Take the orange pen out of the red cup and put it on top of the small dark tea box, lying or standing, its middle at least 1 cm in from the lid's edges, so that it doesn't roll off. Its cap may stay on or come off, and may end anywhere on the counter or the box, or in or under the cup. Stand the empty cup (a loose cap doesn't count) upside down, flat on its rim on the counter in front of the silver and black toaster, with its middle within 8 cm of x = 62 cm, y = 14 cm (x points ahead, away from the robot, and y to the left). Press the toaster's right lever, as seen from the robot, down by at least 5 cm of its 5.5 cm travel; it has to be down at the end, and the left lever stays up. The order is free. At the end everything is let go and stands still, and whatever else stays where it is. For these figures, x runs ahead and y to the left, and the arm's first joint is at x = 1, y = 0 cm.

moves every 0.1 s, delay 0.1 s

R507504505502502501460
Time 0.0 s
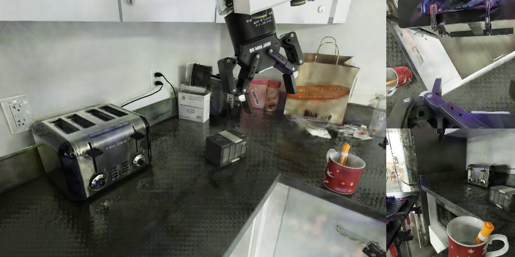C526 R538540348536593487411529465088e588443268

R515507510503504501460
R534517522507508503460
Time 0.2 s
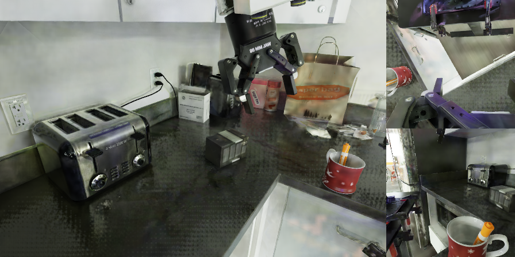C526 R539540349535593487411529465080e589443268

R550524532511512505470
R566529539515515506480
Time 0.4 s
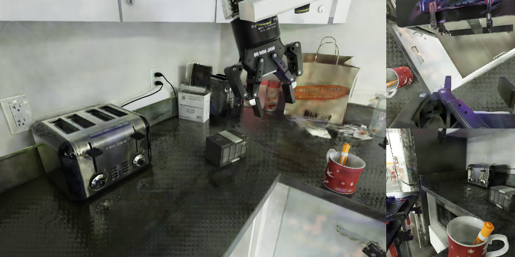C526 R542543352533594488409528469059e589443268

R573531541517517506490
R575531540518518506500
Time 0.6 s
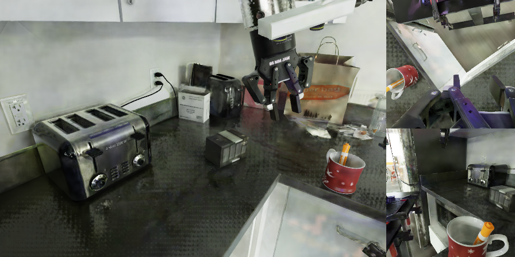C526 R551548359529595491406527478044e590443268

R574530539518518506500
R573530539517518506500
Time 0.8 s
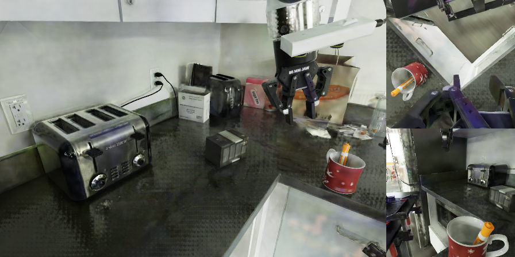C526 R563553366525597496404524489044e592443267

R572530539517518506500
R571531540517518506500
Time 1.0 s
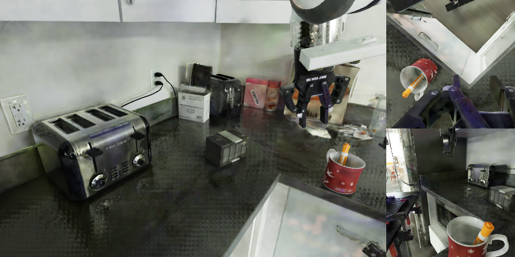C526 R574558373521598502402521500044e593443267

R570533542517518506500
R569536543516518506500
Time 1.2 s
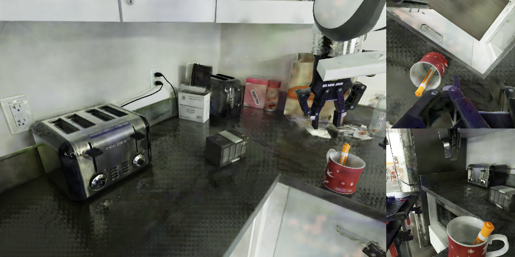C526 R585562379518598509402517511044e593443269

R569537545515518506500
R567537545514517505500
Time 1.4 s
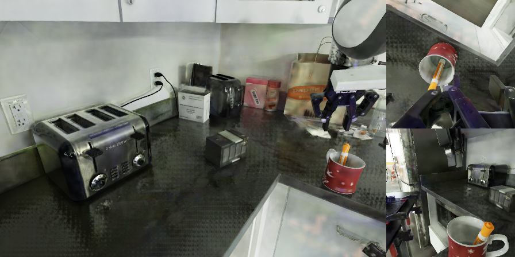C526 R595567385515598516403511521044e594443274

R565536545513517505500
R552529538511514504500
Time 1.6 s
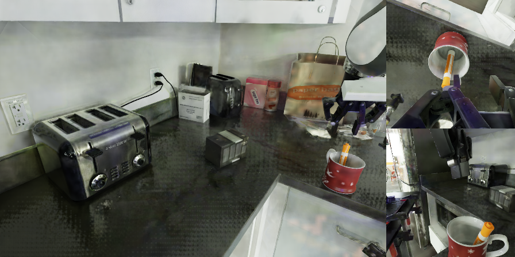C526 R606572391513597522405506530044e595444281

R540522533508511503500
R522513524505507502500
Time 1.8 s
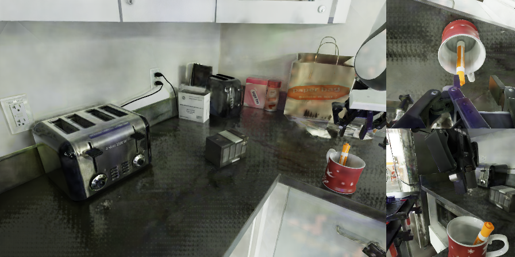C526 R614577395513596527407502537044e596445288

R510505517503504501500
R504500512
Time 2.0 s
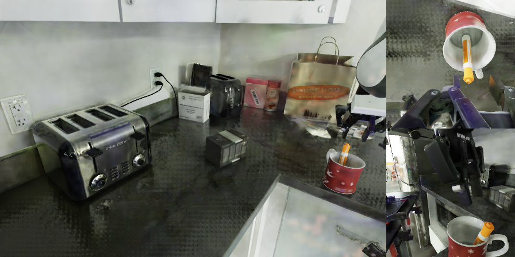C526 R617580398513595528408501539044e597446293

R502497509
R502497507
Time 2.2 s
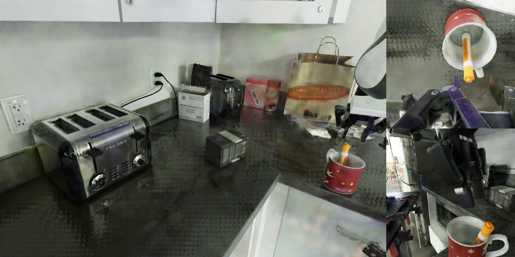C526 R617580399513595528408501540044e597446294

R502498506
R501499505
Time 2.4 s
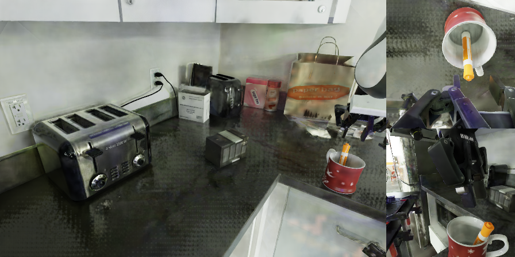C526 R618580399513595529408500540044e597446294

R501500504
R501501502
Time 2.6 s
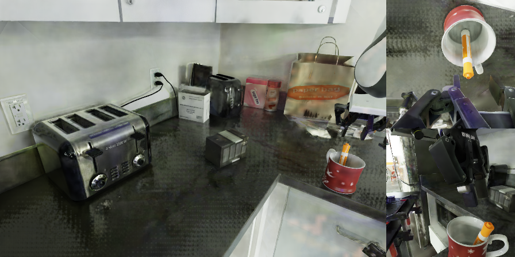C526 R618579400513595529409500541044e597446294

hold
hold
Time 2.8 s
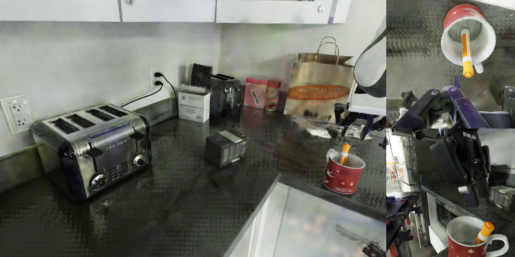C526 R618579400513595529409500541044e597446294

hold
hold
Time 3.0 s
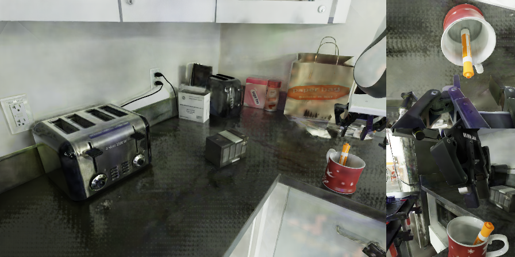C526 R618580401513595529409500541044e597446295

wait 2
R501505503
R503512505
R505524510
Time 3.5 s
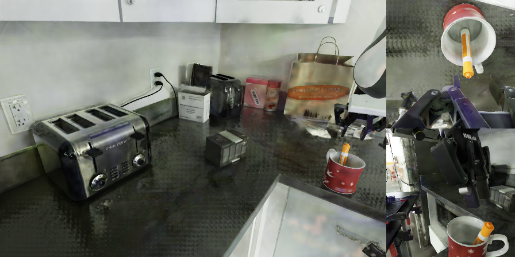C526 R618580401513595530409500541044e597447295

R507533513
R508536514
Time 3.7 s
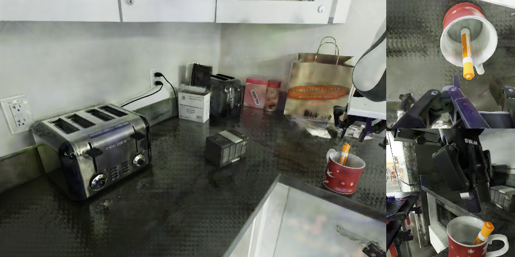C526 R618582402513595530409499541044e597448298

R507535514
R506527512
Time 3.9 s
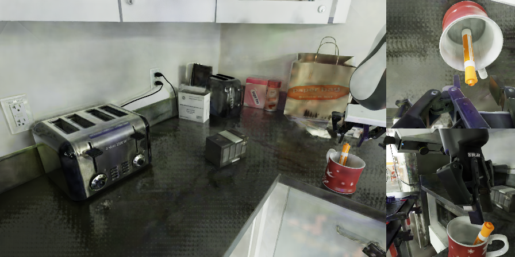C526 R619588403513595530409499541044e598450304

R504520510
R503511507
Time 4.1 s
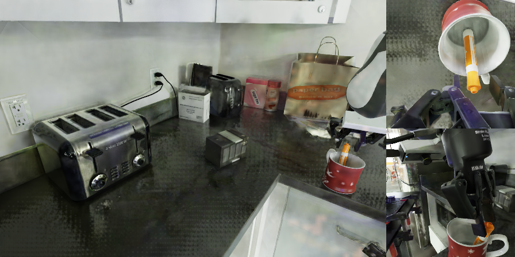C526 R620592405513595529409500541044e598452308

R502504504
R502500502
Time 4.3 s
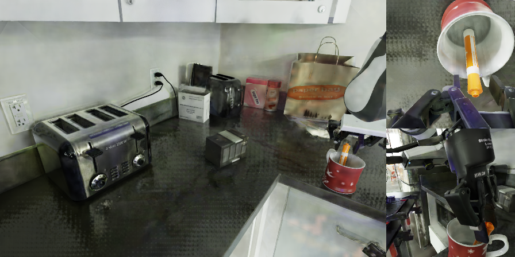C526 R620594406513595529409500541044e598453311

hold
R501499500500500500460
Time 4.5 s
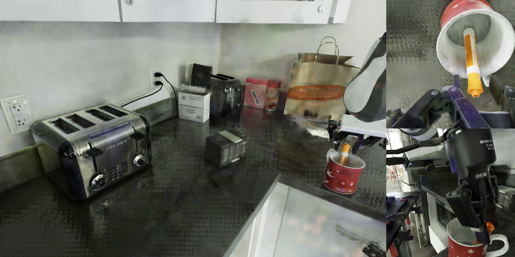C526 R620594406513595529409500541044e598453311

R501499499500500500460
R500499499500500500460
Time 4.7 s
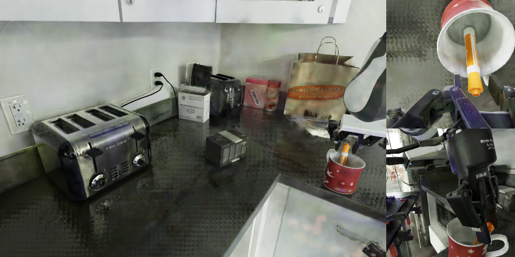C526 R620594406513595529409500541036e598453311

R500499499500500500469
R500499499500500500479
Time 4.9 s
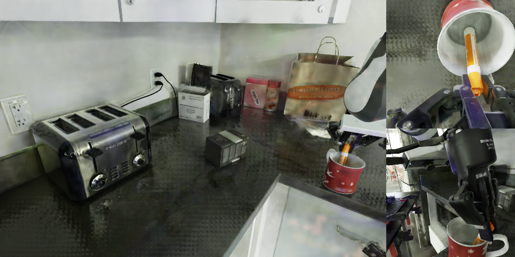C526 R621594406513595529409500541019e598453311

R500499499500500500482
R500499499500500500482
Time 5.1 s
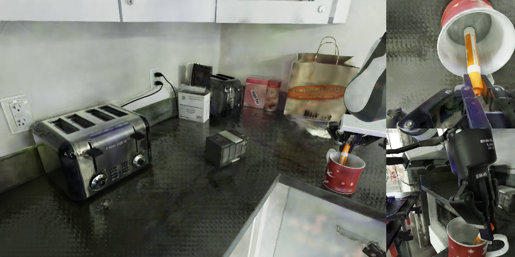C526 R621594406513595529409500541018e598453311

R500499499500500500482
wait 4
R499493499
R499488498
R499467497
R498449495
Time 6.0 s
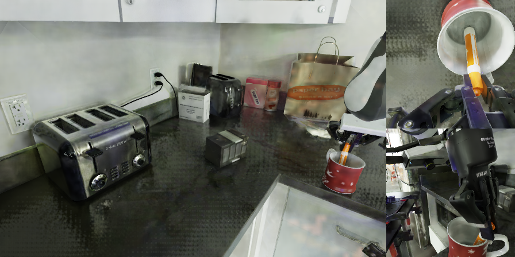C526 R621593407513595530409499542018e598453310

R494431493498497498490
R491421492496494497490
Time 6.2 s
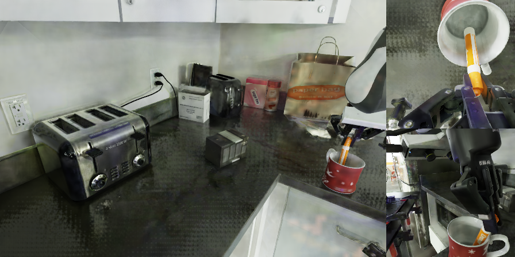C526 R621587407513594531409499543018e598450306

R477433492492485491490
R464449494489476486490
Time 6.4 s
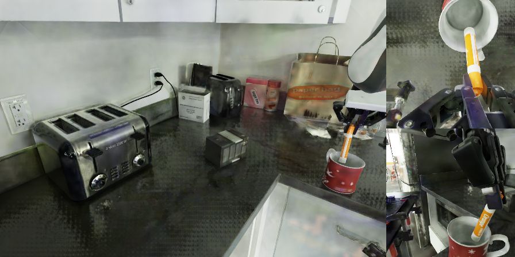C526 R620576407514594530408501540018e597447297

R449473498485467480490
R442490502482461475490
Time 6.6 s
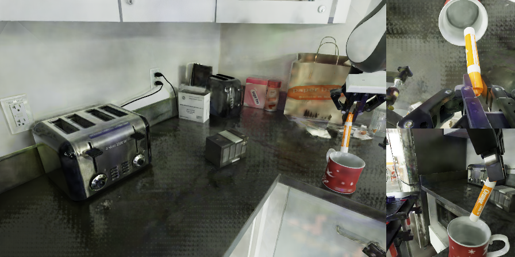C526 R614568407517595527405509529018e595445291

R441501506481458472490
R442505510480456470490
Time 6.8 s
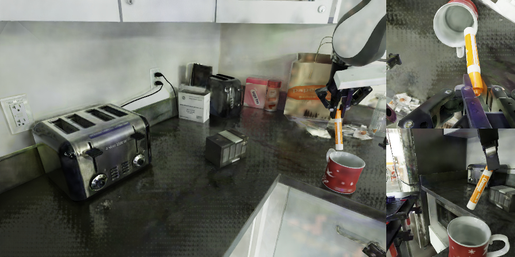C526 R604566406523594524403521508018e593445290

R443508514480456470490
R444509517480456470490
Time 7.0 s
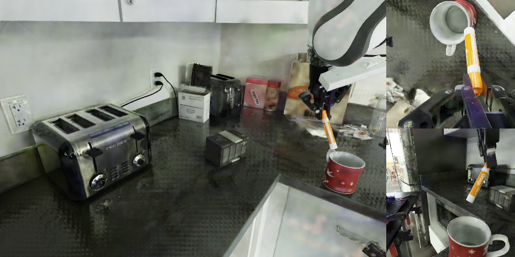C526 R593566406531593521407534485018e591446292

R444511519480456470490
R443513521481456469490
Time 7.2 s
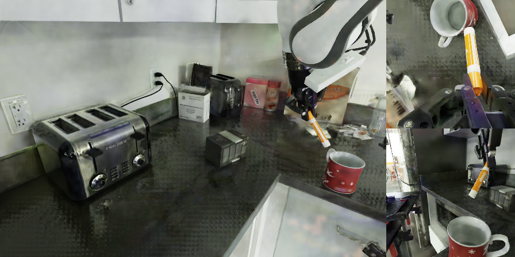C526 R584567406539590520419544461018e588447296

R442515522481455469490
R441517522481455469490
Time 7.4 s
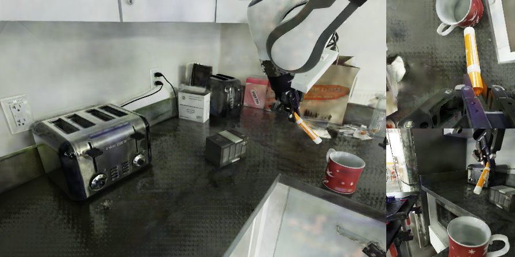C526 R575569407547585522437550440018e584449301

R440518523481456469490
R440519523482456469490
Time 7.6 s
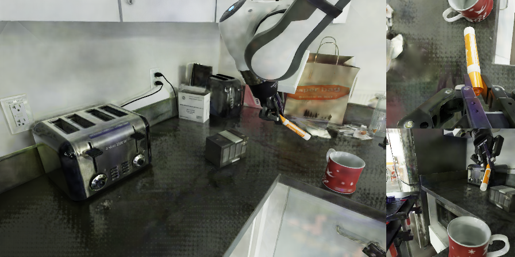C526 R565571408554580526461551424018e580451306

R438521524482456469490
R437523524482456470490
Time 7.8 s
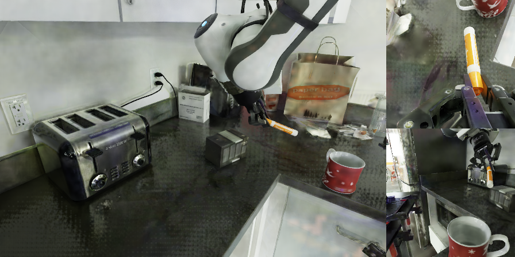C526 R556574410558575532487547413018e575455311

R436525524482456470490
R435526523482456469490
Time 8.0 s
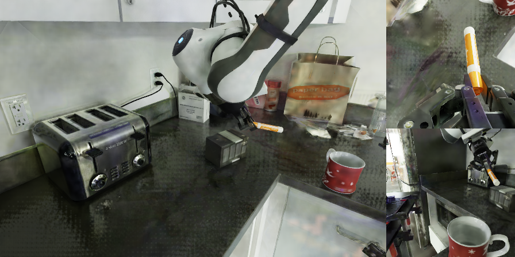C526 R546578411560570539513539409018e570459315

R436527523483457470490
R436527522484459471490
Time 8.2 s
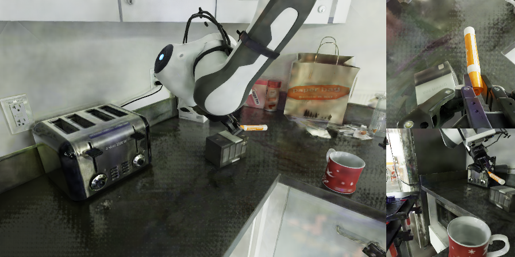C526 R537582413560565546539527412018e565463319

R448522520488467476490
R460516518491475481490
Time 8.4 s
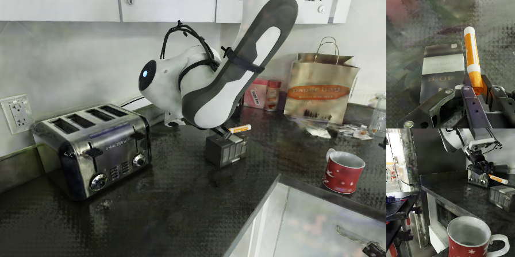C526 R528586414558562553559513420018e560468321

R476508516496484488490
R487502514498491492490
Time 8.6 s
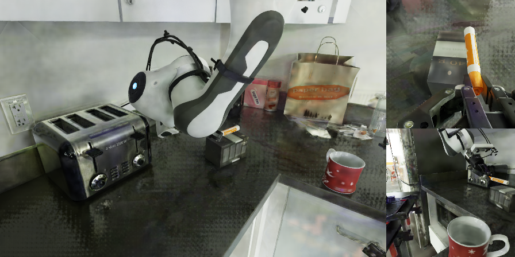C526 R522589416556560557569504427018e557471323

R493498511500495495490
R495497509501497496490
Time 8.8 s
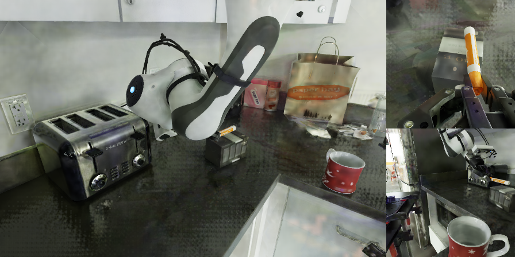C526 R521589416556560558571501430018e557472324

R496498508502497497490
R496498507502498497490
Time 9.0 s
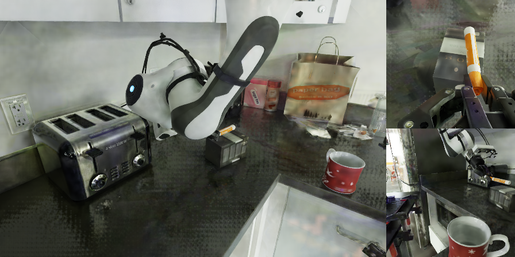C526 R520589417556559558572501430018e557472324

R496500505501498498490
R497501503
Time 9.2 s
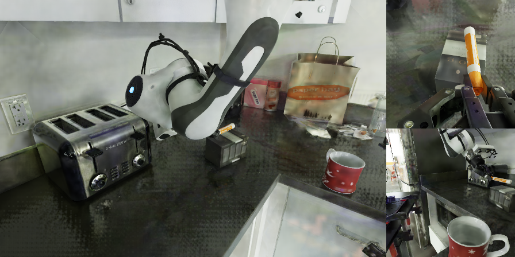C526 R520589418556558559573500431018e556473324

R498501502
hold
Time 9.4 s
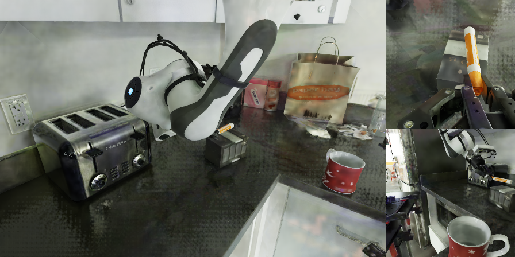C526 R520589418556558560573500432018e556473324

hold
hold
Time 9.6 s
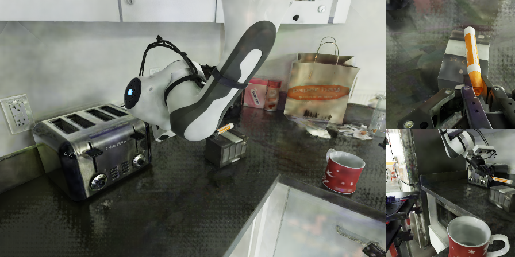C526 R519589419556557560573500432018e556473325

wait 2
R499506502
R498512505
R497519507
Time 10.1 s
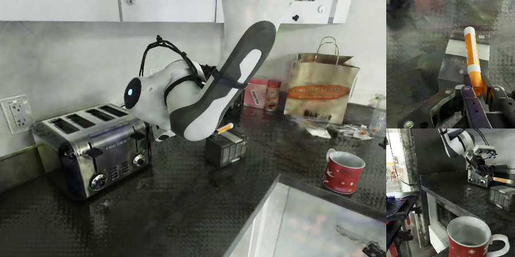C526 R519589419556557560573500432018e556474325

R497525509
R498523507
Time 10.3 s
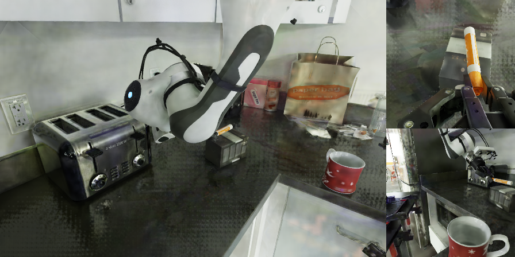C526 R519591419556558560574499432018e555475326

R499519506
R499512505
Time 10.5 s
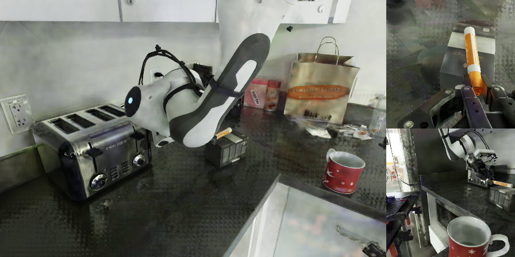C526 R519595420556558560574498432018e554478327

R499506504
R499502503
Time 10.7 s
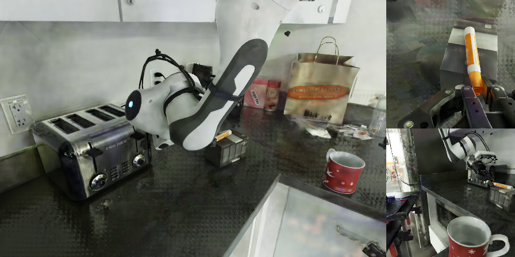C526 R519597420556558559574498432018e554479328

R499501502
R500501502502501501517
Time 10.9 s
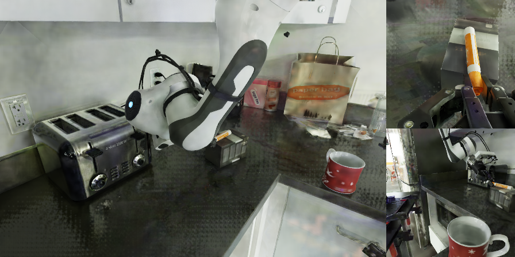C526 R519597421556558559574498432018e554479328

R500501501502501501517
R500502501502501501517
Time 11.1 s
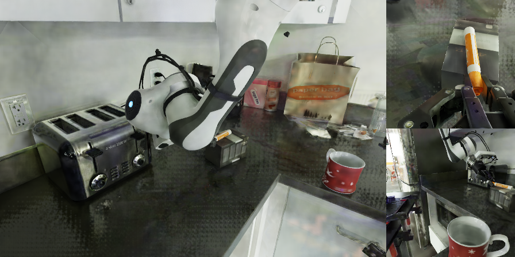C526 R519597421556557559573498432022e554479328

R499502500501500501510
R499502500
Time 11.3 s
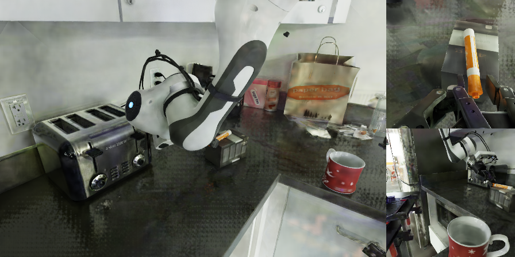C526 R519597421556557560573499432035e553479328

hold
hold
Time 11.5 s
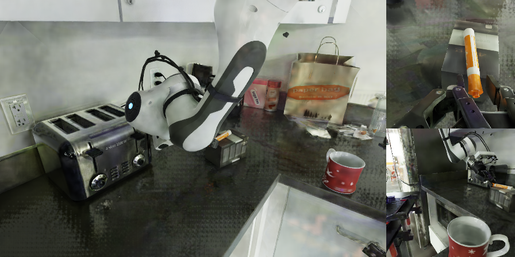C526 R519597421556557560573500432035e553479328

hold
hold
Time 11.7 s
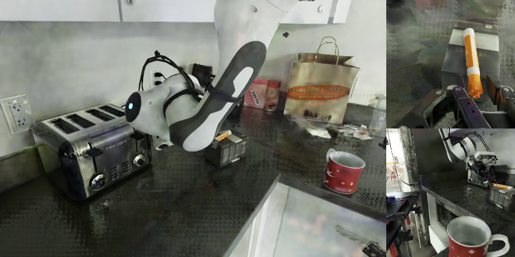C526 R519597421556557560573500432035e553479328

hold
hold
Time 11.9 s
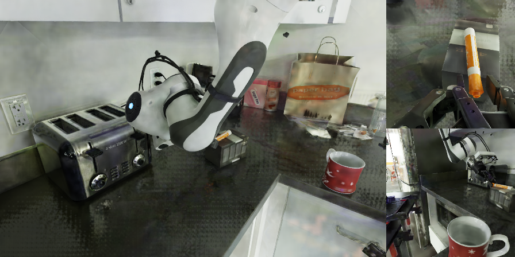C526 R519597421556557560573500432035e553479328

R499493499
R499486498
R502470495502502500500
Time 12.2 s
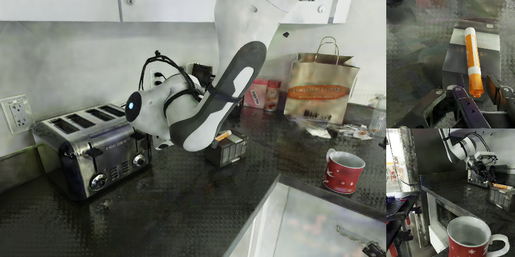C526 R518597421556557560573500432035e553479328

R507456492504504500500
R529452484510509500540
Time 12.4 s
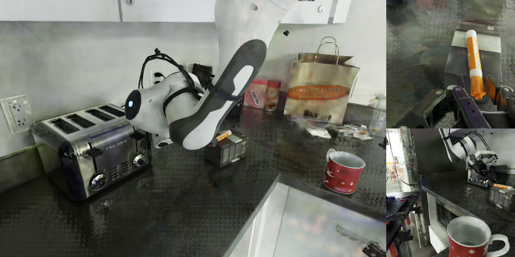C526 R518595422556557561573501432035e553478327

R551455475515514499540
R574471462518516496540
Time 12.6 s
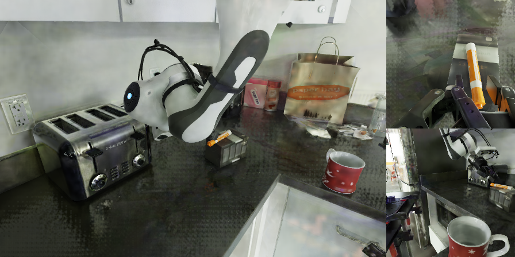C526 R520588423557554562570506429043e555476326

R588485456519516494536
R593496451517513490526
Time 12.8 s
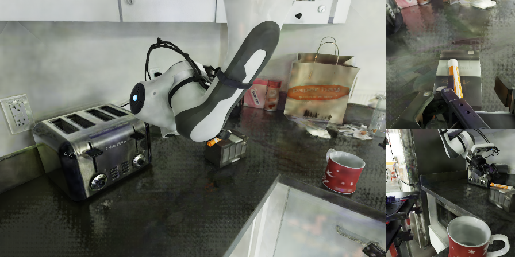C526 R530585419563548561564512424063e556472323

R593502450514510488517
R591504449511506487506
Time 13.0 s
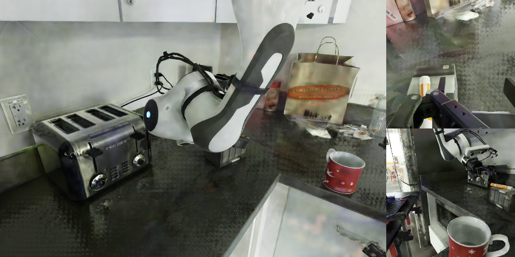C526 R543587413569540560559516421081e557470322

R588504450509503486500
R587503450506501485500
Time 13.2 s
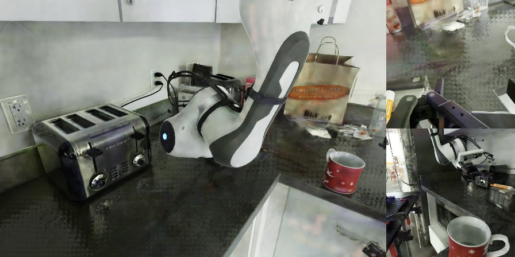C526 R556591407574533559557516419084e557470322

R586503451504499484500
R585503453502497484500
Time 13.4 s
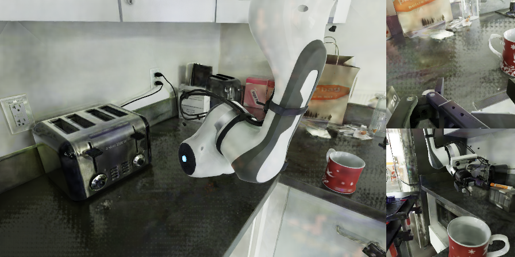C526 R569594401576526559557514419084e558470322

R584504455501496484500
R577509462500495485500
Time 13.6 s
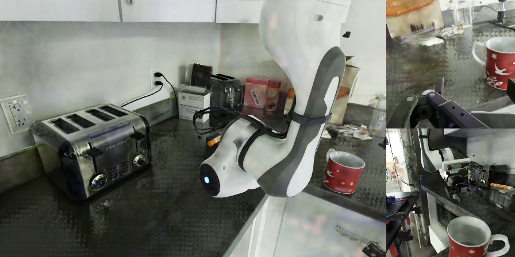C526 R582596395577520560559510420084e559470323

R571514470499495486500
R554521484500496488500
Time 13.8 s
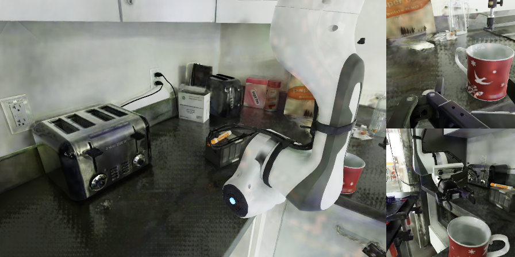C526 R594598389577515562562505422084e559472325

R540526495502498490500
R525524502503499493500
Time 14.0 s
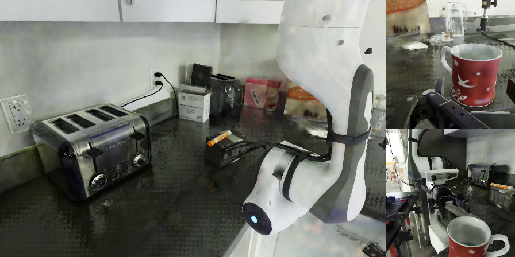C526 R602602387576512563564502423084e558475328

R515520505503500494500
R508511505503500496500
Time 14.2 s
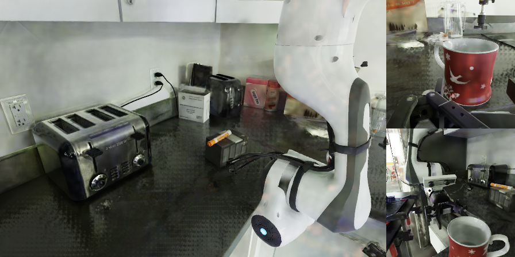C526 R606606387576509564564500423084e557480331

R504503504502500497500
R503497503502501497500
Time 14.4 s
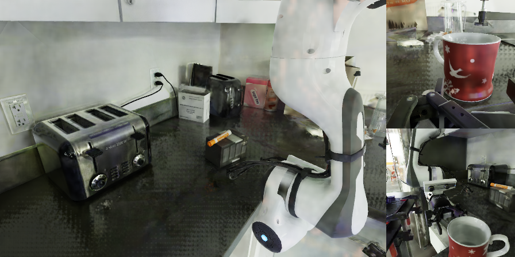C526 R606609388576508564565500424084e556483333

R503494501502501498500
R503493500
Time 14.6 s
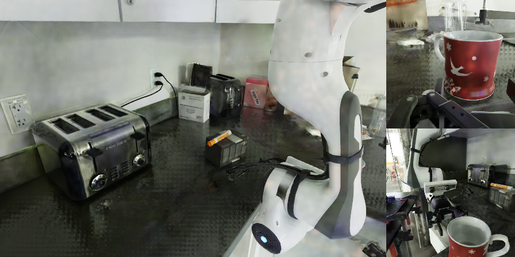C526 R606609388576508565565500424084e556484333

R504494499
R504495499
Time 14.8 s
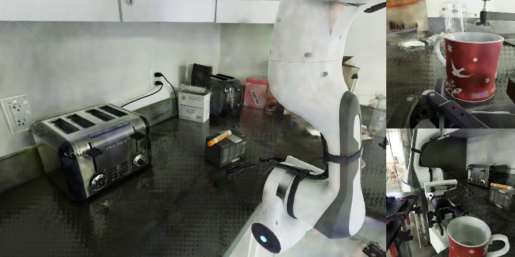C526 R606608388576507565565500424084e556484333

R503497498
R501499498
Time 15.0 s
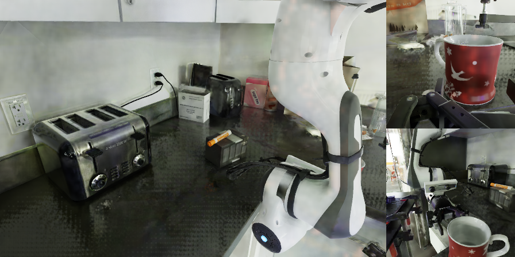C526 R607608389576505564565500424084e556484334

R500500498
R499500498
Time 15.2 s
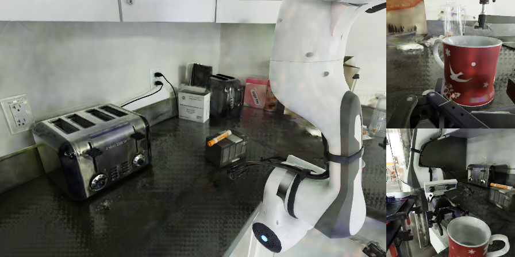C526 R607608388577505564564500423084e556484334

hold
hold
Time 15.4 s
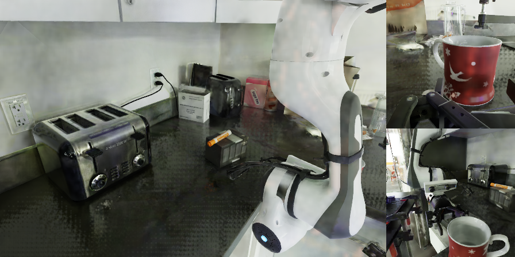C526 R607608388577505564564500423084e557484334

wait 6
R506499503
R511499507
R519499514
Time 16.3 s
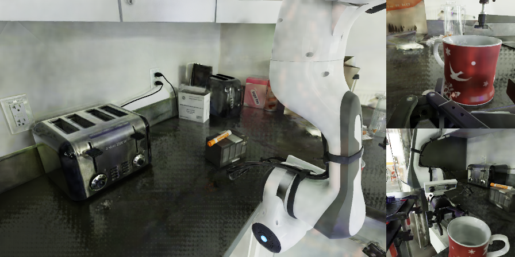C526 R607608388577505564564500423084e557484334

R525500521
R524501525
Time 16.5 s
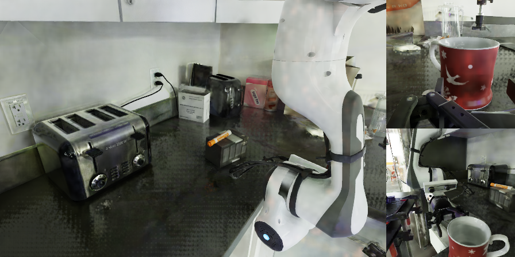C526 R610607389577504563563500422084e558484335

R521504525
R514506521498498502500
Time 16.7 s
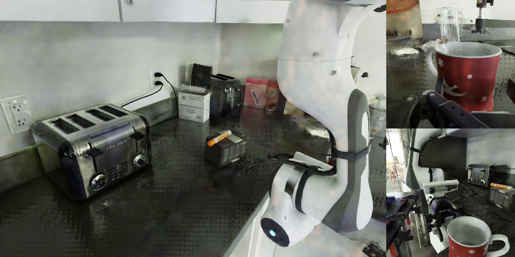C526 R614606392578503563563500422084e560484336

R509507518498498502500
R504507514498498501500
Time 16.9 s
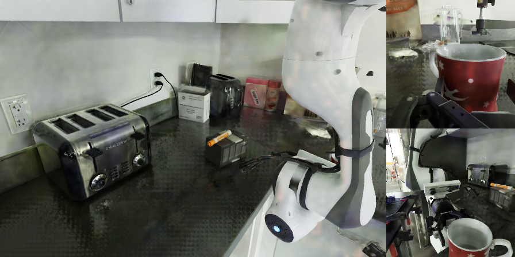C526 R617606394578503563563501422084e561484336

R501508511497498501500
R500508510497498501500
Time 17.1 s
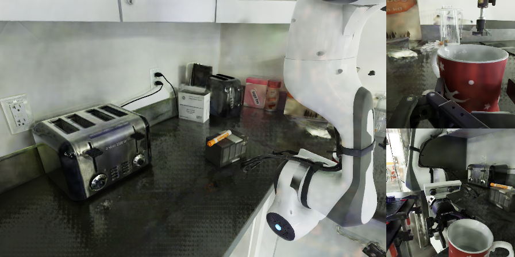C526 R618605394578503563563501422084e562484337

R500508509497498501500
R500508509497498501500
R500508509497498501500
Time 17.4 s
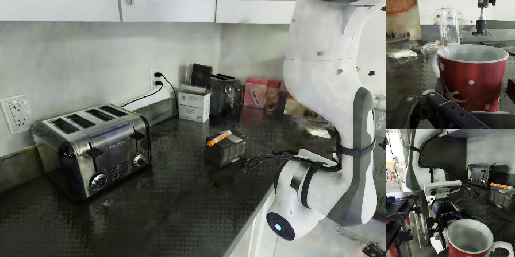C526 R618606394578503563563501422084e562485337

R500506508498498501460
R499504506498499500460
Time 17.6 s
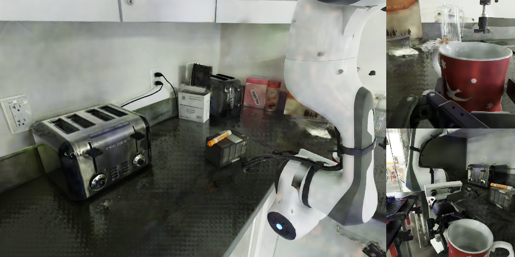C526 R618607396577504564564501423083e562485337

R498502504499499500460
R498502502499500500460
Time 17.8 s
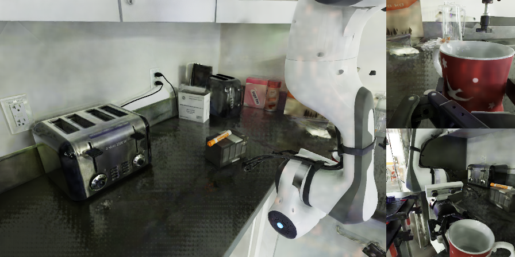C526 R618607396577505564564500423081e562485337

R498502501499500500460
R498503500
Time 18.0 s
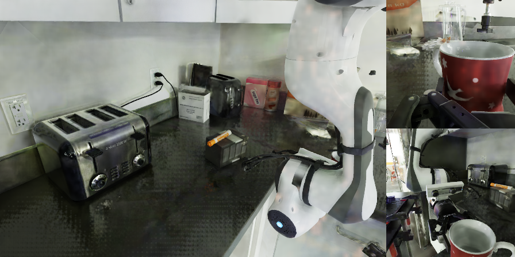C526 R618607397577505564564500423081e562485337

R498503499
R498503499
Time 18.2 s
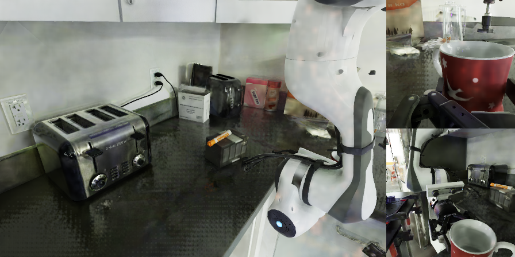C526 R618607397577505564564500423081e562485337

R498503499
R498497499
R498492499
R494476498501500505490
R489460498502500509490
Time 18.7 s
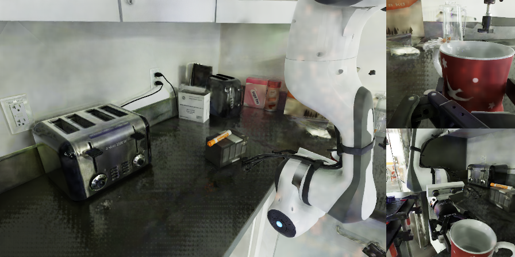C526 R618607397577505564564500423081e562484337

R472450496511500519490
R459440493521500526490
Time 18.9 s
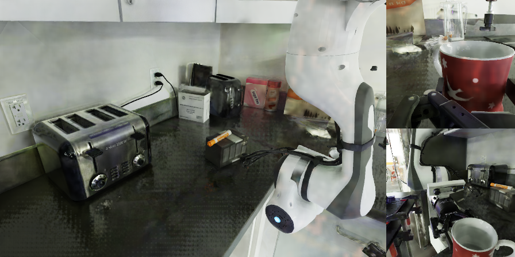C526 R616606398576509564564503423081e562482335

R445440488532501534490
R437446482538503539490
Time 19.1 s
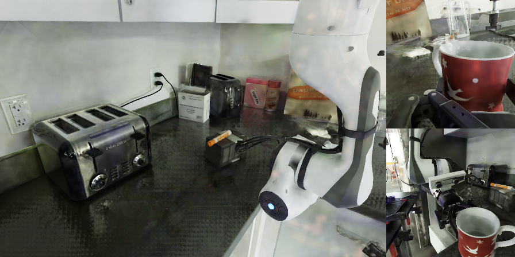C526 R608601400574514566563518425081e564475330

R435454477541506542490
R435461475542507543490
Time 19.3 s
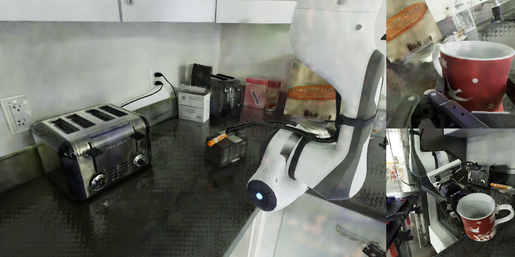C526 R597596399571517568557543430081e564469325

R437466475542509544490
R439469476542510545490
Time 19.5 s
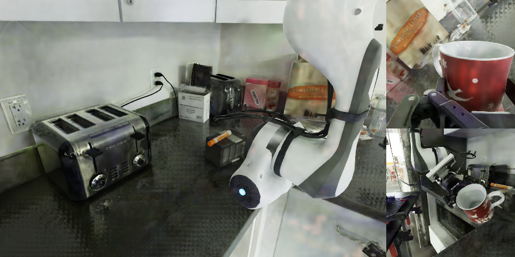C526 R584594396568520570543567439081e562466321

R440472477541511545490
R440473480541512546490
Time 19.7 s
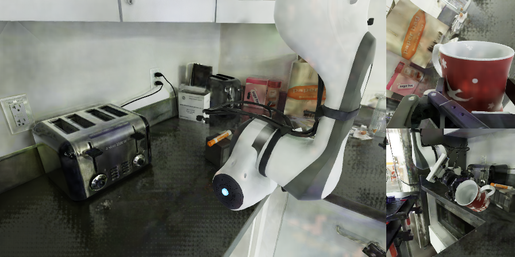C526 R573593393565523572523585452081e561464317

R439476483540513546490
R439479485539514546490
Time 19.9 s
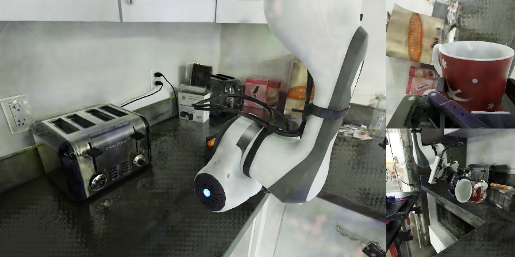C526 R562592390562526574499594467081e559463315

R438482488539515546490
R438486491538516546490
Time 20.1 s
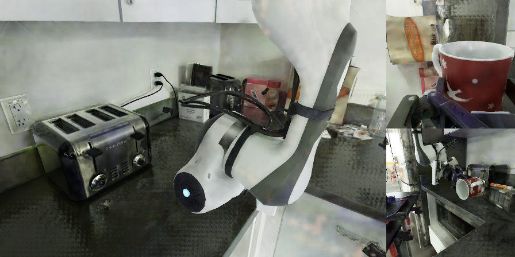C526 R550591388559529575474595484081e556463313

R438493496538517545490
R438498501538518545490
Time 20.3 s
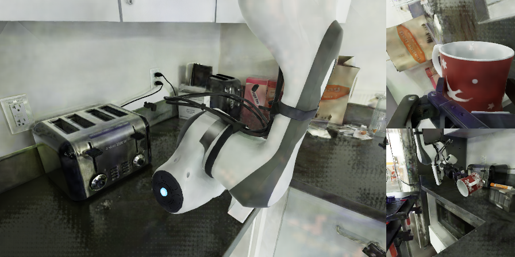C526 R538591387555532577450586501081e554464311

R438503508538518544490
R437507514538519544490
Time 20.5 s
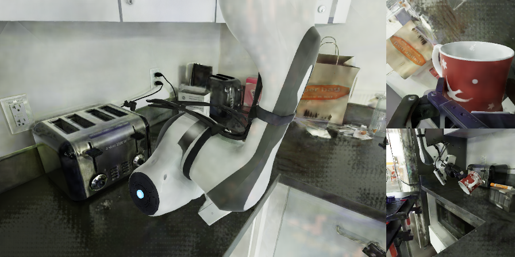C526 R527592387552533579430570517081e550467312

R439510519536519543490
R441512523534518542490
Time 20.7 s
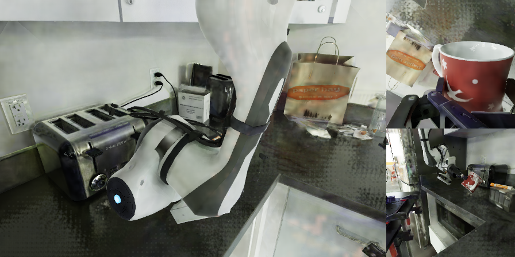C526 R516595389550533580418547532081e545472313

R455508522528516534490
R468504520523513525490
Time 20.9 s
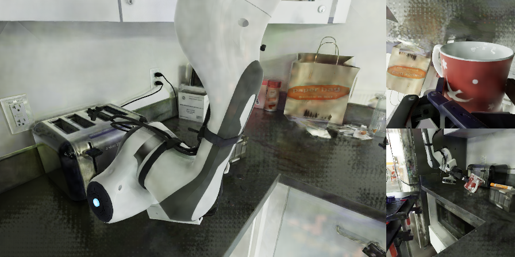C526 R506598392548533581413523542081e540478315

R485496515517510514490
R497489510513507507490
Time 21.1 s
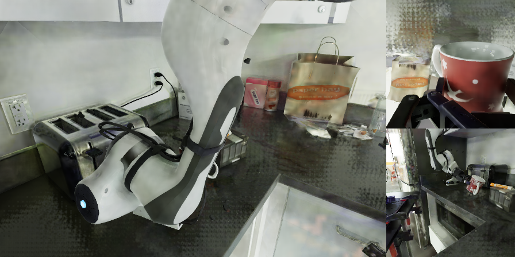C526 R500601394548534581413508548081e537483316

R503484506510505502490
R506481503509504500490
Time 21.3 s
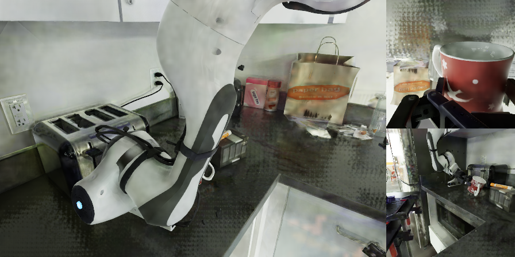C526 R498603395548534581414503550081e536486317

R507480502508503499490
R507480502508503499490
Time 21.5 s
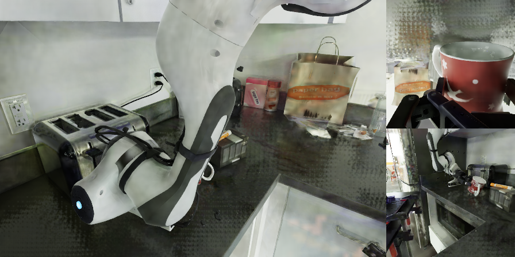C526 R498603395549533581414502551081e536486317

R506483501506503499490
R505487501504502499490
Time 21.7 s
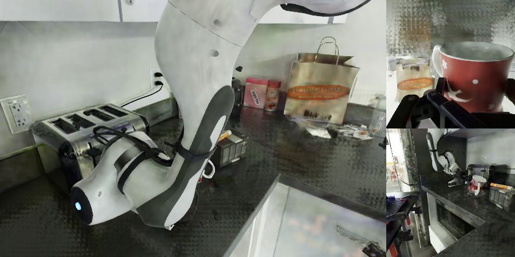C526 R499601396550530581415501552081e536486317

R504491501
R503495500
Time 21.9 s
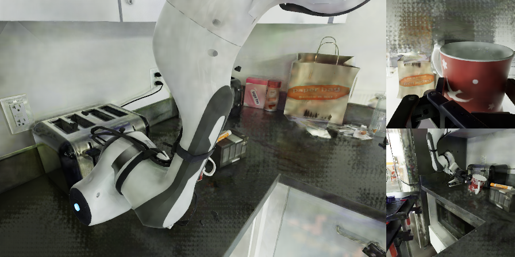C526 R499599396551528581415500553081e535486317

R502497500
R502497499
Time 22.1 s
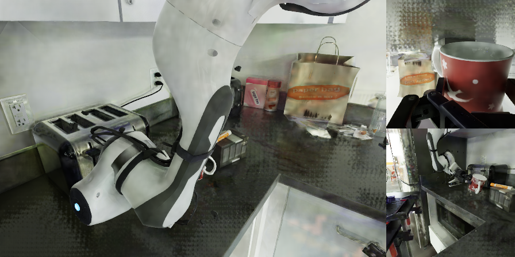C526 R500599396551527581415500553081e535486317

R501498499
R502499498
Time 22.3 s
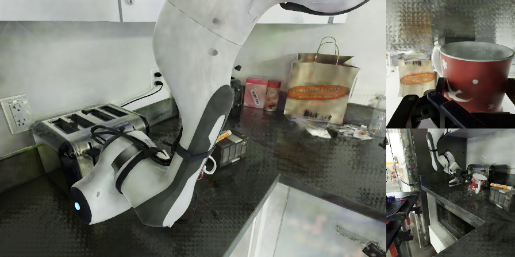C526 R500598396551527581415499553081e535486316

R502500498
R502501498
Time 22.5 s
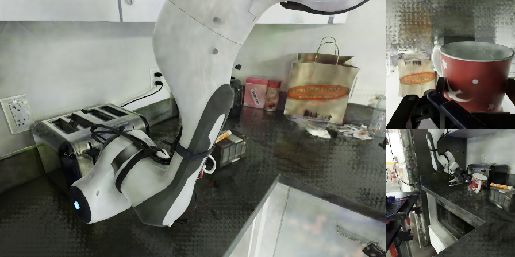C526 R499598396551527582415499553081e535486316

R502501498
R502501498
R502501498
hold
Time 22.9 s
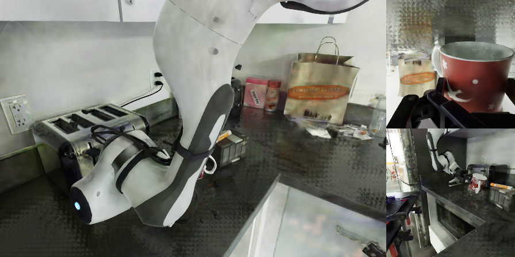C526 R500598396551527582415500553081e536486316

hold
hold
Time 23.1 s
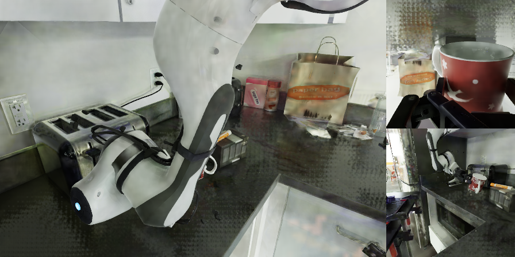C526 R500598396551527582415500553081e536485316

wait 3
R499505500
R499509500
R499515500
R499521500
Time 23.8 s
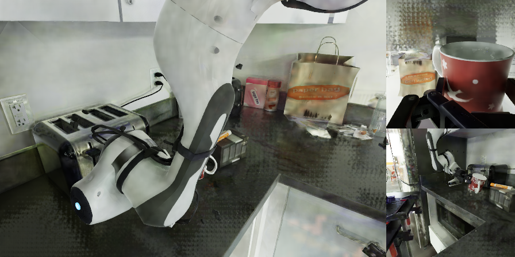C526 R500598396551527581415500553081e536485316

R499522501
R498522502
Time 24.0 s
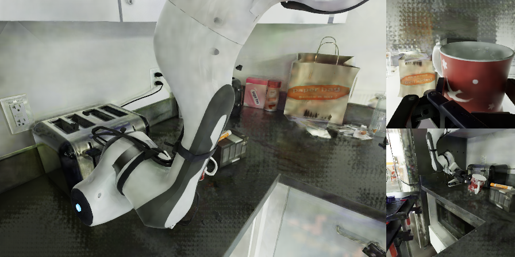C526 R501600395551528581415501553081e535486316

R497517503
R495513504
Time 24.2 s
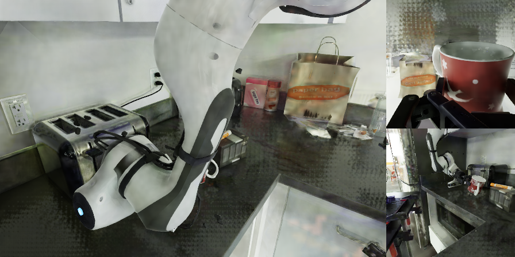C526 R501601395551528581415502553081e535487317

R494510505
R493509505
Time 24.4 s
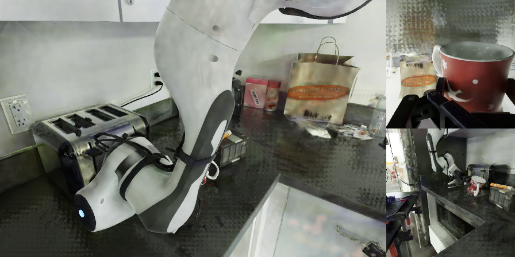C526 R502602395552528581415502553081e535487317

R491509502502500501514
R489508498501500501507
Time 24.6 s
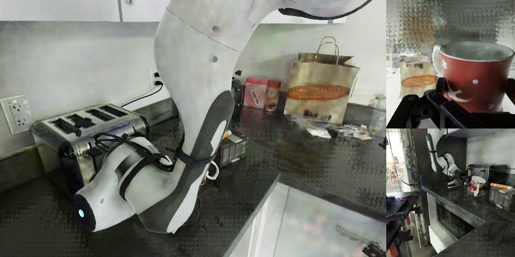C526 R501602395551528581415501553081e535487317

R485506488501500501507
R482502479
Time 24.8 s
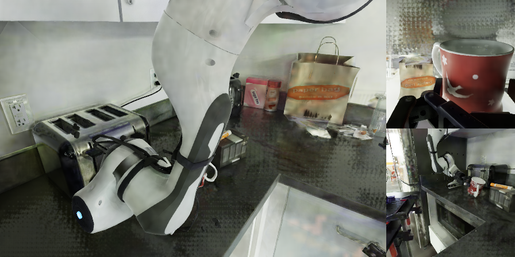C526 R500603394551528581415501553087e534488317

R480492470498499497500
R479483464496499493500
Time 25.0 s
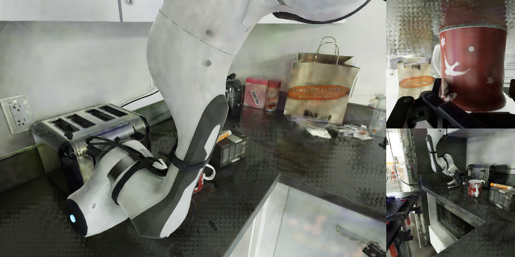C526 R497603392550529582415500552088e533488315

R482466468488493482500
R485451475480488472500
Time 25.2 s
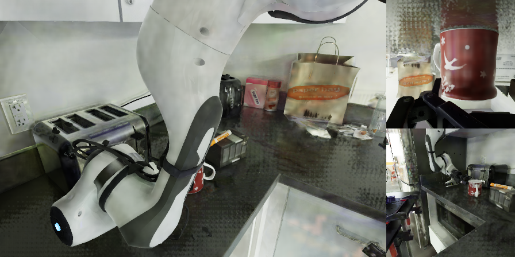C526 R493601387549528582414504550088e532487313

R490450488476481463500
R497455497475475458500
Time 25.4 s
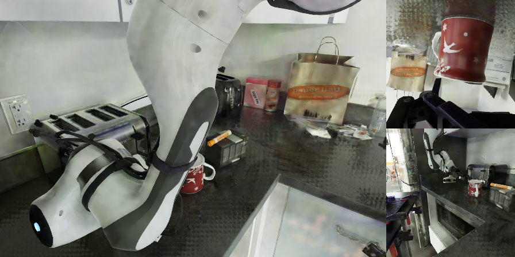C526 R488595384548529583412520543088e533484311

R501467503476470455460
R500478507476465454460
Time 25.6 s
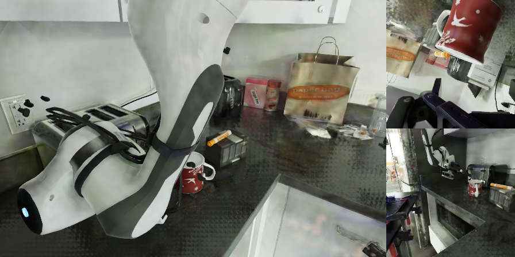C526 R486587383544529585415542530087e535479309

R498483509478463452460
R497484509480462451460
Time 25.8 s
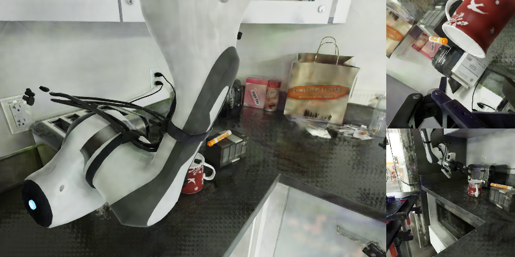C526 R485584385537530588423564510070e539474308

R496484508483462450460
R495485507485461450460
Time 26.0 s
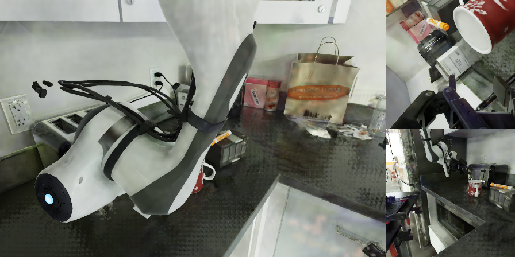C526 R484582387528531591441580491049e542471308

R495486507488461449460
R495487507491461449467
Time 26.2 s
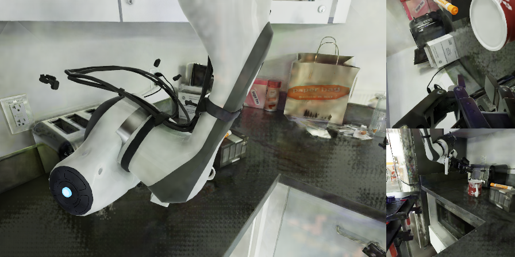C526 R482580389519532593466591476028e545468307

R495489507494461448478
R495491507496461448488
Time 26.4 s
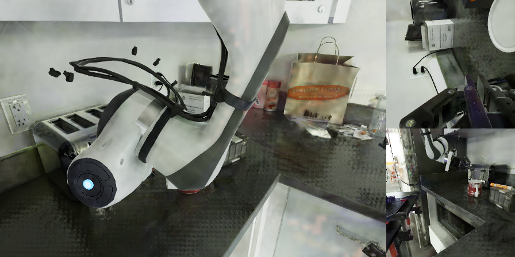C526 R480578391509532594495595468007e548465306

R494493506499462448500
R494495506501462449500
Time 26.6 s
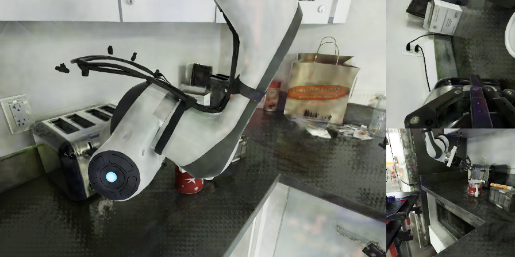C526 R479577393499533595526591469000e551463306

R493497505504462449500
R493499505506461450500
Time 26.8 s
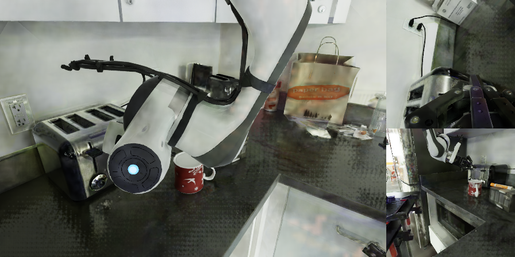C526 R477576394490533594553581477000e552462306

R493501505508461450500
R493502505510462450500
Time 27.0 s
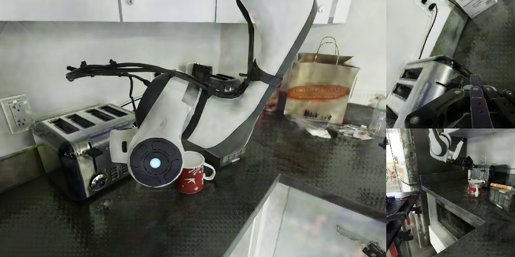C526 R475576396480533592575566492000e554461306

R493503505513462452500
R492503505514462453500
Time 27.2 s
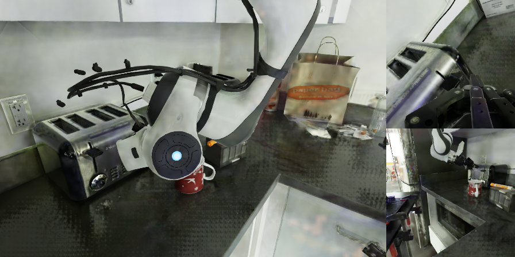C526 R474576397472534590589545511000e555461306

R492504504512468462500
R493503504510475470500
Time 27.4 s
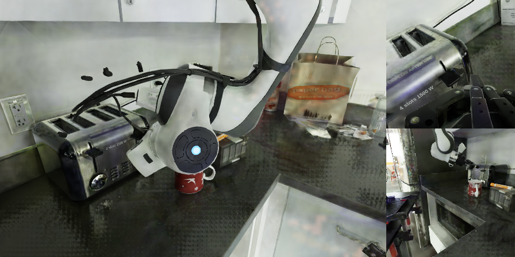C526 R473576398463535586593522530000e556460307

R494502501506484481500
R495503499503490489500
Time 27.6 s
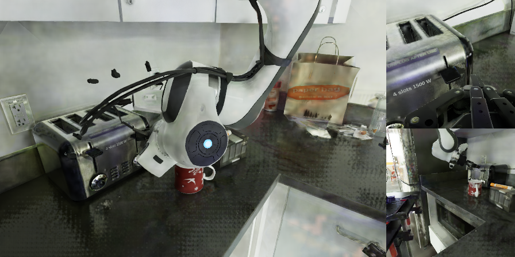C526 R472576399459536584591507541000e556460307

R496503498501494494500
R497504498500495496500
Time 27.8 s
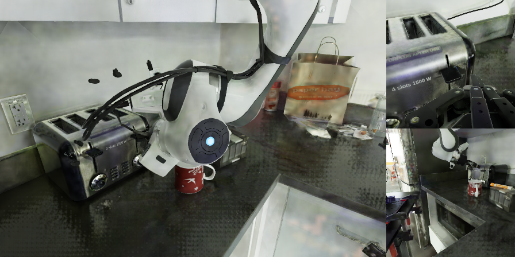C526 R472576399458536583590502544000e556460307

R498504498499496497500
R498504498499497498500
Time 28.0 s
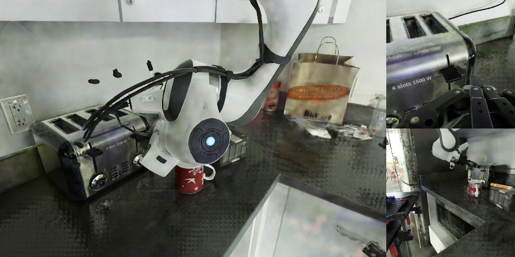C526 R472576399457536583589501545000e556460307

R499503499
R500502500
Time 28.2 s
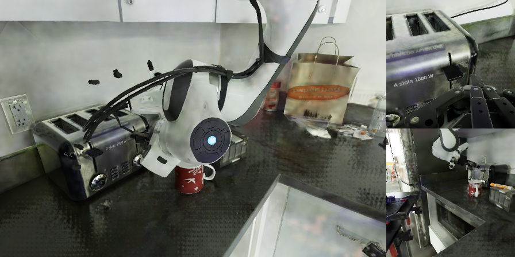C526 R471576399457537582588500547000e556460307

hold
hold
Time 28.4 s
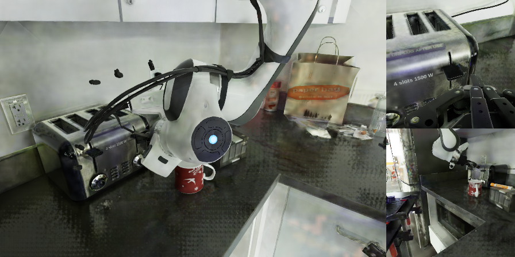C526 R471577399456537582588500547000e556460308

hold
R498501499
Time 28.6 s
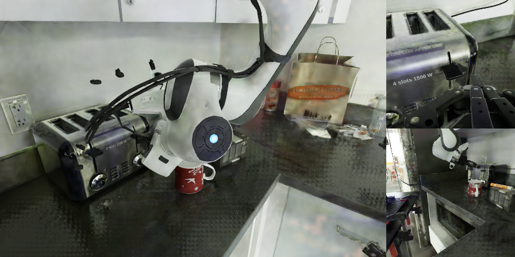C526 R472577399456537582588500547000e556460308

hold
hold
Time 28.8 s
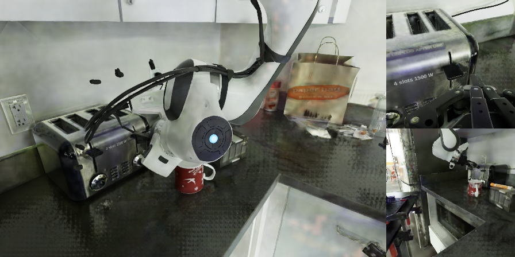C526 R471577399456537582588500547000e556460308

hold
hold
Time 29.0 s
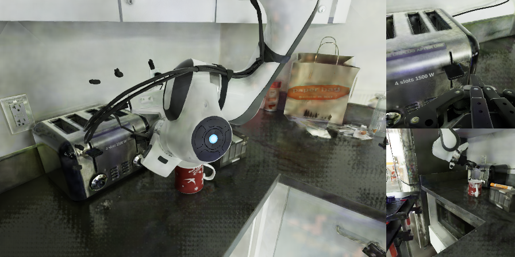C526 R471577399456537582588500548000e556460308

hold
R494501506499500499500
R488502511
R478503519496500498500
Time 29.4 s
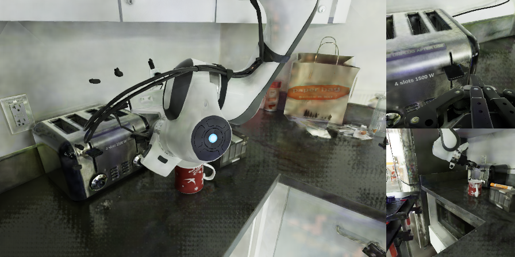C526 R470576399456537582588500548000e556461308

R470506526495501498500
R472513525495501498500
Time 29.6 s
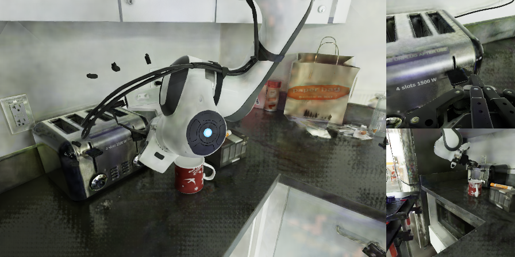C526 R468576401455539581587500549000e555462309

R477520522496502499500
R486532514497502499500
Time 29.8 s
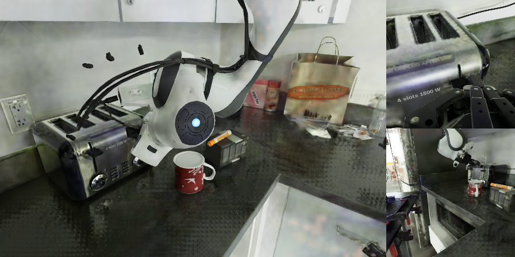C526 R463576405455540580587500549000e554465312

R492539507
R496542503
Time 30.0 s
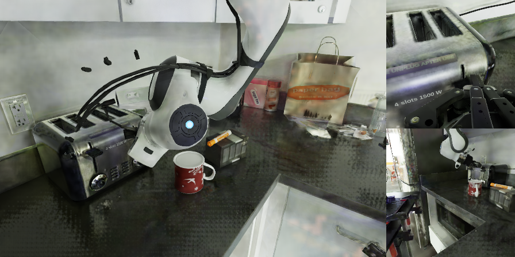C526 R462580407456541579587500549000e551468314

R497541502
R497536502
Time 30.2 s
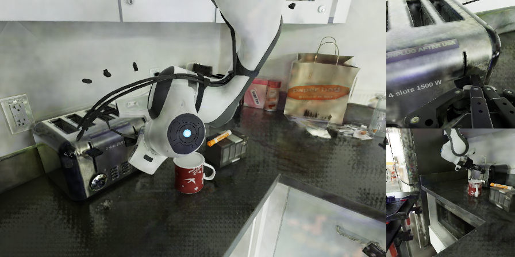C526 R461586407456543579587499549000e549471316

R498533502
R498525502
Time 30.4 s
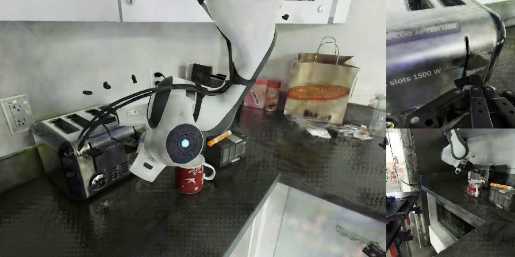C526 R461592407457544579588499548000e548474318

R498518502501501503500
R498512501
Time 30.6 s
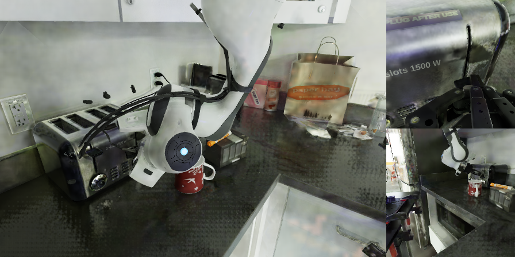C526 R461594408457543579588498548000e547475319

R500512499
R500512499
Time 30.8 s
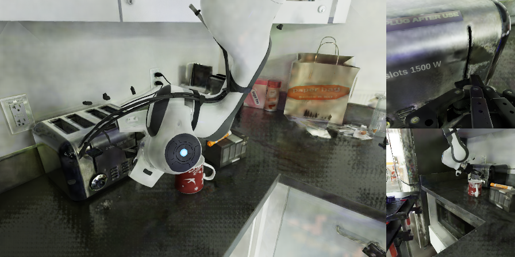C526 R461594408457543580588498548000e546476319

R500512498
R501508498
R501504498
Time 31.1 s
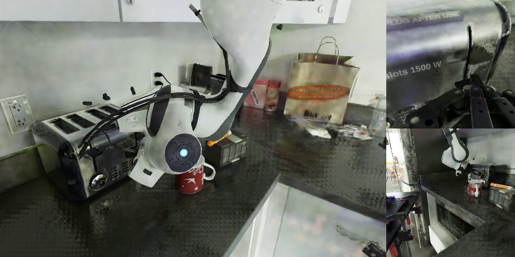C526 R461594408457542580588498548000e546476319

R506495493
R511487489
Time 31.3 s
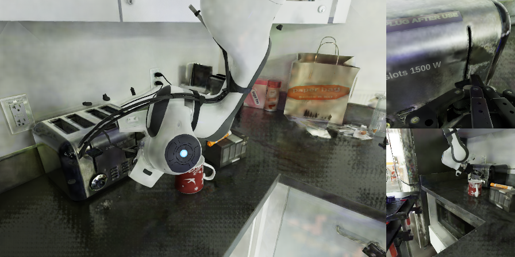C526 R461594408457542580588499548000e546476319

R521479481499501501540
R531471472499501501540
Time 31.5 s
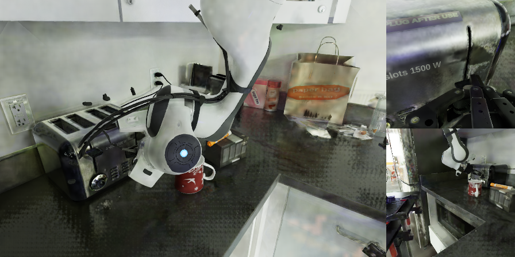C526 R461594408457542580588499548001e547475319

R539464467500501501540
R542459464500500502540
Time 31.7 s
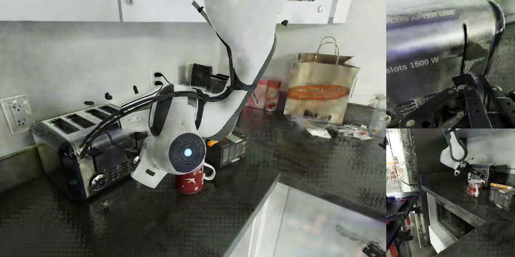C526 R464593405457544579588499548017e548473317

R538462468501500502540
R533467473501501502540
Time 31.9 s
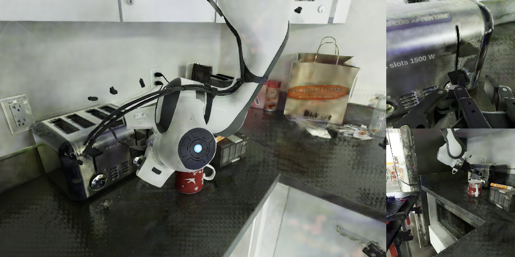C526 R468589401457544579588499548037e551468314

R524475481502501502540
R517481486502501502536
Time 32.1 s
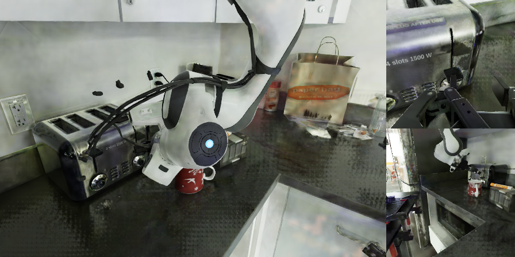C526 R472586398457544579587499548057e554464312

R512485491502501503526
R509487493502501503517
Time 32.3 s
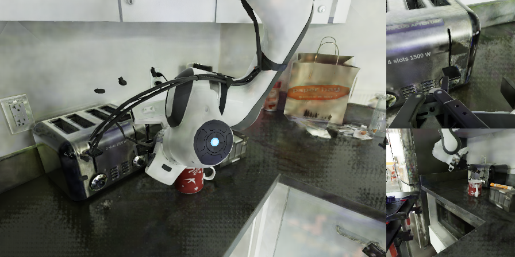C526 R473585397457544579587499548076e555463311

R507488495502501503507
R507488495502501503500
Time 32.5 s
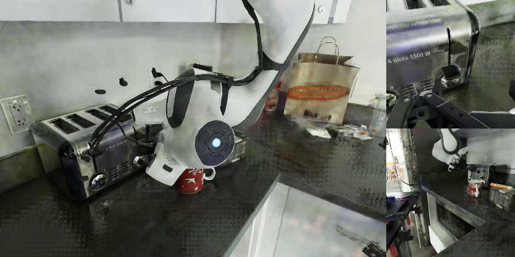C526 R474585397457544579588499548088e555462310

R506488495
R505491496
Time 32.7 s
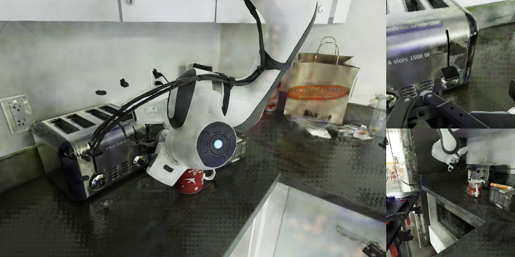C526 R474584396457543579588500548088e556462310

R503494497
R501497499
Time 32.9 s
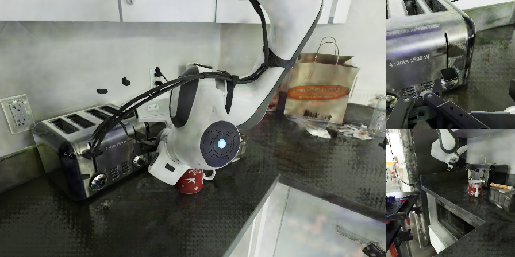C526 R475582396457542580588500548088e557460308

hold
R498502501
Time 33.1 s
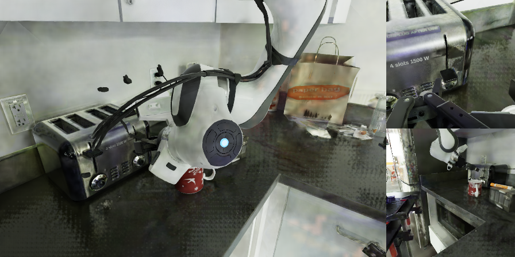C526 R476581395457542580588500548088e558460308

R498503501
R498503501
R498503501
R498503501
R498503501
R498503501
R498503501
R498503501
R498502502
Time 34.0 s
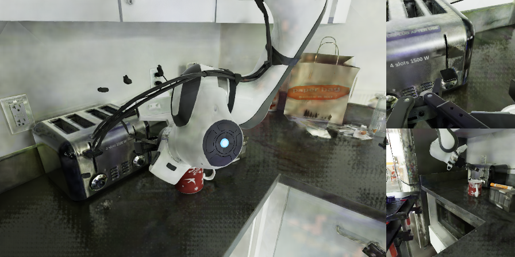C526 R476581395457542580588500548088e558460308

R498501502
R498500502
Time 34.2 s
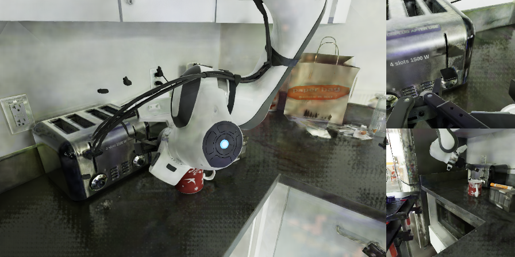C526 R476582395457542580588500548088e557460308

R498500502
R499500502
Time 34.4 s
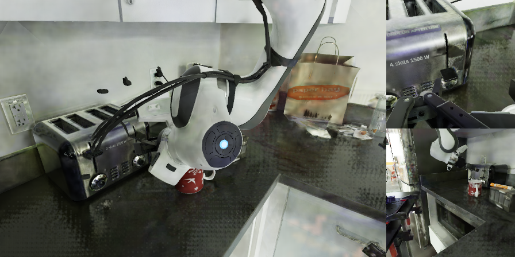C526 R475582395457542580588500548088e557460308

hold
hold
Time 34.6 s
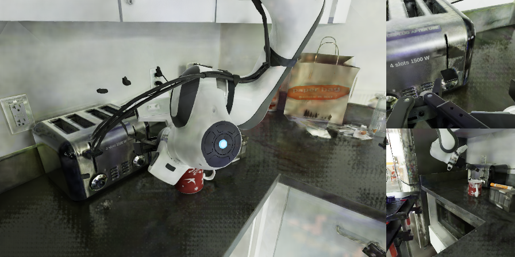C526 R475582396457542580588500548088e557460308

hold
hold
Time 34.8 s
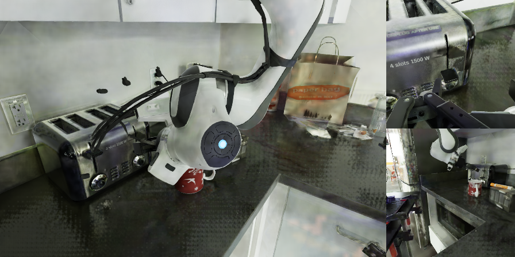C526 R475582396457542580588500548088e557460308

done
